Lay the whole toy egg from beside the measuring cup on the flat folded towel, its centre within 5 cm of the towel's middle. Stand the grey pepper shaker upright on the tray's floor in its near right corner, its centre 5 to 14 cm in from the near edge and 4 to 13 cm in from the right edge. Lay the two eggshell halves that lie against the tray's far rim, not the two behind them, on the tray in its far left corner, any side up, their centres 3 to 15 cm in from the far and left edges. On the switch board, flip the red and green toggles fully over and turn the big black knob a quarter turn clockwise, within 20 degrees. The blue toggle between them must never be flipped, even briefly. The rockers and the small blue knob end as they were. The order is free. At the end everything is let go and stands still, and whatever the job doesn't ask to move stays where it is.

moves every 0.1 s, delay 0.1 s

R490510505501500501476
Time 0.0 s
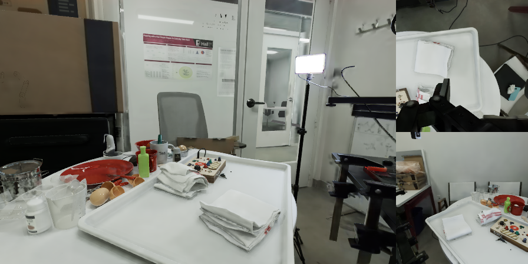C510 R537455331496599486448486416088e657376320

R481520511501499501476
R472530516501499502479
R477527515501499501488
R475530518502498501500
R473530520503498502500
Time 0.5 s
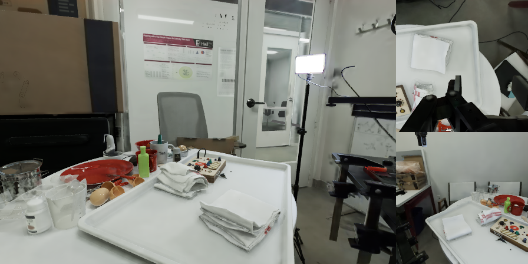C510 R531462333495599485448485416063e651375322

R470531522503497502500
R477524518503498501500
R475525519503498501500
R471525520503497502500
R467528522503497503500
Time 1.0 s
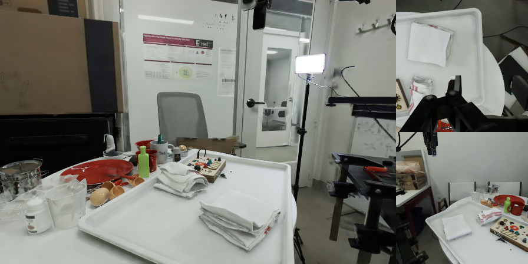C510 R523472338493599487449486415063e640373325

R473522519502497502500
R472524519502498501500
R469525521503498501500
R466528523503497502500
R472523518502497502500
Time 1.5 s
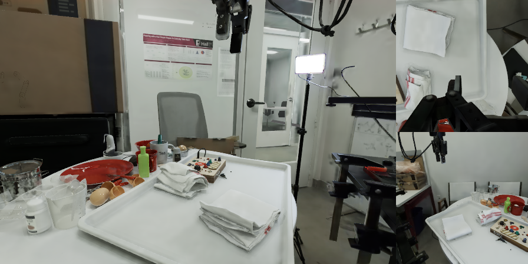C510 R513482343491599489450486414063e629373329

R471525519502497501500
R469526520503497502500
R465529523503497502500
R472523519502498502500
R471525519502498501500
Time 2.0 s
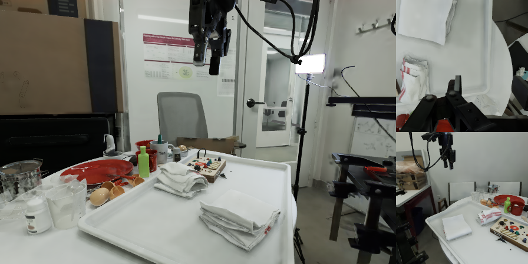C510 R504492348489599491452486413063e616375333

R469526521503498502500
R465529522503497502500
R472523518502497502500
R471526519502497502500
R469527521503497502500
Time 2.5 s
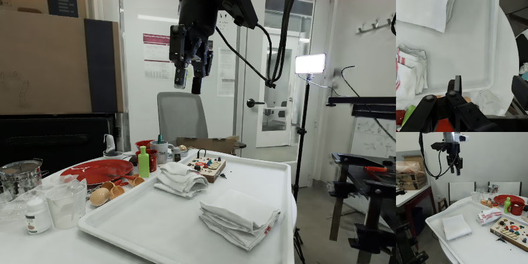C510 R495501354487599492453487413063e604379338

R465530523503497502500
R472524519502498502500
R470526519502498502500
R468527520503497502500
R465530522503497503500
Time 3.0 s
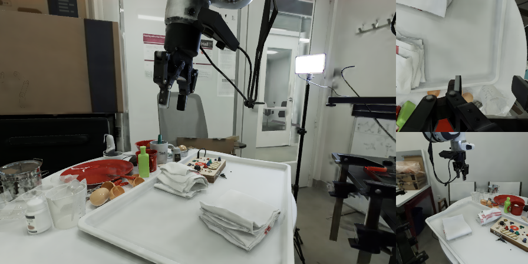C510 R486511359485599493454487412063e593385342

R471524518503497502500
R470527519503497502500
R468528520503497502500
R464531522503497503500
R471524518502498502500
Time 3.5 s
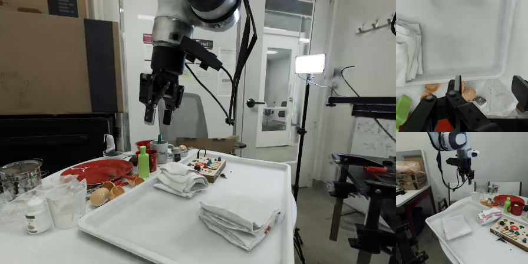C510 R477520364483598495456488411063e583392346

R470527519503498502500
R468528520503497502500
R464531522503497503500
R470525518503497502500
R469527519503497503500
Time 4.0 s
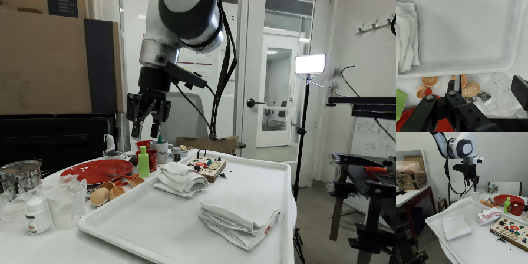C510 R467530369481598496457488411063e575402350

R467528520503497503500
R463531522503497503500
R470525519503497502500
R469528520503497502500
R467529520504497502500
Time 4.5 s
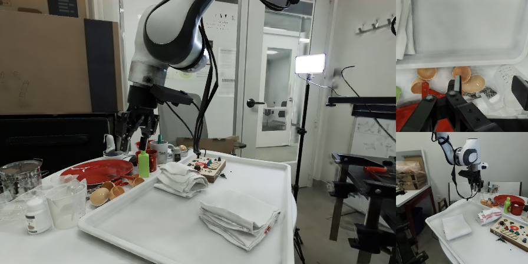C510 R458540374479598497458488410063e567414353

R464532522504497503500
R471526518503498502500
R471528518503497502500
R471526518503497502500
R472525518503497501500
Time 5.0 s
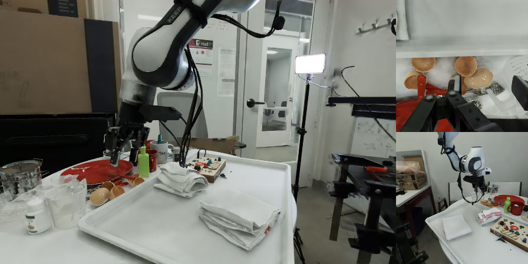C510 R449549380476597499459489409063e561427355

R475524517503497501500
R480520514503498500500
R483517512503498500500
R487514510502498499500
R489512508502498499500
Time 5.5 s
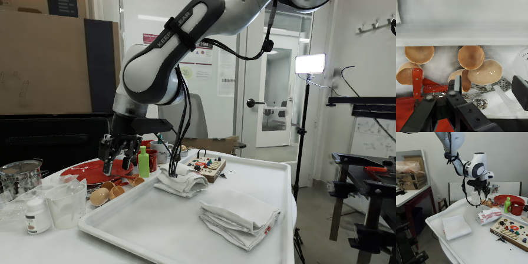C510 R442557383474597500460489409063e558439356

R491511507502497499500
R492510507502497499500
R493510506502497499500
R493510506502498499500
R495508505502498499500
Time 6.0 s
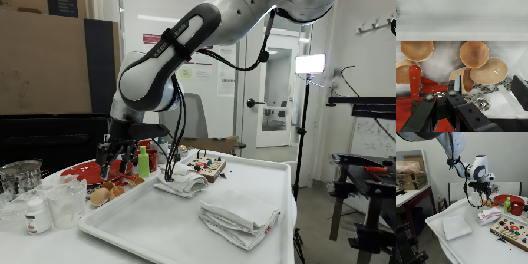C510 R439560385473596500461489409063e557445356

R497505504502498499500
R498503503502498498500
R499501502502498498500
R499500502502498498500
R500500502502498498500
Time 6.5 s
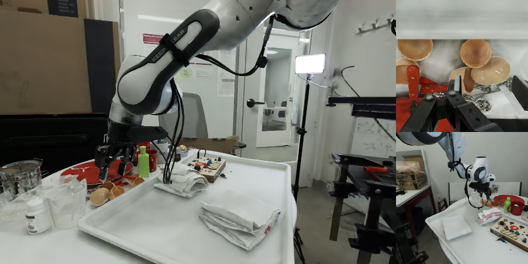C510 R438562386473596500461489408063e557448356

R501501503
R501501502
R501501502
hold
hold
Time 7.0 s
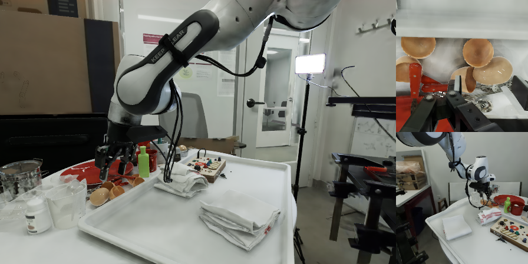C510 R438562386474597501462491408063e557449356

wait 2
R502510499500501501500
R504519498500502502500
R504520498
R503521498501502503500
R503519499501502503500
R502516499501502504500
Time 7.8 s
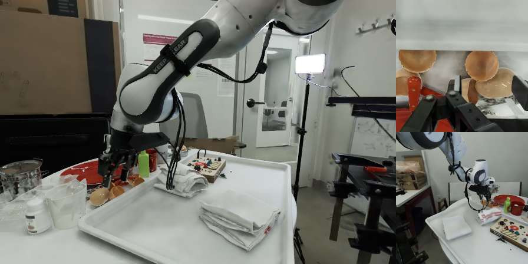C510 R440568386475597502462492408063e557452356

R501511499500502503500
R501509499500503503500
R501507499500502503500
R500507499500502503500
R501507499500502502500
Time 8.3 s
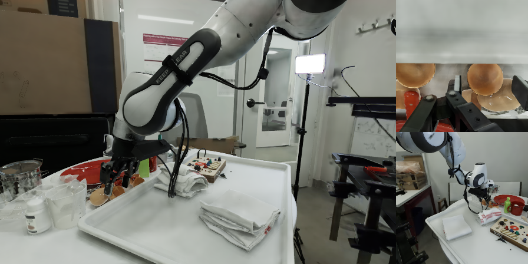C510 R441573385474597502462492408063e557455355

R502507499500502502500
R502507499500502503500
R501505500500502503500
R501503500500502503500
R501501500500502502500
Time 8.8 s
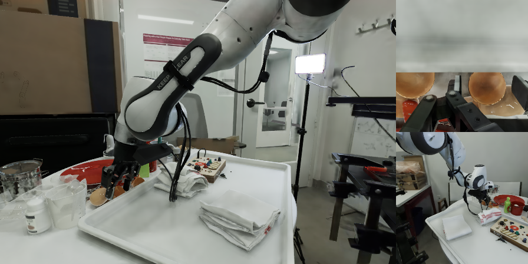C510 R442575385474596502462492408063e557456355

R500500500500502502500
R500499500500502502500
R500499500500502502500
R501500499500502502460
R502500499499502501460
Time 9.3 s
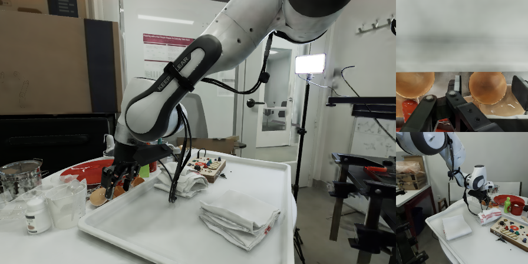C510 R441575385472596503462492408062e557456355

R503500499499502500460
R502498499499501500460
R502498499499501500460
R502498499500500499460
R502498499499500499460
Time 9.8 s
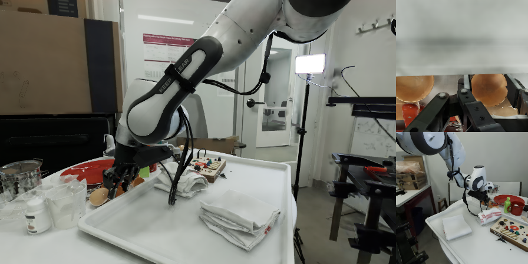C510 R441576385471596503461491408043e557456355

R501498499
R501498500
R501498500
hold
R502493501
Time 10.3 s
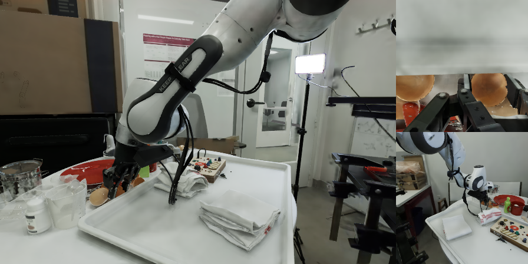C510 R441575385471596503461491409043e557455355

R502487502
R503472503
R504459504
R512459491
R520463478
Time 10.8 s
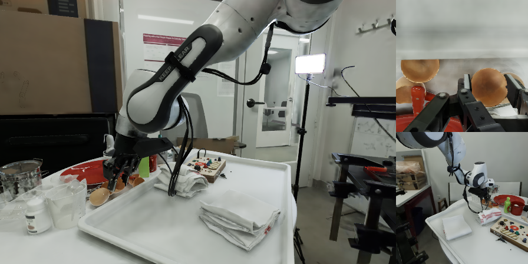C510 R441568387471596503460491409043e557449356

R522475473
R525486464
R526495460
R526500458
R527500457
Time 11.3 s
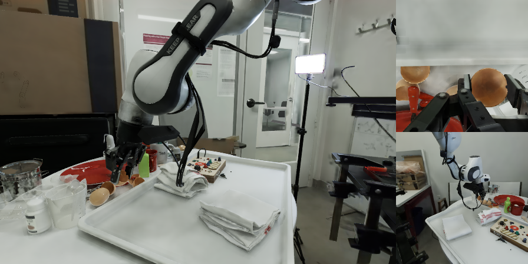C510 R448561377473596501461490409043e559434353

R527499458
R525497461
R525498461
R523500461
R521502464
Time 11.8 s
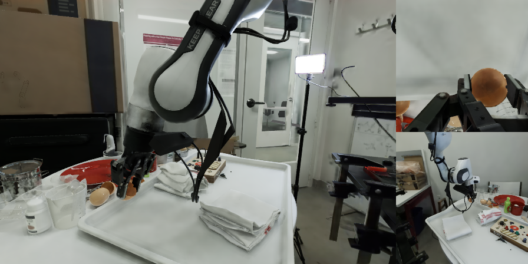C510 R459562361474597501461490409043e559426347

R513501474
R506508484502500503490
R500512491502500503490
R497516494501500503490
R494518494501499503490
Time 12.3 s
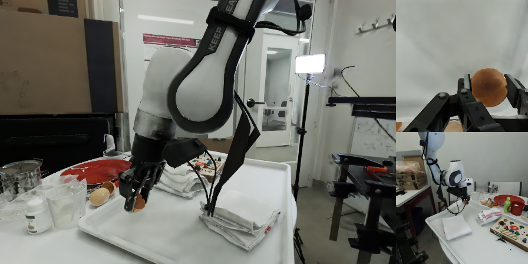C510 R466565353474597502460491409043e560423341

R491518494501499503490
R489517494501499503490
R487515495501499504490
R485514496501499504490
R484514497501500504490
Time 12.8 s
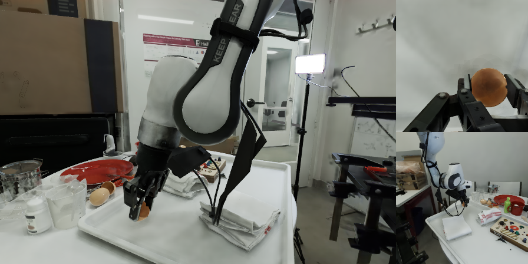C510 R468569352475597502460492409043e559424341

R484515497501500504490
R483514497501499504490
R482511497501499504490
R481509498501499504490
R480507498501499504490
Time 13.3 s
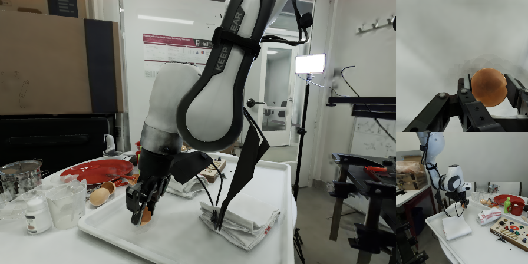C510 R469572352475597502460492409043e558426341

R480507498501499504490
R480507498501499504490
R482506498501499503490
R484504499
R488500500
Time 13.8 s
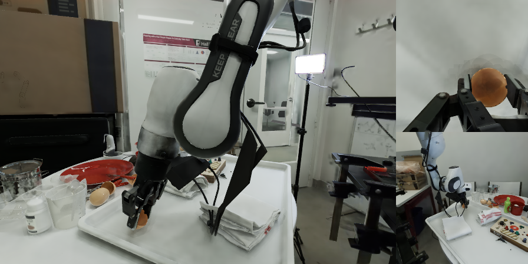C510 R467574351473596502461491408043e557429341

R493498501
R498497501
R501497501
R503498500
R503498500
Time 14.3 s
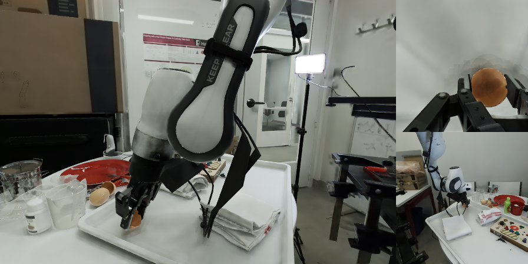C510 R464574352471596503461491408043e556431340

R503499499
R503498499
R503498499
R503499499
R503499499
R503499499
R503499499499500500515
R503499499499500500515
R503498499499500500515
R502498499500500500510
R501497500
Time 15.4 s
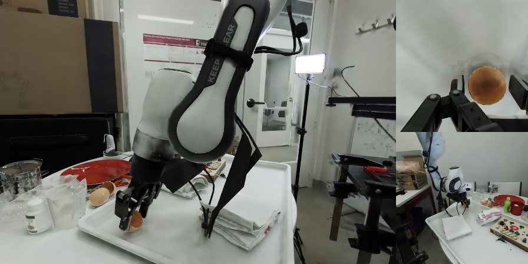C510 R464574352472596503461491408058e556431340

R501498500
hold
hold
hold
hold
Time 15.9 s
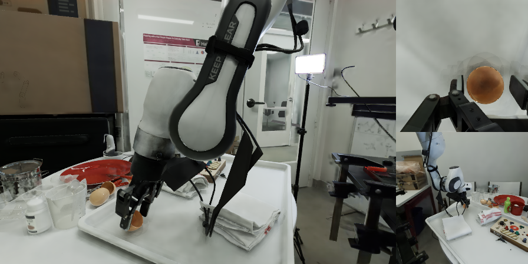C510 R465574351472596503461491408059e557429340

hold
R498482501500500500500
R498463501500501499500
R495453515500501498505
R494450528500501496505
R494464541500501495500
R493481548500500495500
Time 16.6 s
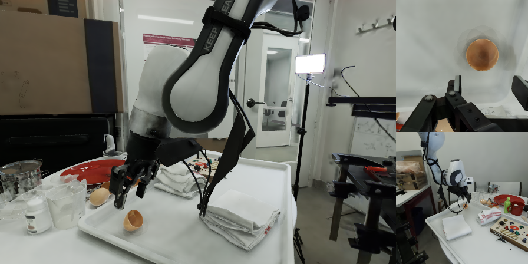C510 R461561356472596503459491409064e559423341

R490495548501499496500
R485504546500498497500
R480507544500497497500
R476510544500497497500
R474511546500497498500
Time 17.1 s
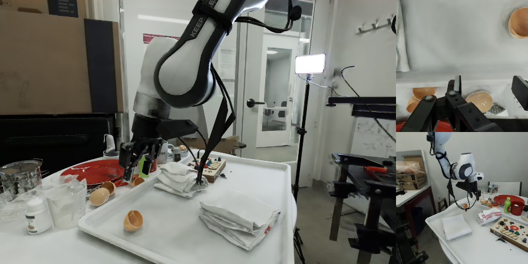C510 R460556374475597504457493410064e562421349

R473512547
R473512547500498498500
R474513547
R475513543
R477514537
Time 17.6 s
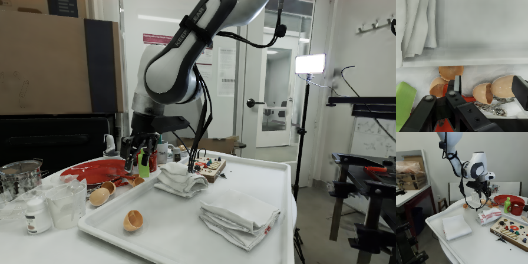C510 R455556391477597505457494410064e561429356

R479514531500498499500
R482513523
R484514518
R486514515501497499500
R488514513500497499500
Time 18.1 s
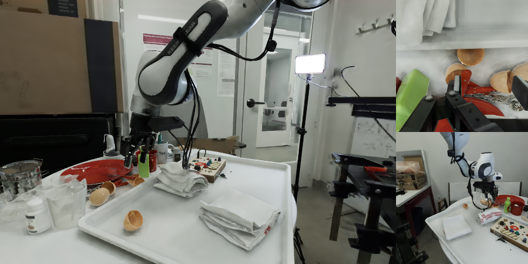C510 R450558400478597505456495410064e560437360

R490514512500497499500
R491513512
R491513512
R491513512
R492512510
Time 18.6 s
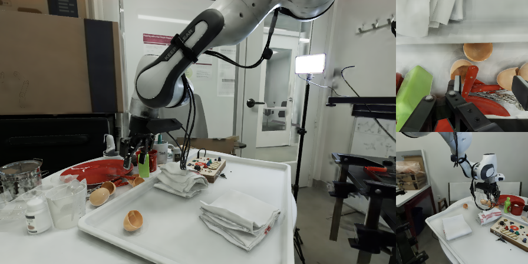C510 R449560403478597505457495410064e560442361

R493510507
R495509504
R496508502
R496507502
R497507502
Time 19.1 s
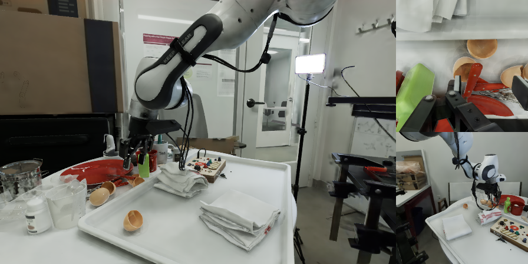C510 R448561405478597505457495410064e560445362

R496506503
R495502504
R495499504
R496497502
R498497501
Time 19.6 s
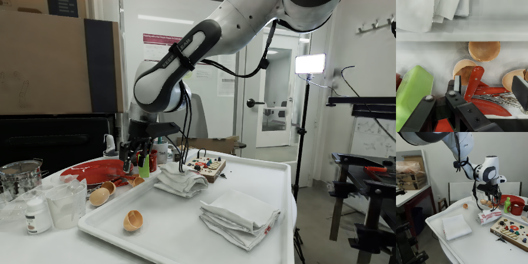C510 R447563406479598504458495409064e560449362

R500498500
hold
R502500499
R502500499
R502500499
R502500499
R502500499
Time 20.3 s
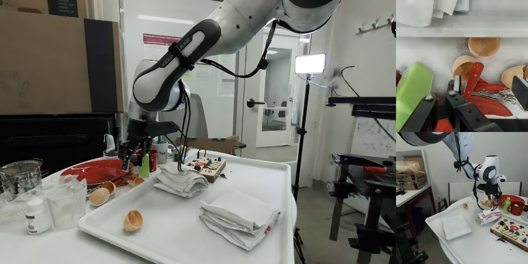C510 R446562406478597504459495409064e560449362

R502500499
R502500499
R502500499
R505510497499501499500
R508519494498501499500
R509525493
R509528493498500499500
R506526496
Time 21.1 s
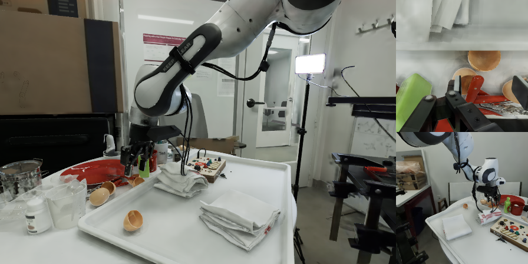C510 R449567404481598503459495409064e560450362

R503522498
R500516500
R498512501
R496507502500501503500
R496505502
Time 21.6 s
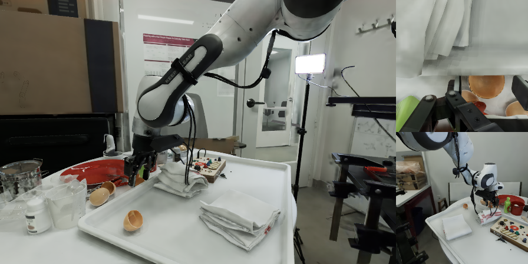C510 R452574402482598502459494409064e559454362

R496504502
R496504502
R496504502
R496504502
R497503502500501502460
R497502502500500502460
R497501501500500501460
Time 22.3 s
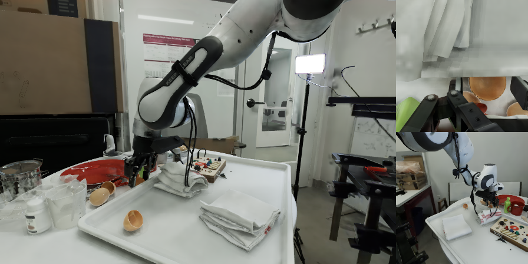C510 R452575402481598502459494409056e559454363

R497499500500500501460
R497499500500500501460
R498499500500500500460
R499499500500500500460
hold
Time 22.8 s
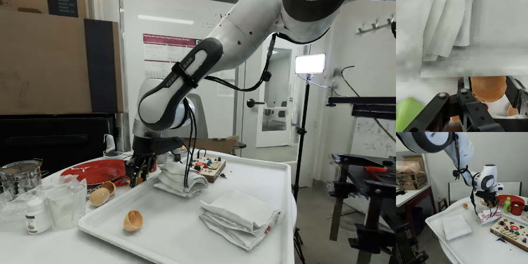C510 R451576403480598502458493409044e560455363

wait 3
R497499495500500501490
R494499492
R492498489
R492498489501500502490
R492499491
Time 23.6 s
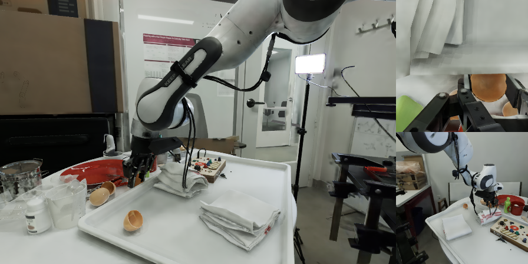C510 R450575401480598502459493409044e559455362

R492500493501501503490
R493501494501501503490
R493501495501502503490
R495501496
R497501497
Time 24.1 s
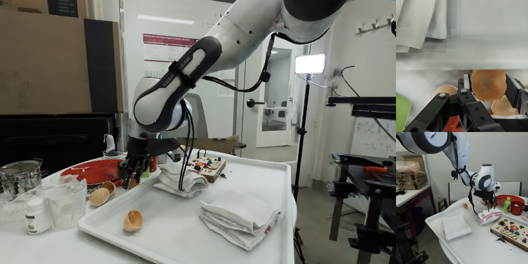C510 R447575398477597502460493409044e559456360

R498500499
hold
R495494500
R491487500
R485474499
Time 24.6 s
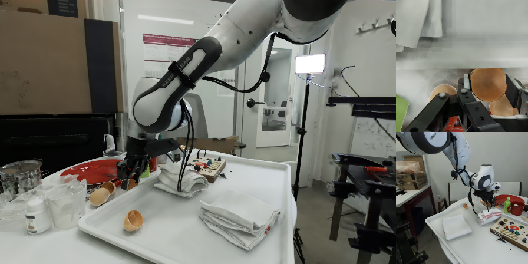C510 R446574397476597502460492409044e558456360

R482464497501502500490
R492460490500510498490
R503458482499516497490
R518471472499520495490
R531483463500521494490
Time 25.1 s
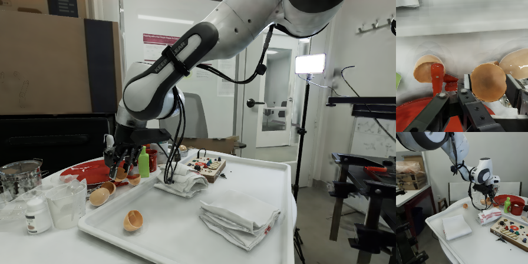C510 R439564394473596505452490413044e557452357

R537491465500519495490
R540495464500519496490
R543496465500519496490
R542494469500518497490
R541497469501519497490
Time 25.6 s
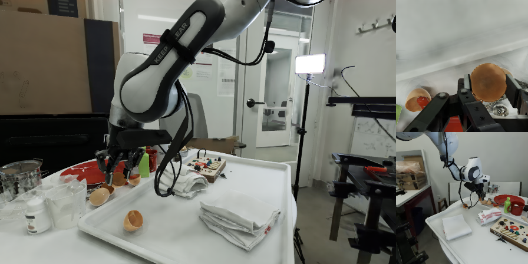C510 R445563380477597509433491426043e555441346

R539500470501520497490
R535500476501517497490
R528506485500516498490
R523508493500514499490
R519510500500512499490
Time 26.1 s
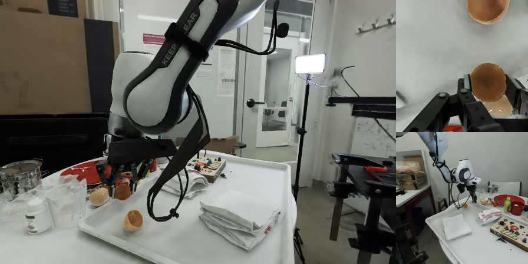C510 R452566368481597513420492441043e555435336

R515511503501511499490
R512511503501509499490
R510511502501508499490
R507507501501505500490
R505506502501504500490
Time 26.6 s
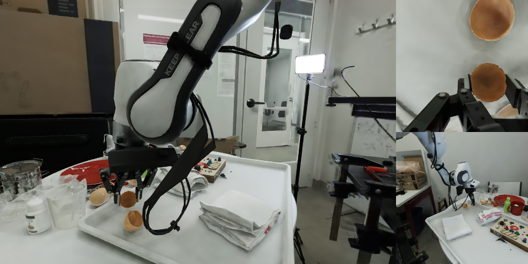C510 R455570368484598514414493450043e554437334

R504506503
R503508504
R502507504
R501505504
R500502504
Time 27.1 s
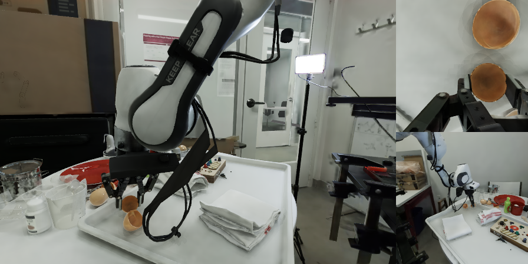C510 R457573367484598514413493452043e554438333

R500500504
R500499504
R501499503
hold
hold
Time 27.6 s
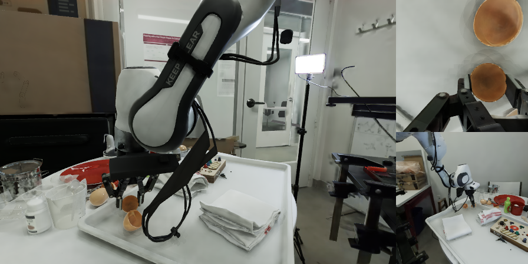C510 R456573368484598515412493453043e554439333

hold
hold
hold
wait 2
R501500500500499500516
R501500500500499500516
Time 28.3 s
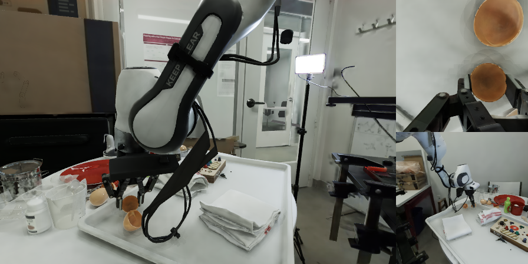C510 R456574368484597515412493453043e554439333

R501500500500499500516
R501500500500500500511
hold
hold
hold
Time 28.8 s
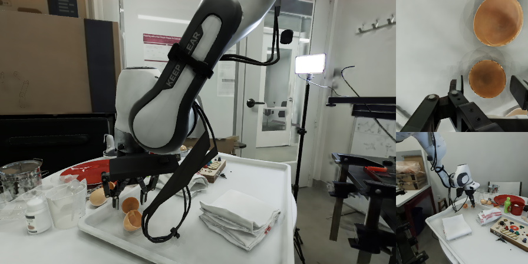C510 R456574368484597516412493453060e554438333

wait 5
R500480500499503501500
R499460500497506503500
R493452503495512505500
R489451506493517506500
R486464508491520507500
R484478510489522507500
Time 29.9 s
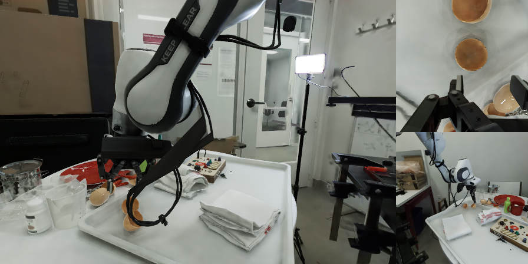C510 R452562370478597514408485463060e555433333

R481491512489524507500
R474498512488524508500
R467501512488524509500
R462505512488524510500
R469507508490517508500
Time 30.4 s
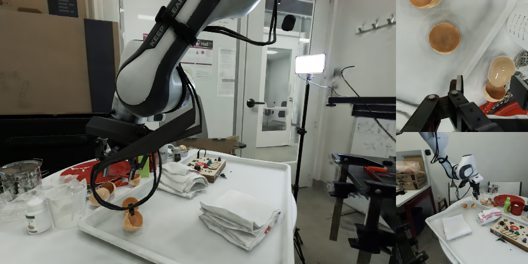C510 R446557375472595511404472493060e555433336

R470510507491516507500
R471510506491515507500
R471509506491515507500
R476508504493510506500
R479508503494509505500
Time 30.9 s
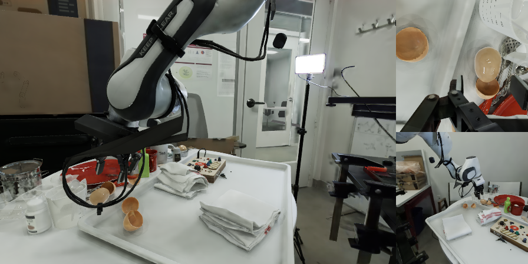C510 R438559379466593509408465514060e554441339

R481508502494508505500
R481508502494508505500
R482508502494508505500
R482507503494508505500
R483507503495508505500
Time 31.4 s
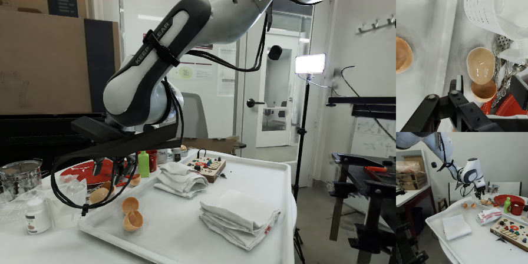C510 R435562381463592509411462524060e553446340

R484506502495507504500
R486505501496505503500
R488503500497503503500
R490502499497502502500
R492502499497501502500
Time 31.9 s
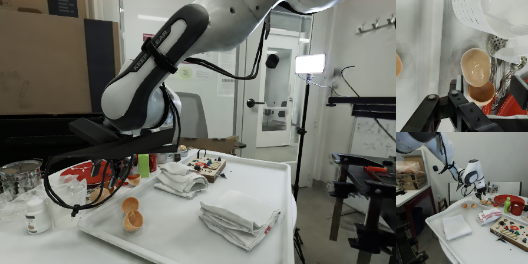C510 R432563381461591509414460530060e553450341

R493501499
R493501499
R494501499
R496502499
R498502499
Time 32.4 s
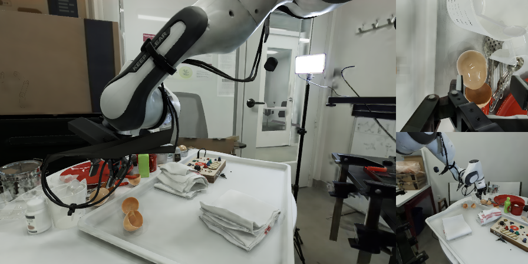C510 R431563382459591508415459532060e553452342

R500501498
hold
R501499498
R502499499
hold
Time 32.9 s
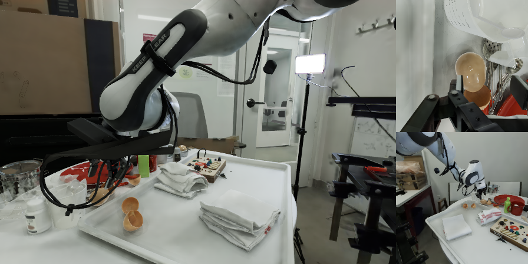C510 R430563381458591507415459532060e553453342

hold
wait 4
R498507501501499498500
R496515501502498498500
R494514502502498498500
R493519504503499499500
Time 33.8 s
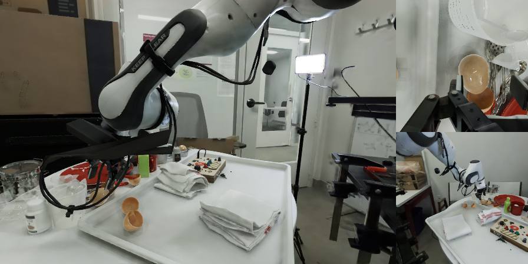C510 R430565380461592505414461532060e553454342

R493520504503499500500
R493520505503499500500
R494516505503500500500
R494514505503500500500
R494512505503500500500
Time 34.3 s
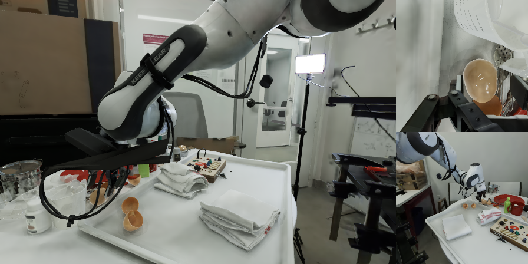C510 R430570380462592505413462531060e554461343

R494512504503500500500
R495512505503500501500
R498511505504500501500
R500511504504500501500
R500508504504500501500
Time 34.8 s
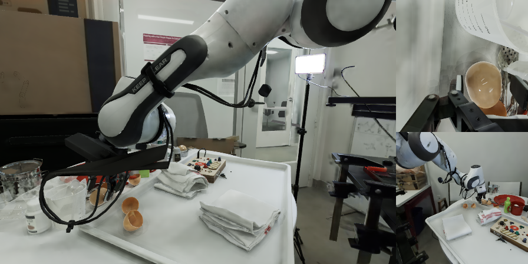C510 R429573380462592505413462531060e555466344

R498505504504500501500
R497503504504500501500
R497502504504500501500
R497502504504500501500
R497503504504500501500
R497503503503500501500
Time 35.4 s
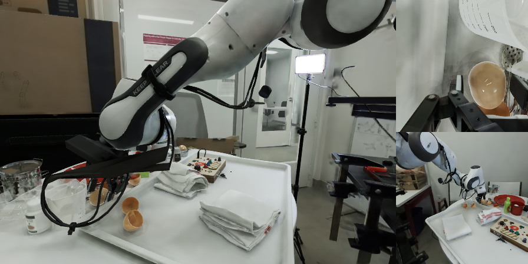C510 R430574381462592505412463530060e555467344

R497503502
R498502501
hold
hold
hold
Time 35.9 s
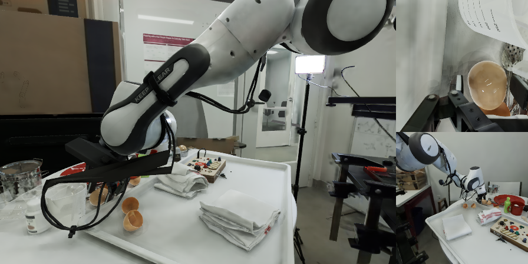C510 R429575381461592508413461529060e555469344

hold
hold
hold
hold
R501499500500500500460
R501499500500500500460
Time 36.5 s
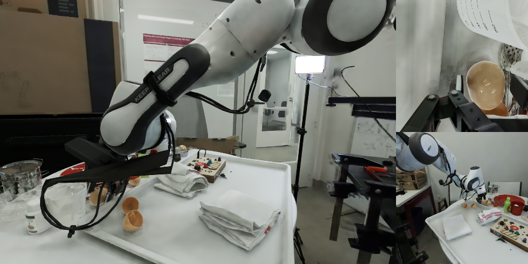C510 R429575381461592508413461529058e555469344

R501499500500500500460
R501500500500500500460
R502500500500500500460
R502500500500500500460
R502500500500500500460
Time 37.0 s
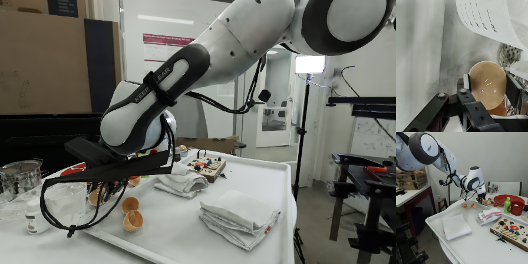C510 R429575381461592508413460529044e555469344

hold
R502500499
R502500499
R502500499
R506493499
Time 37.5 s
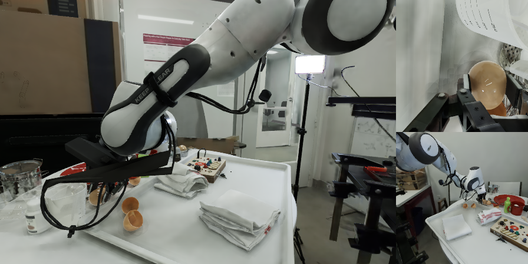C510 R429575381460591508413460529044e555469344

R509487500
R515471500499499499490
R519457499
R525442495498493496490
R530433490498488493490
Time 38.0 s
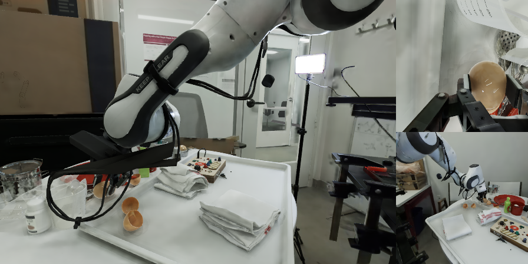C510 R432569384461591510413460528044e554457343

R541447485498487492490
R551466481498487491490
R559484480498488491490
R547494484499491494490
R544496486499491495490
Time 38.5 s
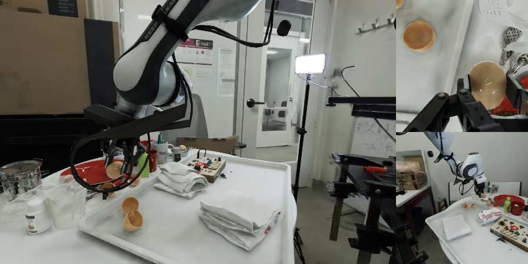C510 R445554381468594505407467517044e556433341

R542494488500491496490
R545493489500490497490
R533491493500492498490
R534490493500492498490
R535489493500491498490
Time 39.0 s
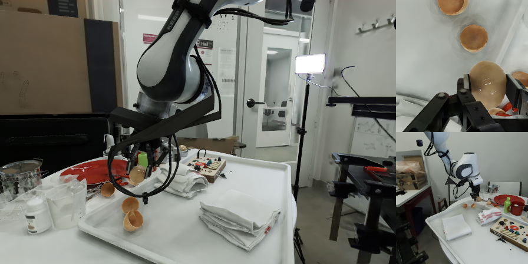C510 R461555376474597503404474508044e560421341

R539490493500490498490
R529490496500492499490
R530490496500492499490
R531489496500491498490
R536490495501490498490
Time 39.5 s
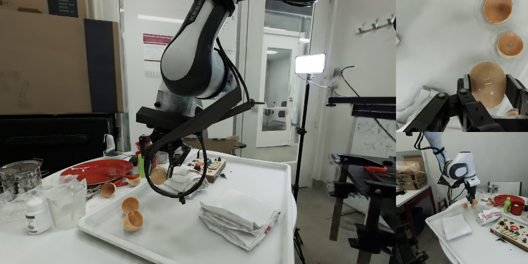C510 R476555372479598501402479499044e565412341

R525490498501492499490
R527490497501492499490
R528490497500491499490
R533490496500490498490
R523490499500492499490
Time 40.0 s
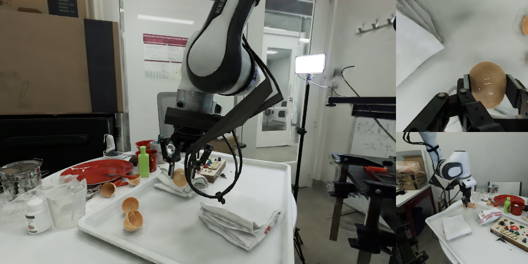C510 R492555369484599500402484490044e570405341

R524489499501492499490
R525489499501491499490
R531490497501490499490
R521491499501493500490
R522490499501492500490
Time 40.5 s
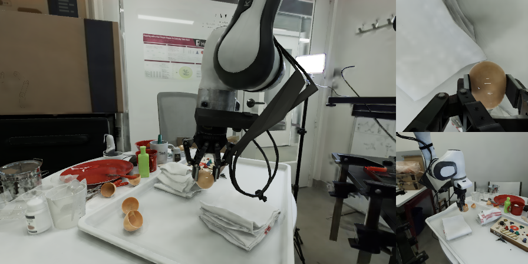C510 R507554366490599499403490480044e575399341

R523490499501492500490
R528490498501490499490
R518491500501492500490
R517498501501491499490
R517506501501490499490
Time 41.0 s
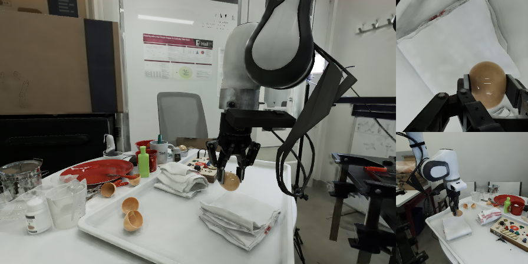C510 R521554363494600499404494472044e579395340

R517512501501489498490
R508519504501490498490
R496522506501491499490
R486524508501493500490
R481524509501494501490
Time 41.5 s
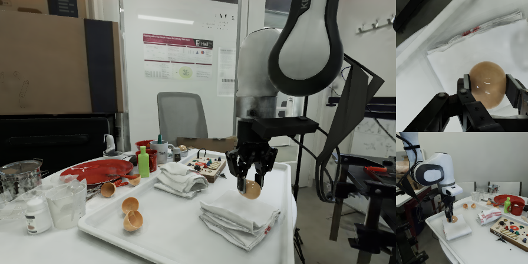C510 R534558360501600499408500461044e579395340

R478523510501495501490
R475521511501496502490
R474518511501496502490
R473517511500497502490
R473517511500498503490
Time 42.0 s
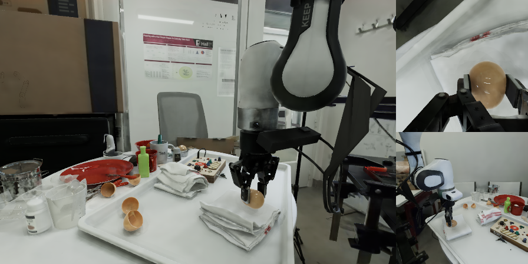C510 R536564360503600500410503457044e575399341

R473517511500499503490
R473515511500499503490
R473512511500499503490
R473510510500499503490
R473508510500499504490
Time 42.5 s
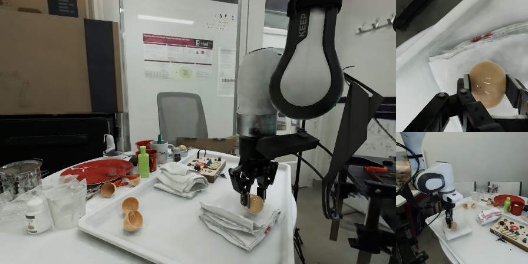C510 R535567360504600500410503456044e573401342

R474507510500499504490
R476506510500499503490
R479504509
R484501505
R490499501
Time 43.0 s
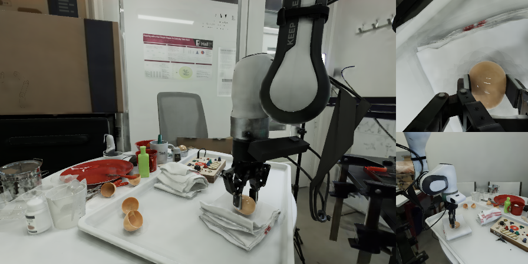C510 R531569362501600500411501455044e571404344

R496498499
R500498498
R502498499
R503498499
R503498499
R503498499
R503498499
R503498499
R503498499
R502497499
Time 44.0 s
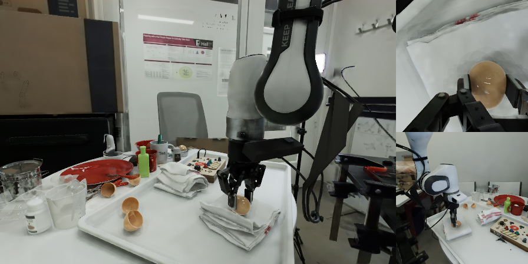C510 R528569363500600500411500455044e571405344

R502497499
R502497500
R501497500
R501497500
R501498500500500500515
R501499500500500500515
R501500501500500500515
R500500501500500500510
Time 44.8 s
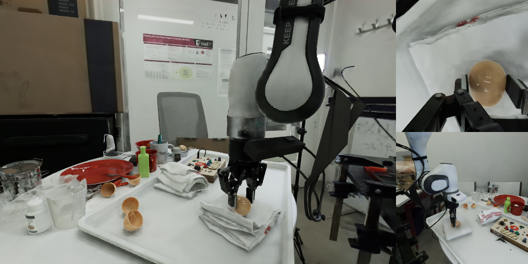C510 R529569362501600500411500455054e571404344

hold
hold
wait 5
R499482501500496500500
R499463502500491500500
R493454517500485500500
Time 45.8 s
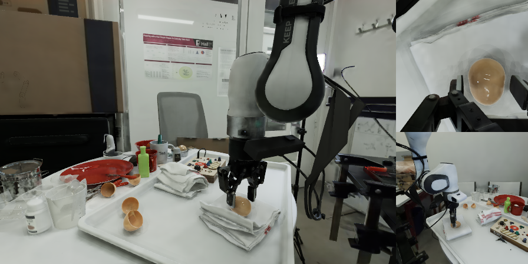C510 R529568362501600500411500454059e571404344

R488451530500481500500
R485465540500482501500
R484482545500484501500
R481496547500486500500
R484505533500490500500
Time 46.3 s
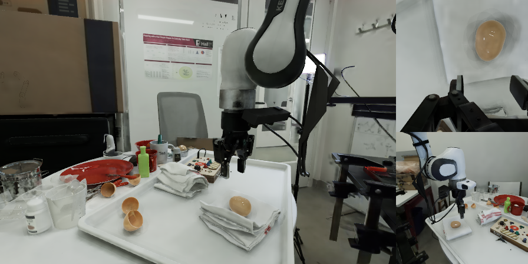C510 R525553374500600500423500437059e581395346

R480509532500490500500
R477512533499489500500
R473513538499488500500
R476513531499491500500
R475514533499491500500
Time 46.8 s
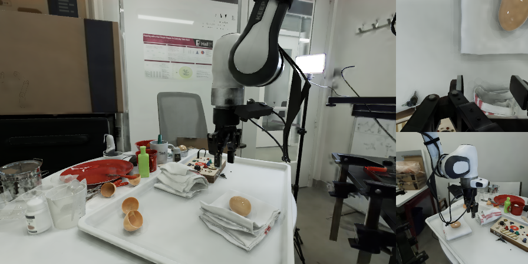C510 R520552388501600501432501427059e581397353

R474515534499490500500
R471515538499488501500
R476514529499491501500
R475514532499491501500
R474515534499490501500
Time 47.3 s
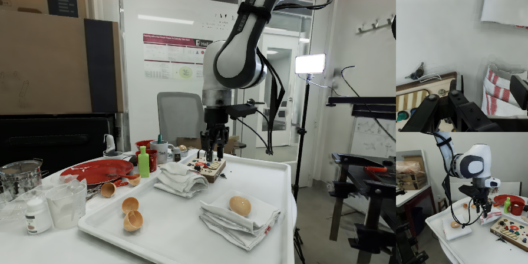C510 R515553401501600501440502420059e579402359

R471514539499488501500
R475514530499491501500
R475516531499491501500
R475518529498491501500
R474518529498491501500
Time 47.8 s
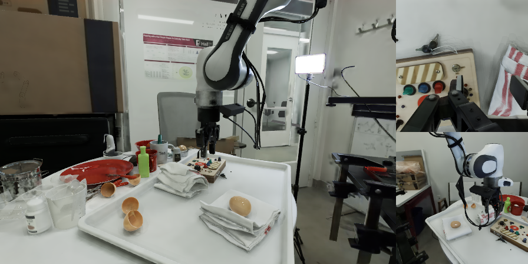C510 R510554414501600501450502413059e578407365

R475518528498491501500
R478518521499493501500
R481520516499494501480
R482521511499495501480
R484521508499496501483
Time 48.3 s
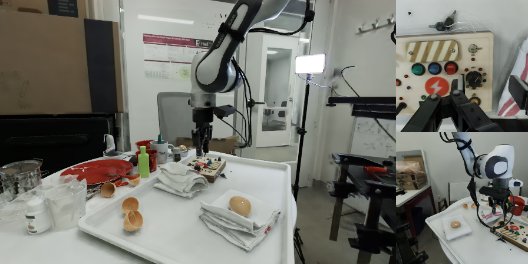C510 R506555423502600501458502409052e576413370

R485520507499496502493
R486519507498496502500
R487519507498496502500
R487518507498497501500
R487518506499497501500
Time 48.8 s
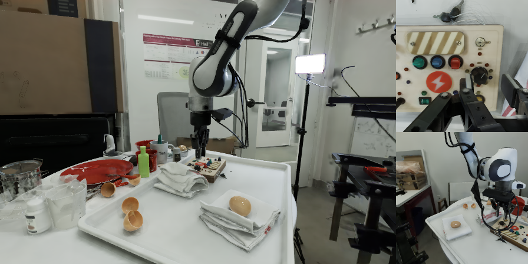C510 R504558426502600501462502408040e575417372

R488516503
R488514500
R490513498
R491512498
R491511498
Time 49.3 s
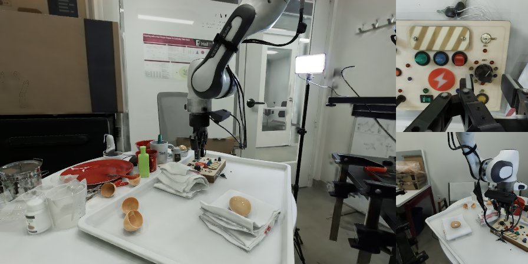C510 R503560428502600501463502407040e575420373

R491511498
R492511498
R495508499
R497505501
hold
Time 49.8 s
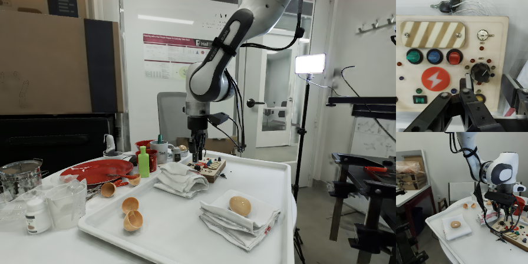C510 R501563427501600500464501407040e574422374

hold
R500498500
R501498499
R501498498
R502498498
R502498498
R502498499
R502498499
R502498499
R503503499
R504507499
R505511498
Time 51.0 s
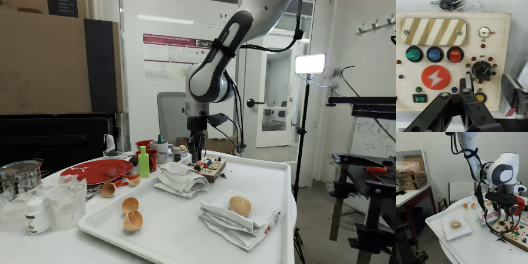C510 R501563427501600500464500407040e574423375

R505512499
R503513500
R501514502
R500515503
R499513504
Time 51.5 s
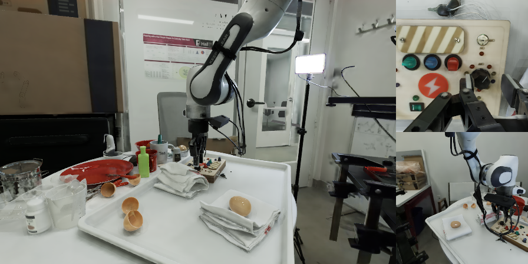C510 R502565426502600499464500407040e574424375

R498510504
R497508505
R497506505
R497505505
R497505505
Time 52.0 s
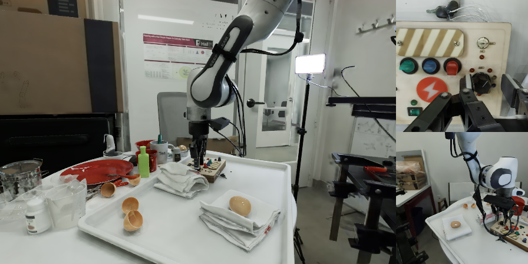C510 R503567426502600499464500407040e573424375

R497505504501500501460
R498505504501500501460
R498503503500500501463
R498501503500500500472
R498501501500500500477
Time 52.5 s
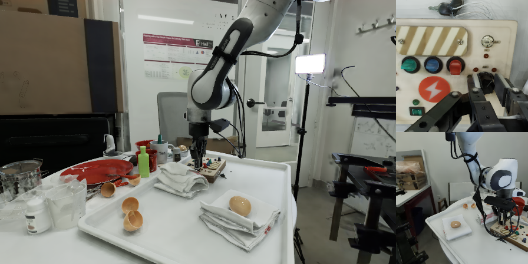C510 R502568427501600500464500407023e573425376

R498501501500500500477
R499501501500500500477
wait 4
R499501499500508500490
R499501497500516500490
R499501497500536500490
R500501497500552500490
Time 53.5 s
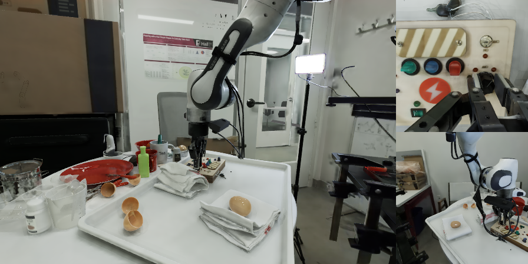C510 R502568427500600500456500410023e573426375

R500501497500563500490
R501501497500568499490
R502501497499571499490
R503501497499572499490
R504501498499573499490
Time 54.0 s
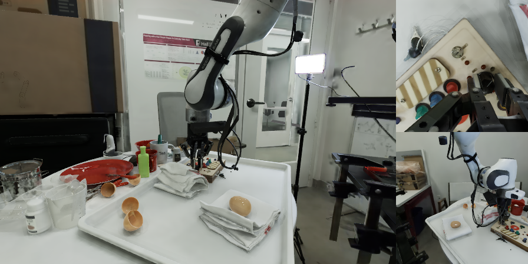C510 R500568427500600501406500465023e568426369

R505501498499573499490
R506501498499552499490
R507501498499532499490
R507501497498516499490
R508501497498510499490
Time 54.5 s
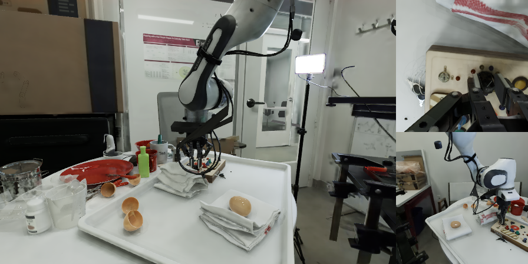C510 R499568427499600502404499529023e564428363

R508501497498507498490
R508501497498506498490
R507501497498504498490
R506501497498502499490
R504501496
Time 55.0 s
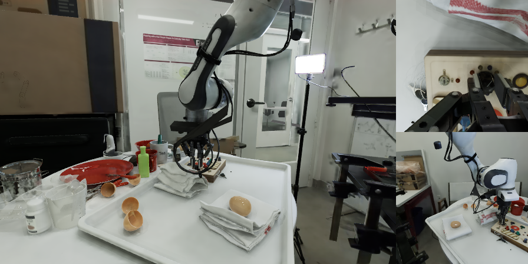C510 R500568427499600501407499536023e564428363

R503501496
R503501496
R503501496
R503501496
R503501496
R503501496
R503501496
R503501496
R503501496
R503498496499500499516
R503494496499500499516
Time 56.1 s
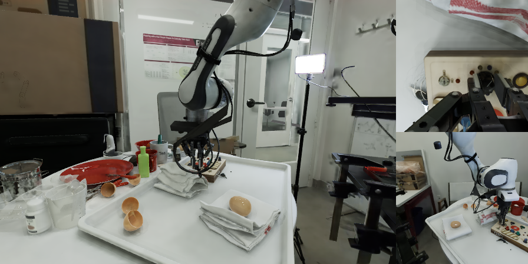C510 R501568427500600500407500536023e564428362

R503485497499500499516
R499475499501499500510
R496471503
R494469504
R494473509
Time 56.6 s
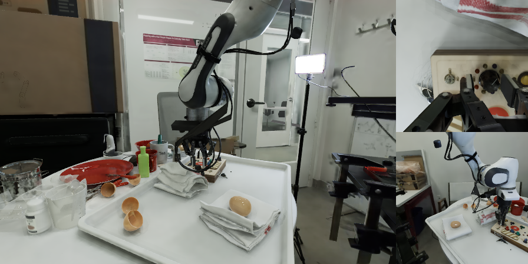C510 R503567427503600499407503536039e564427362

R495478514
R497483522501499502461
R497487527501498503461
R495488525501498503464
R493491522501497503473
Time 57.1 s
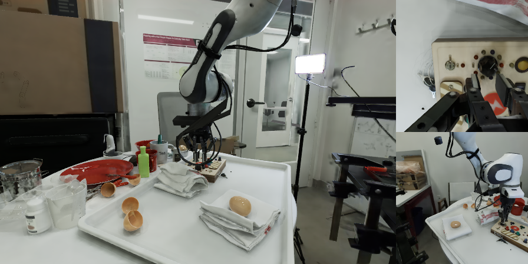C510 R504563431503600498407503538022e565426363

R491495518502497503483
R489500514502496503492
R489504512502496503500
R488502511502496503500
R487502510502497503500
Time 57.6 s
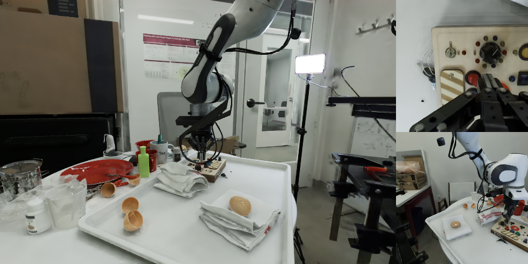C510 R506565434503600498407504538000e566427365

R486501509502497503500
R485502509502497504500
R485502509502497504500
R485503509502497504500
R486501508502498504500
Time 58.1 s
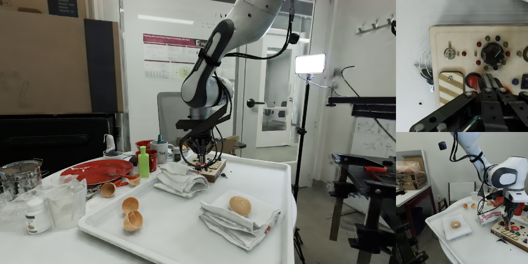C510 R506568435504600498407504537000e565430366

R487500508502498504500
R487498508502498504500
R487496508502498504500
R486495508502498505500
R485494508502498505500
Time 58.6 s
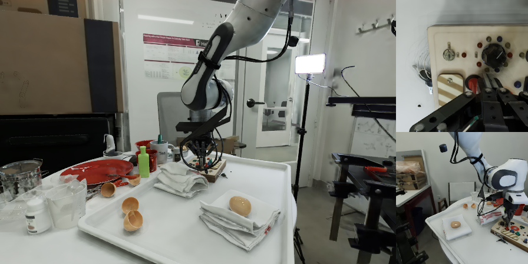C510 R506569435504600498407505537000e565431366

R487494508502498504538
R492495506501498503538
R496497503501498501535
R499499501501499500526
R501499499500499500517
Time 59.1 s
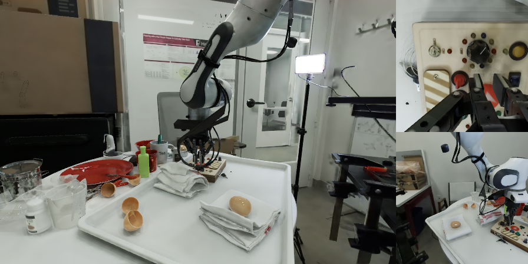C510 R502568437500600499407500536025e566431368

R501500498500500500509
R501500498
R502499499
R502499499
R502499499
R502499499
R502499499
R502499499
R502499499
R502499499
R502499499
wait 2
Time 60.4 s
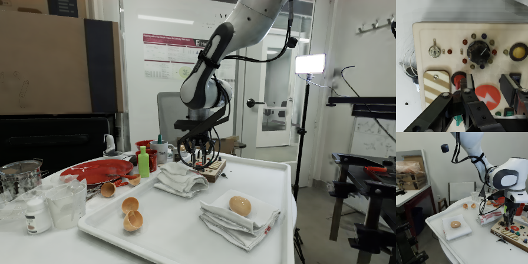C510 R503568437500600500406500535038e566431368

R500498500
hold
hold
hold
hold
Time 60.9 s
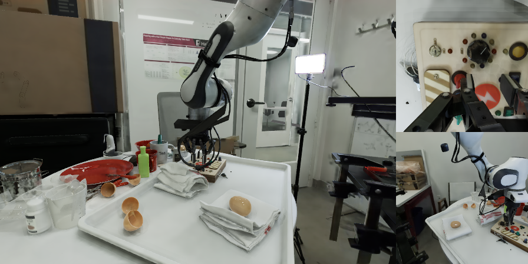C510 R503568437500600500406500535038e566431368

hold
R500489500500500499462
R500478500500500500462
R513477498500500499465
R527479495500500499474
R541487498500499498483
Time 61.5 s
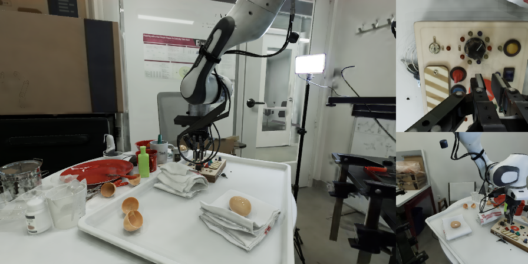C510 R502564437499600500407499536016e566429367

R549493502500498499493
R549496505
R537497505
R524500511
R512502515
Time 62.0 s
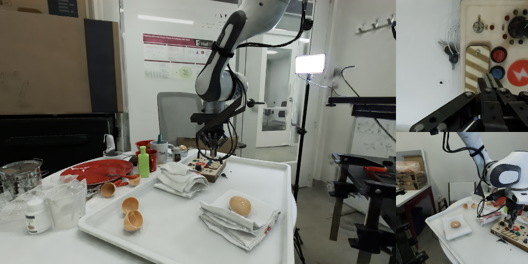C510 R518562438501600500407501536000e571420368

R506504518
R504506519
R501507518
R497507514
R494510511
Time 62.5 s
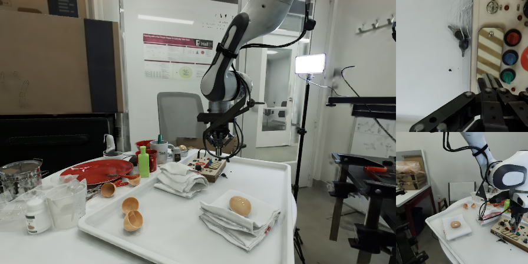C510 R524562443501600499407501536000e573419370

R491513509
R490516508
R490518508
R491519509
R491516510
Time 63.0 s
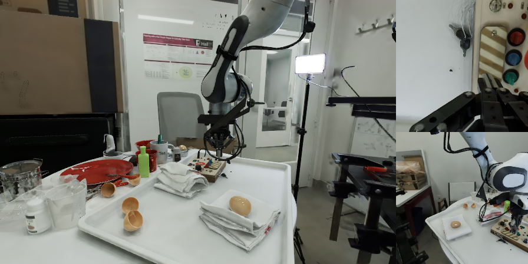C510 R524564442502600499407502536000e572420371

R491513510
R490510510
R490508510
R490507509
R492507508
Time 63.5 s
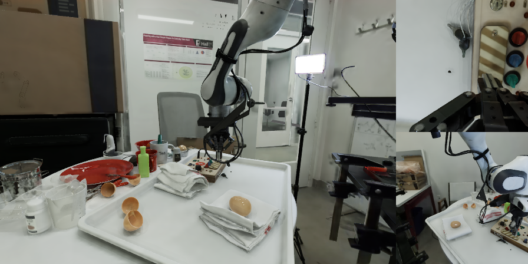C510 R524566443502600499406502535000e572422372

R494506506500500501538
R496504503500500501538
R498501500500500500535
R499499499500500500526
R500497498500500500517
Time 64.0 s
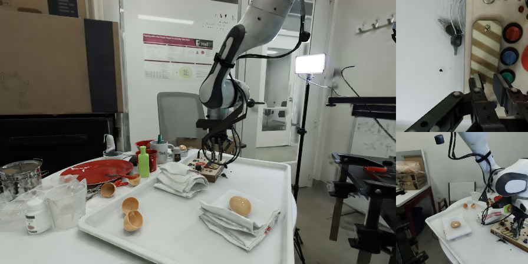C510 R522568445500600500406500535024e571426373

R500497498500500500509
R500497498
R501498498
R501498498
R501498498
R502498498
R502498498
R502498498
R502498498
R502498498
R502498498
R502498498
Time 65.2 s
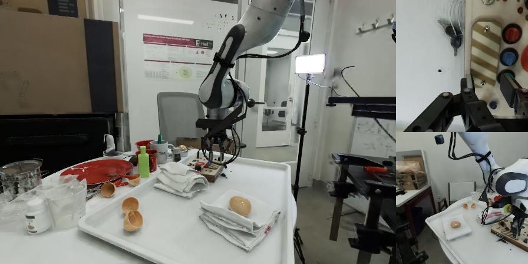C510 R521568445500600500406500535038e571426373

R503499499
R503499500
R502500501
hold
hold
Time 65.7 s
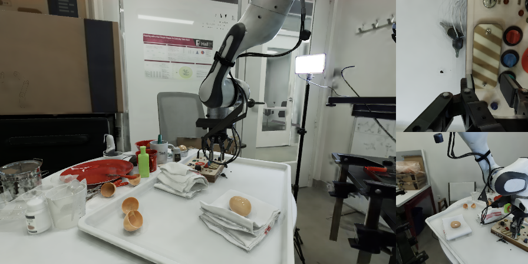C510 R522567445500600500406500535038e572424373

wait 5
R500483501501497500500
R500466501502495500500
R496458503505488501500
R493457503507481501500
R485468507509477501500
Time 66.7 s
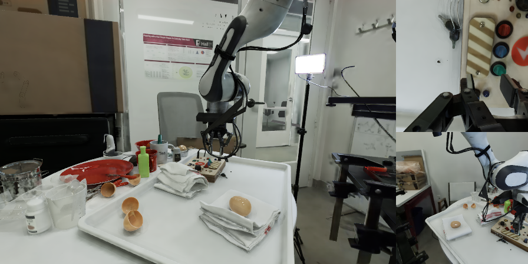C510 R520560447498600503404498529038e572421371

R478481513510475501500
R472491518510474501500
R467497522511473501500
R461499525511473502500
R457501529511473502500
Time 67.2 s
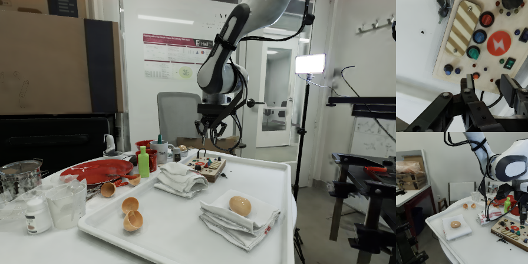C510 R512551450494599513400494498038e573417369

R456503531511473502500
R455505534511473503500
R455506534511474503527
R455507535511474503527
R454508535511474503524
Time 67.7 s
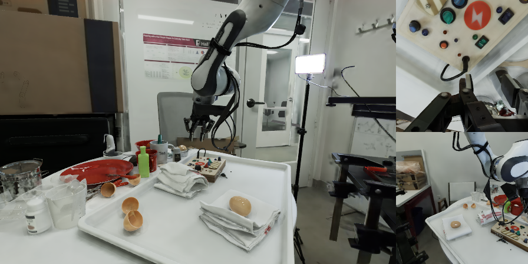C510 R498549458485596522406494465045e572423373

R454509535511474503515
R465510528508481503506
R468512526508482503500
R470513525507483503500
R470513524507484503500
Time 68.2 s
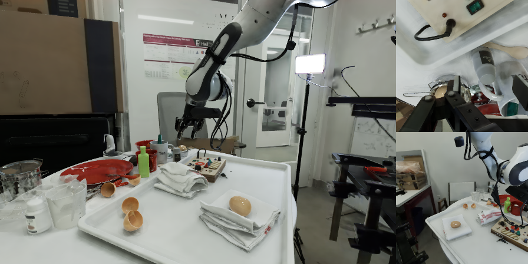C510 R487550466477594526419496441065e573432378

R476511520506488503500
R480512519506490503500
R483513516505491502500
R484513515505491502500
R485512514504492502500
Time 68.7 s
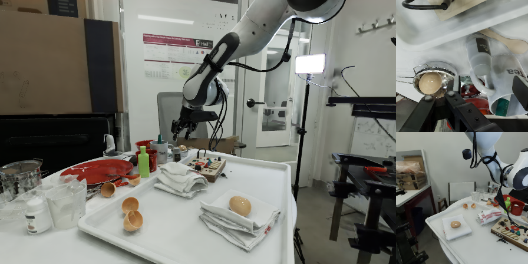C510 R481552470471592527428499430065e573440382

R486512514504492502500
R487511514504493503500
R488511514504493503500
R490510513504494502500
R492508512503496502500
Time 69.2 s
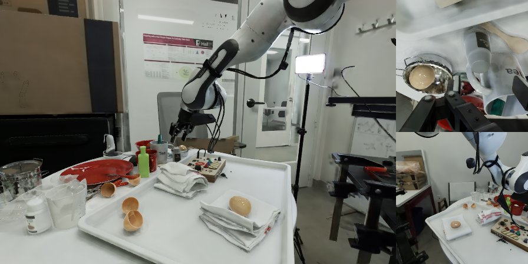C510 R478555472468591528435500424065e573445383

R493507510502498502500
R495505509
R496505508
R497505508
R497505507
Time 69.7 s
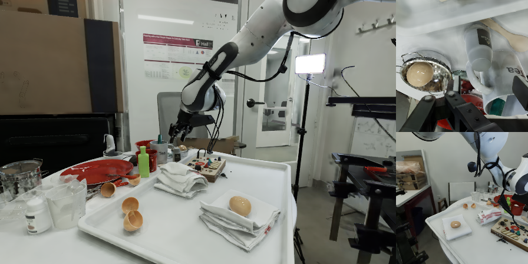C510 R476555473467590528436500423065e574448384

R498505507
R498504505
R498502503
R498500500
R498499499
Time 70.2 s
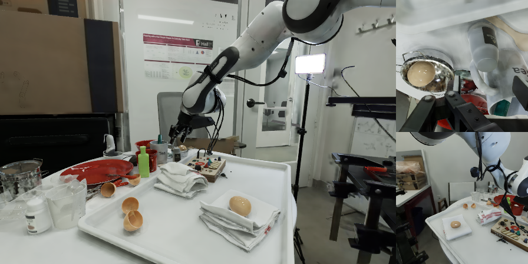C510 R476557475466589529437500422065e575451385

R499498498
R500499498
R501499498
R502500498
R502500498
R502500498
R502500498
R502500498
R502500499
R502500499
R502499499
R502499500
R502499500
R502498500
R502498500
R501498500
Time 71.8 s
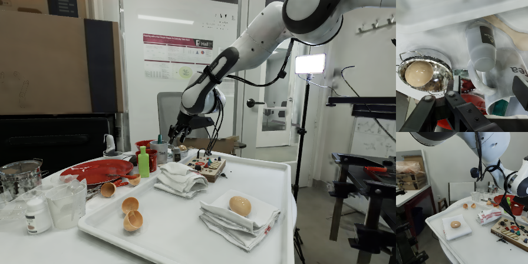C510 R476557474465589528437500423065e575451385

hold
hold
hold
hold
hold
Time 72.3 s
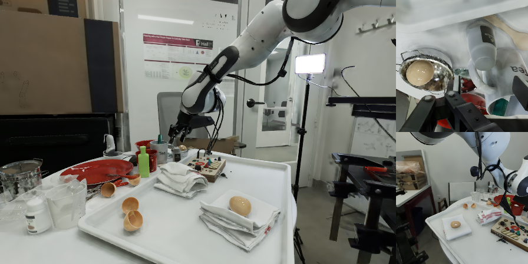C510 R476557474466590529437500423065e574451385

hold
R500512501
R500522501499501499500
R500523501
R499527501
R497526502
R496524503
R494517504
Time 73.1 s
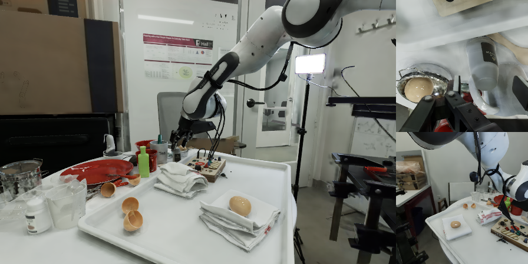C510 R478563473468591527436500423065e574454385

R494515505
R493513506
R494513505
R494514505
R496513503
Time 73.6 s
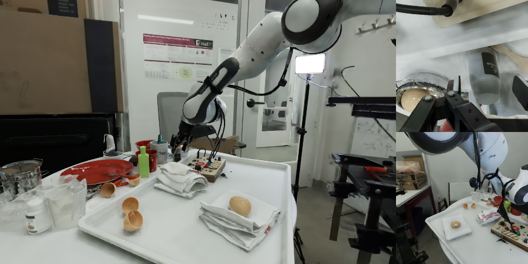C510 R478568472468591527436500423065e574458385

R497512502
R497509503
R496507503
R496506504
R496505504
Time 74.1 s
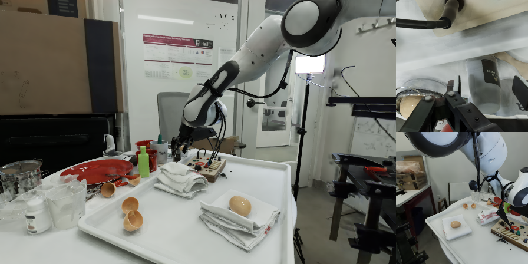C510 R479570472468591527436500423065e574459385

R496505504
R496505504
R496504504
R496503504
R497502503
R498500502
hold
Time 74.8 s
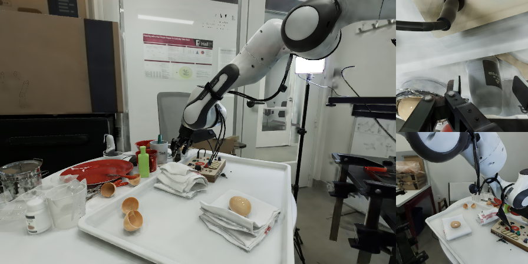C510 R478571472467590528436501423065e574462384

hold
hold
hold
hold
R501500499499501499460
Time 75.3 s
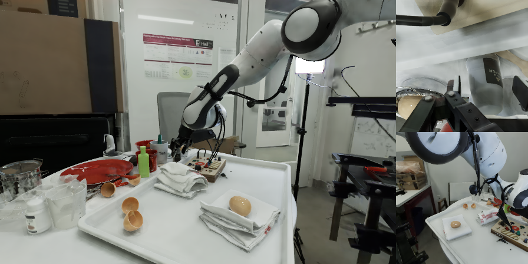C510 R478571473467590528436501423065e575463384

R501500499499501499460
R501500499499501499460
R501500499499500499460
R501500499499500499460
R501500498499500499461
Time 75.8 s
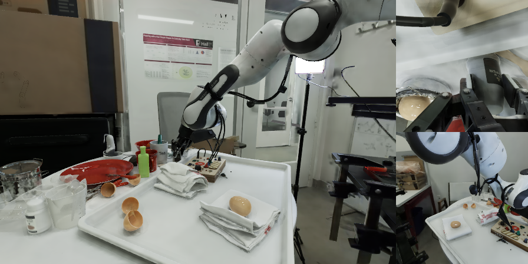C510 R478571473467590529436500424039e575463384

R501500498499500499461
R501500499499500499461
hold
hold
hold
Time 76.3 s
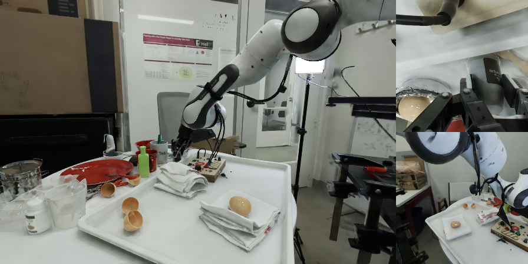C510 R478571473467590528436500423039e574462384

hold
R502494497
R503487495
R506470491500501500490
R509455488500503500490
R509436489500509500490
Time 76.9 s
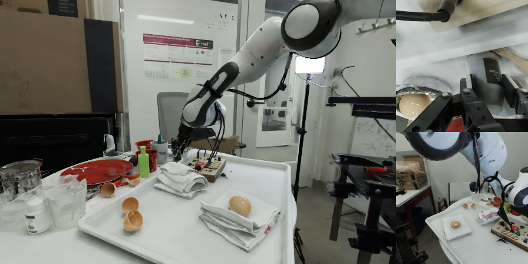C510 R478568472468590528435501424039e574458384

R510424489500515500490
R524428484500520500490
R539439478499523500490
R553463473498521499490
R560481471499518500490
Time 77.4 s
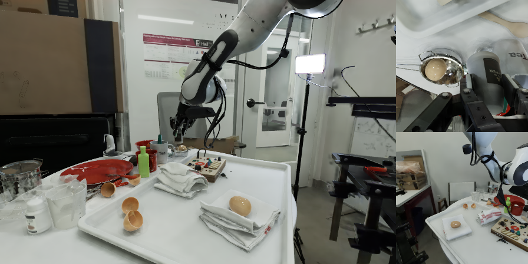C510 R481545472474590535421501439039e571436377

R561493470499516501490
R546498475500510501490
R543498474500509501490
R541496474500510502490
R544495473501511502490
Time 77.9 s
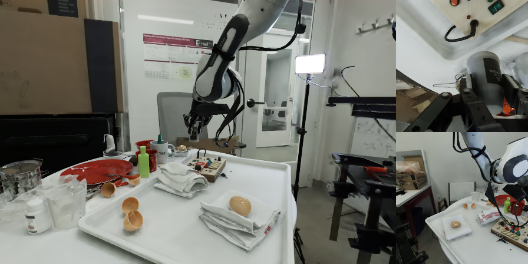C510 R499543466483591538411502455039e571422370

R533494477501508502490
R534494476501508502490
R536494475500509502490
R542494475501510502490
R531494478501507502490
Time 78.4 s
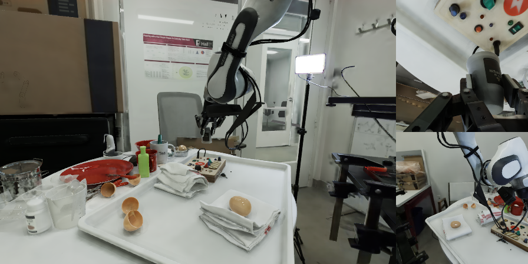C510 R513544461489591540405503469039e571416363

R532494477501507503490
R533495476501508503490
R540495475501510503490
R529495479501507502490
R530494478501507502490
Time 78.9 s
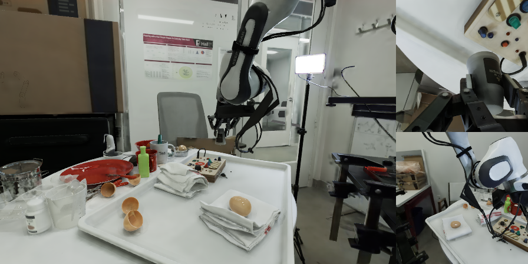C510 R528544456495591542402503483039e571411358

R532494478501508502490
R538494476501510503490
R527495480501506503490
R528495479501506503490
R531494479501507502490
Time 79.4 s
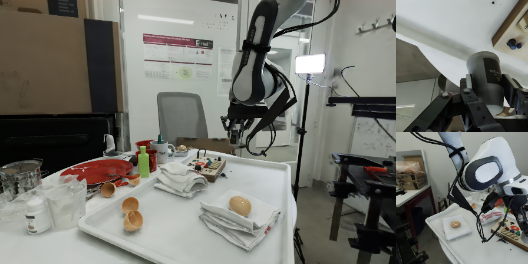C510 R542544451501591542400503496039e572407353

R537494478501509502490
R526494481501506502490
R526496480501507503490
R529498480502509503490
R535499479502511503490
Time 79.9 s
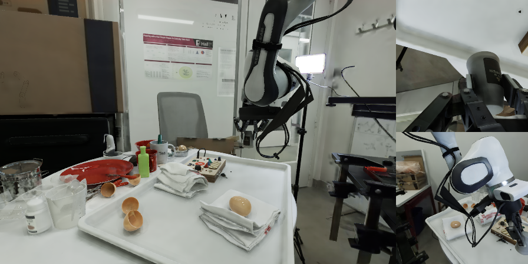C510 R555545446507591541401503510039e572405350

R525498483502507502490
R521507484502508502490
R520515485502510502490
R520521487502511502490
R514532490502512502490
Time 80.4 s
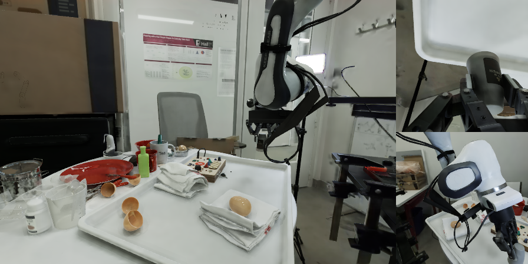C510 R568547441513591540404502527039e571405347

R507539494502511501490
R501541498503509501490
R497538502503507501490
R493530505503504501490
R491526506502501502490
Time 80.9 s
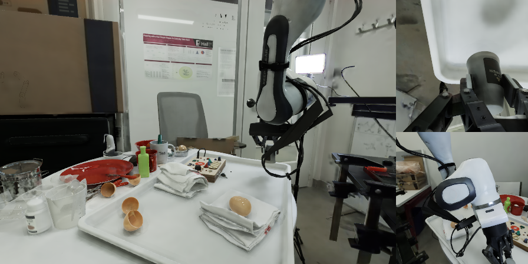C510 R574558437520591537409503542039e566412348

R490522506
R490520505502498502490
R490518505502497502490
R489516504502497502490
R489517503502497502490
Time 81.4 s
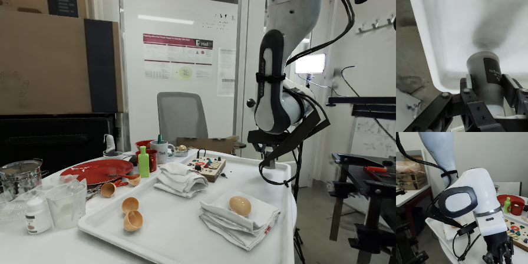C510 R574564438522590537411503545039e564418350

R489517503501497502490
R490517503501497502490
R490514503501497502490
R490511503502497503490
R490508502502497503490
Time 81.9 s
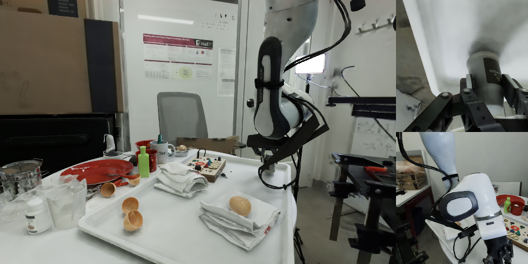C510 R574567438522590537411503545039e563421351

R490507501502497503490
R490506501501497502490
R490506501501497502490
R492505501501497502490
R495504501
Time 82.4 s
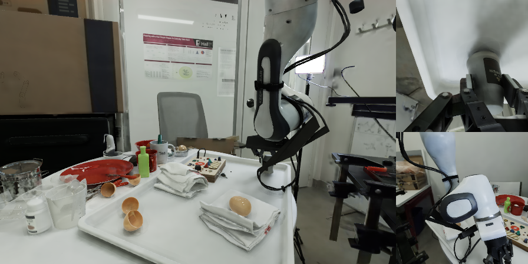C510 R572568438520590538410501544039e563422352

R498502501
hold
hold
hold
hold
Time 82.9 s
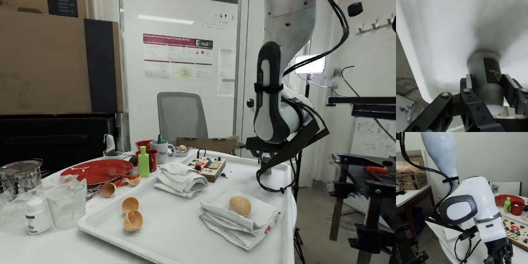C510 R571569438518590539409500542039e563423354

hold
R500499499499500500531
R500499499500500500531
R500499499500500500531
R500499499500500500524
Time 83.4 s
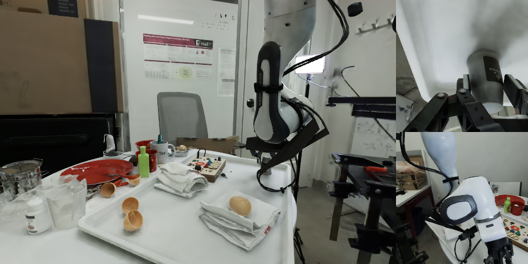C510 R571569438518590539409500542050e563423354

R500499499500500500515
R500499499500500500506
hold
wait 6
R498487495
R497475491
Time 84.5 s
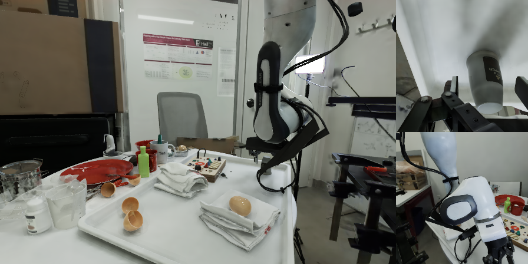C510 R571569438518590539409500542070e563422353

R496464487
R497457483
R498450480497501499500
R499446479497502499500
R500441479497502499500
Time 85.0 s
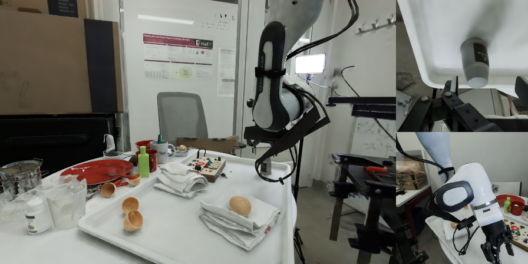C510 R568557436518589542409499541070e564414344

R500439479497502500500
R501456482497502500500
R503475486497501501500
R505490491497501500500
R506496497
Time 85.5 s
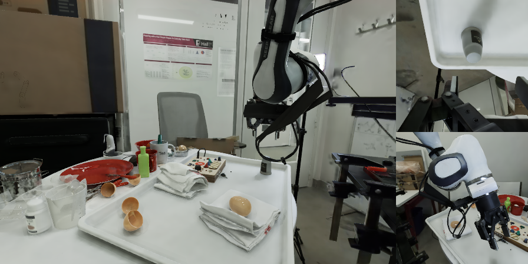C510 R566541431518590540409499541070e570403330

R505496501
R502496501
R500496501
R499497500
R498498500
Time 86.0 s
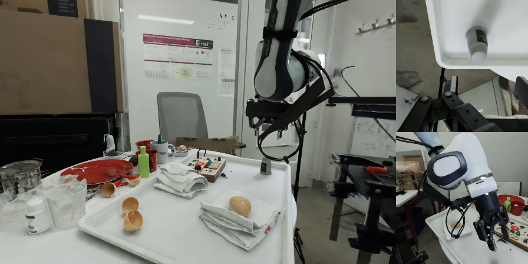C510 R568540430519590539409501542070e571402330

hold
hold
hold
hold
hold
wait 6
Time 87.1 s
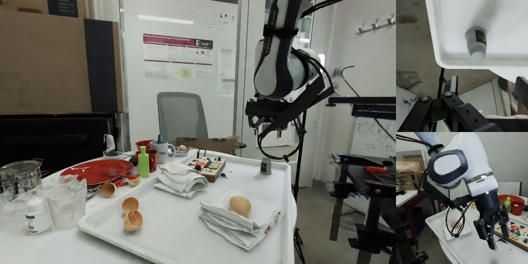C510 R568540430519590539409501542070e572401330

hold
hold
hold
hold
hold
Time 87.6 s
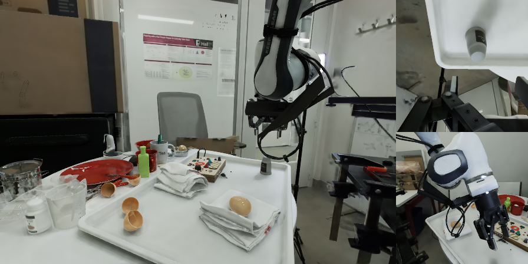C510 R568540430519590539409501542070e572401330

done
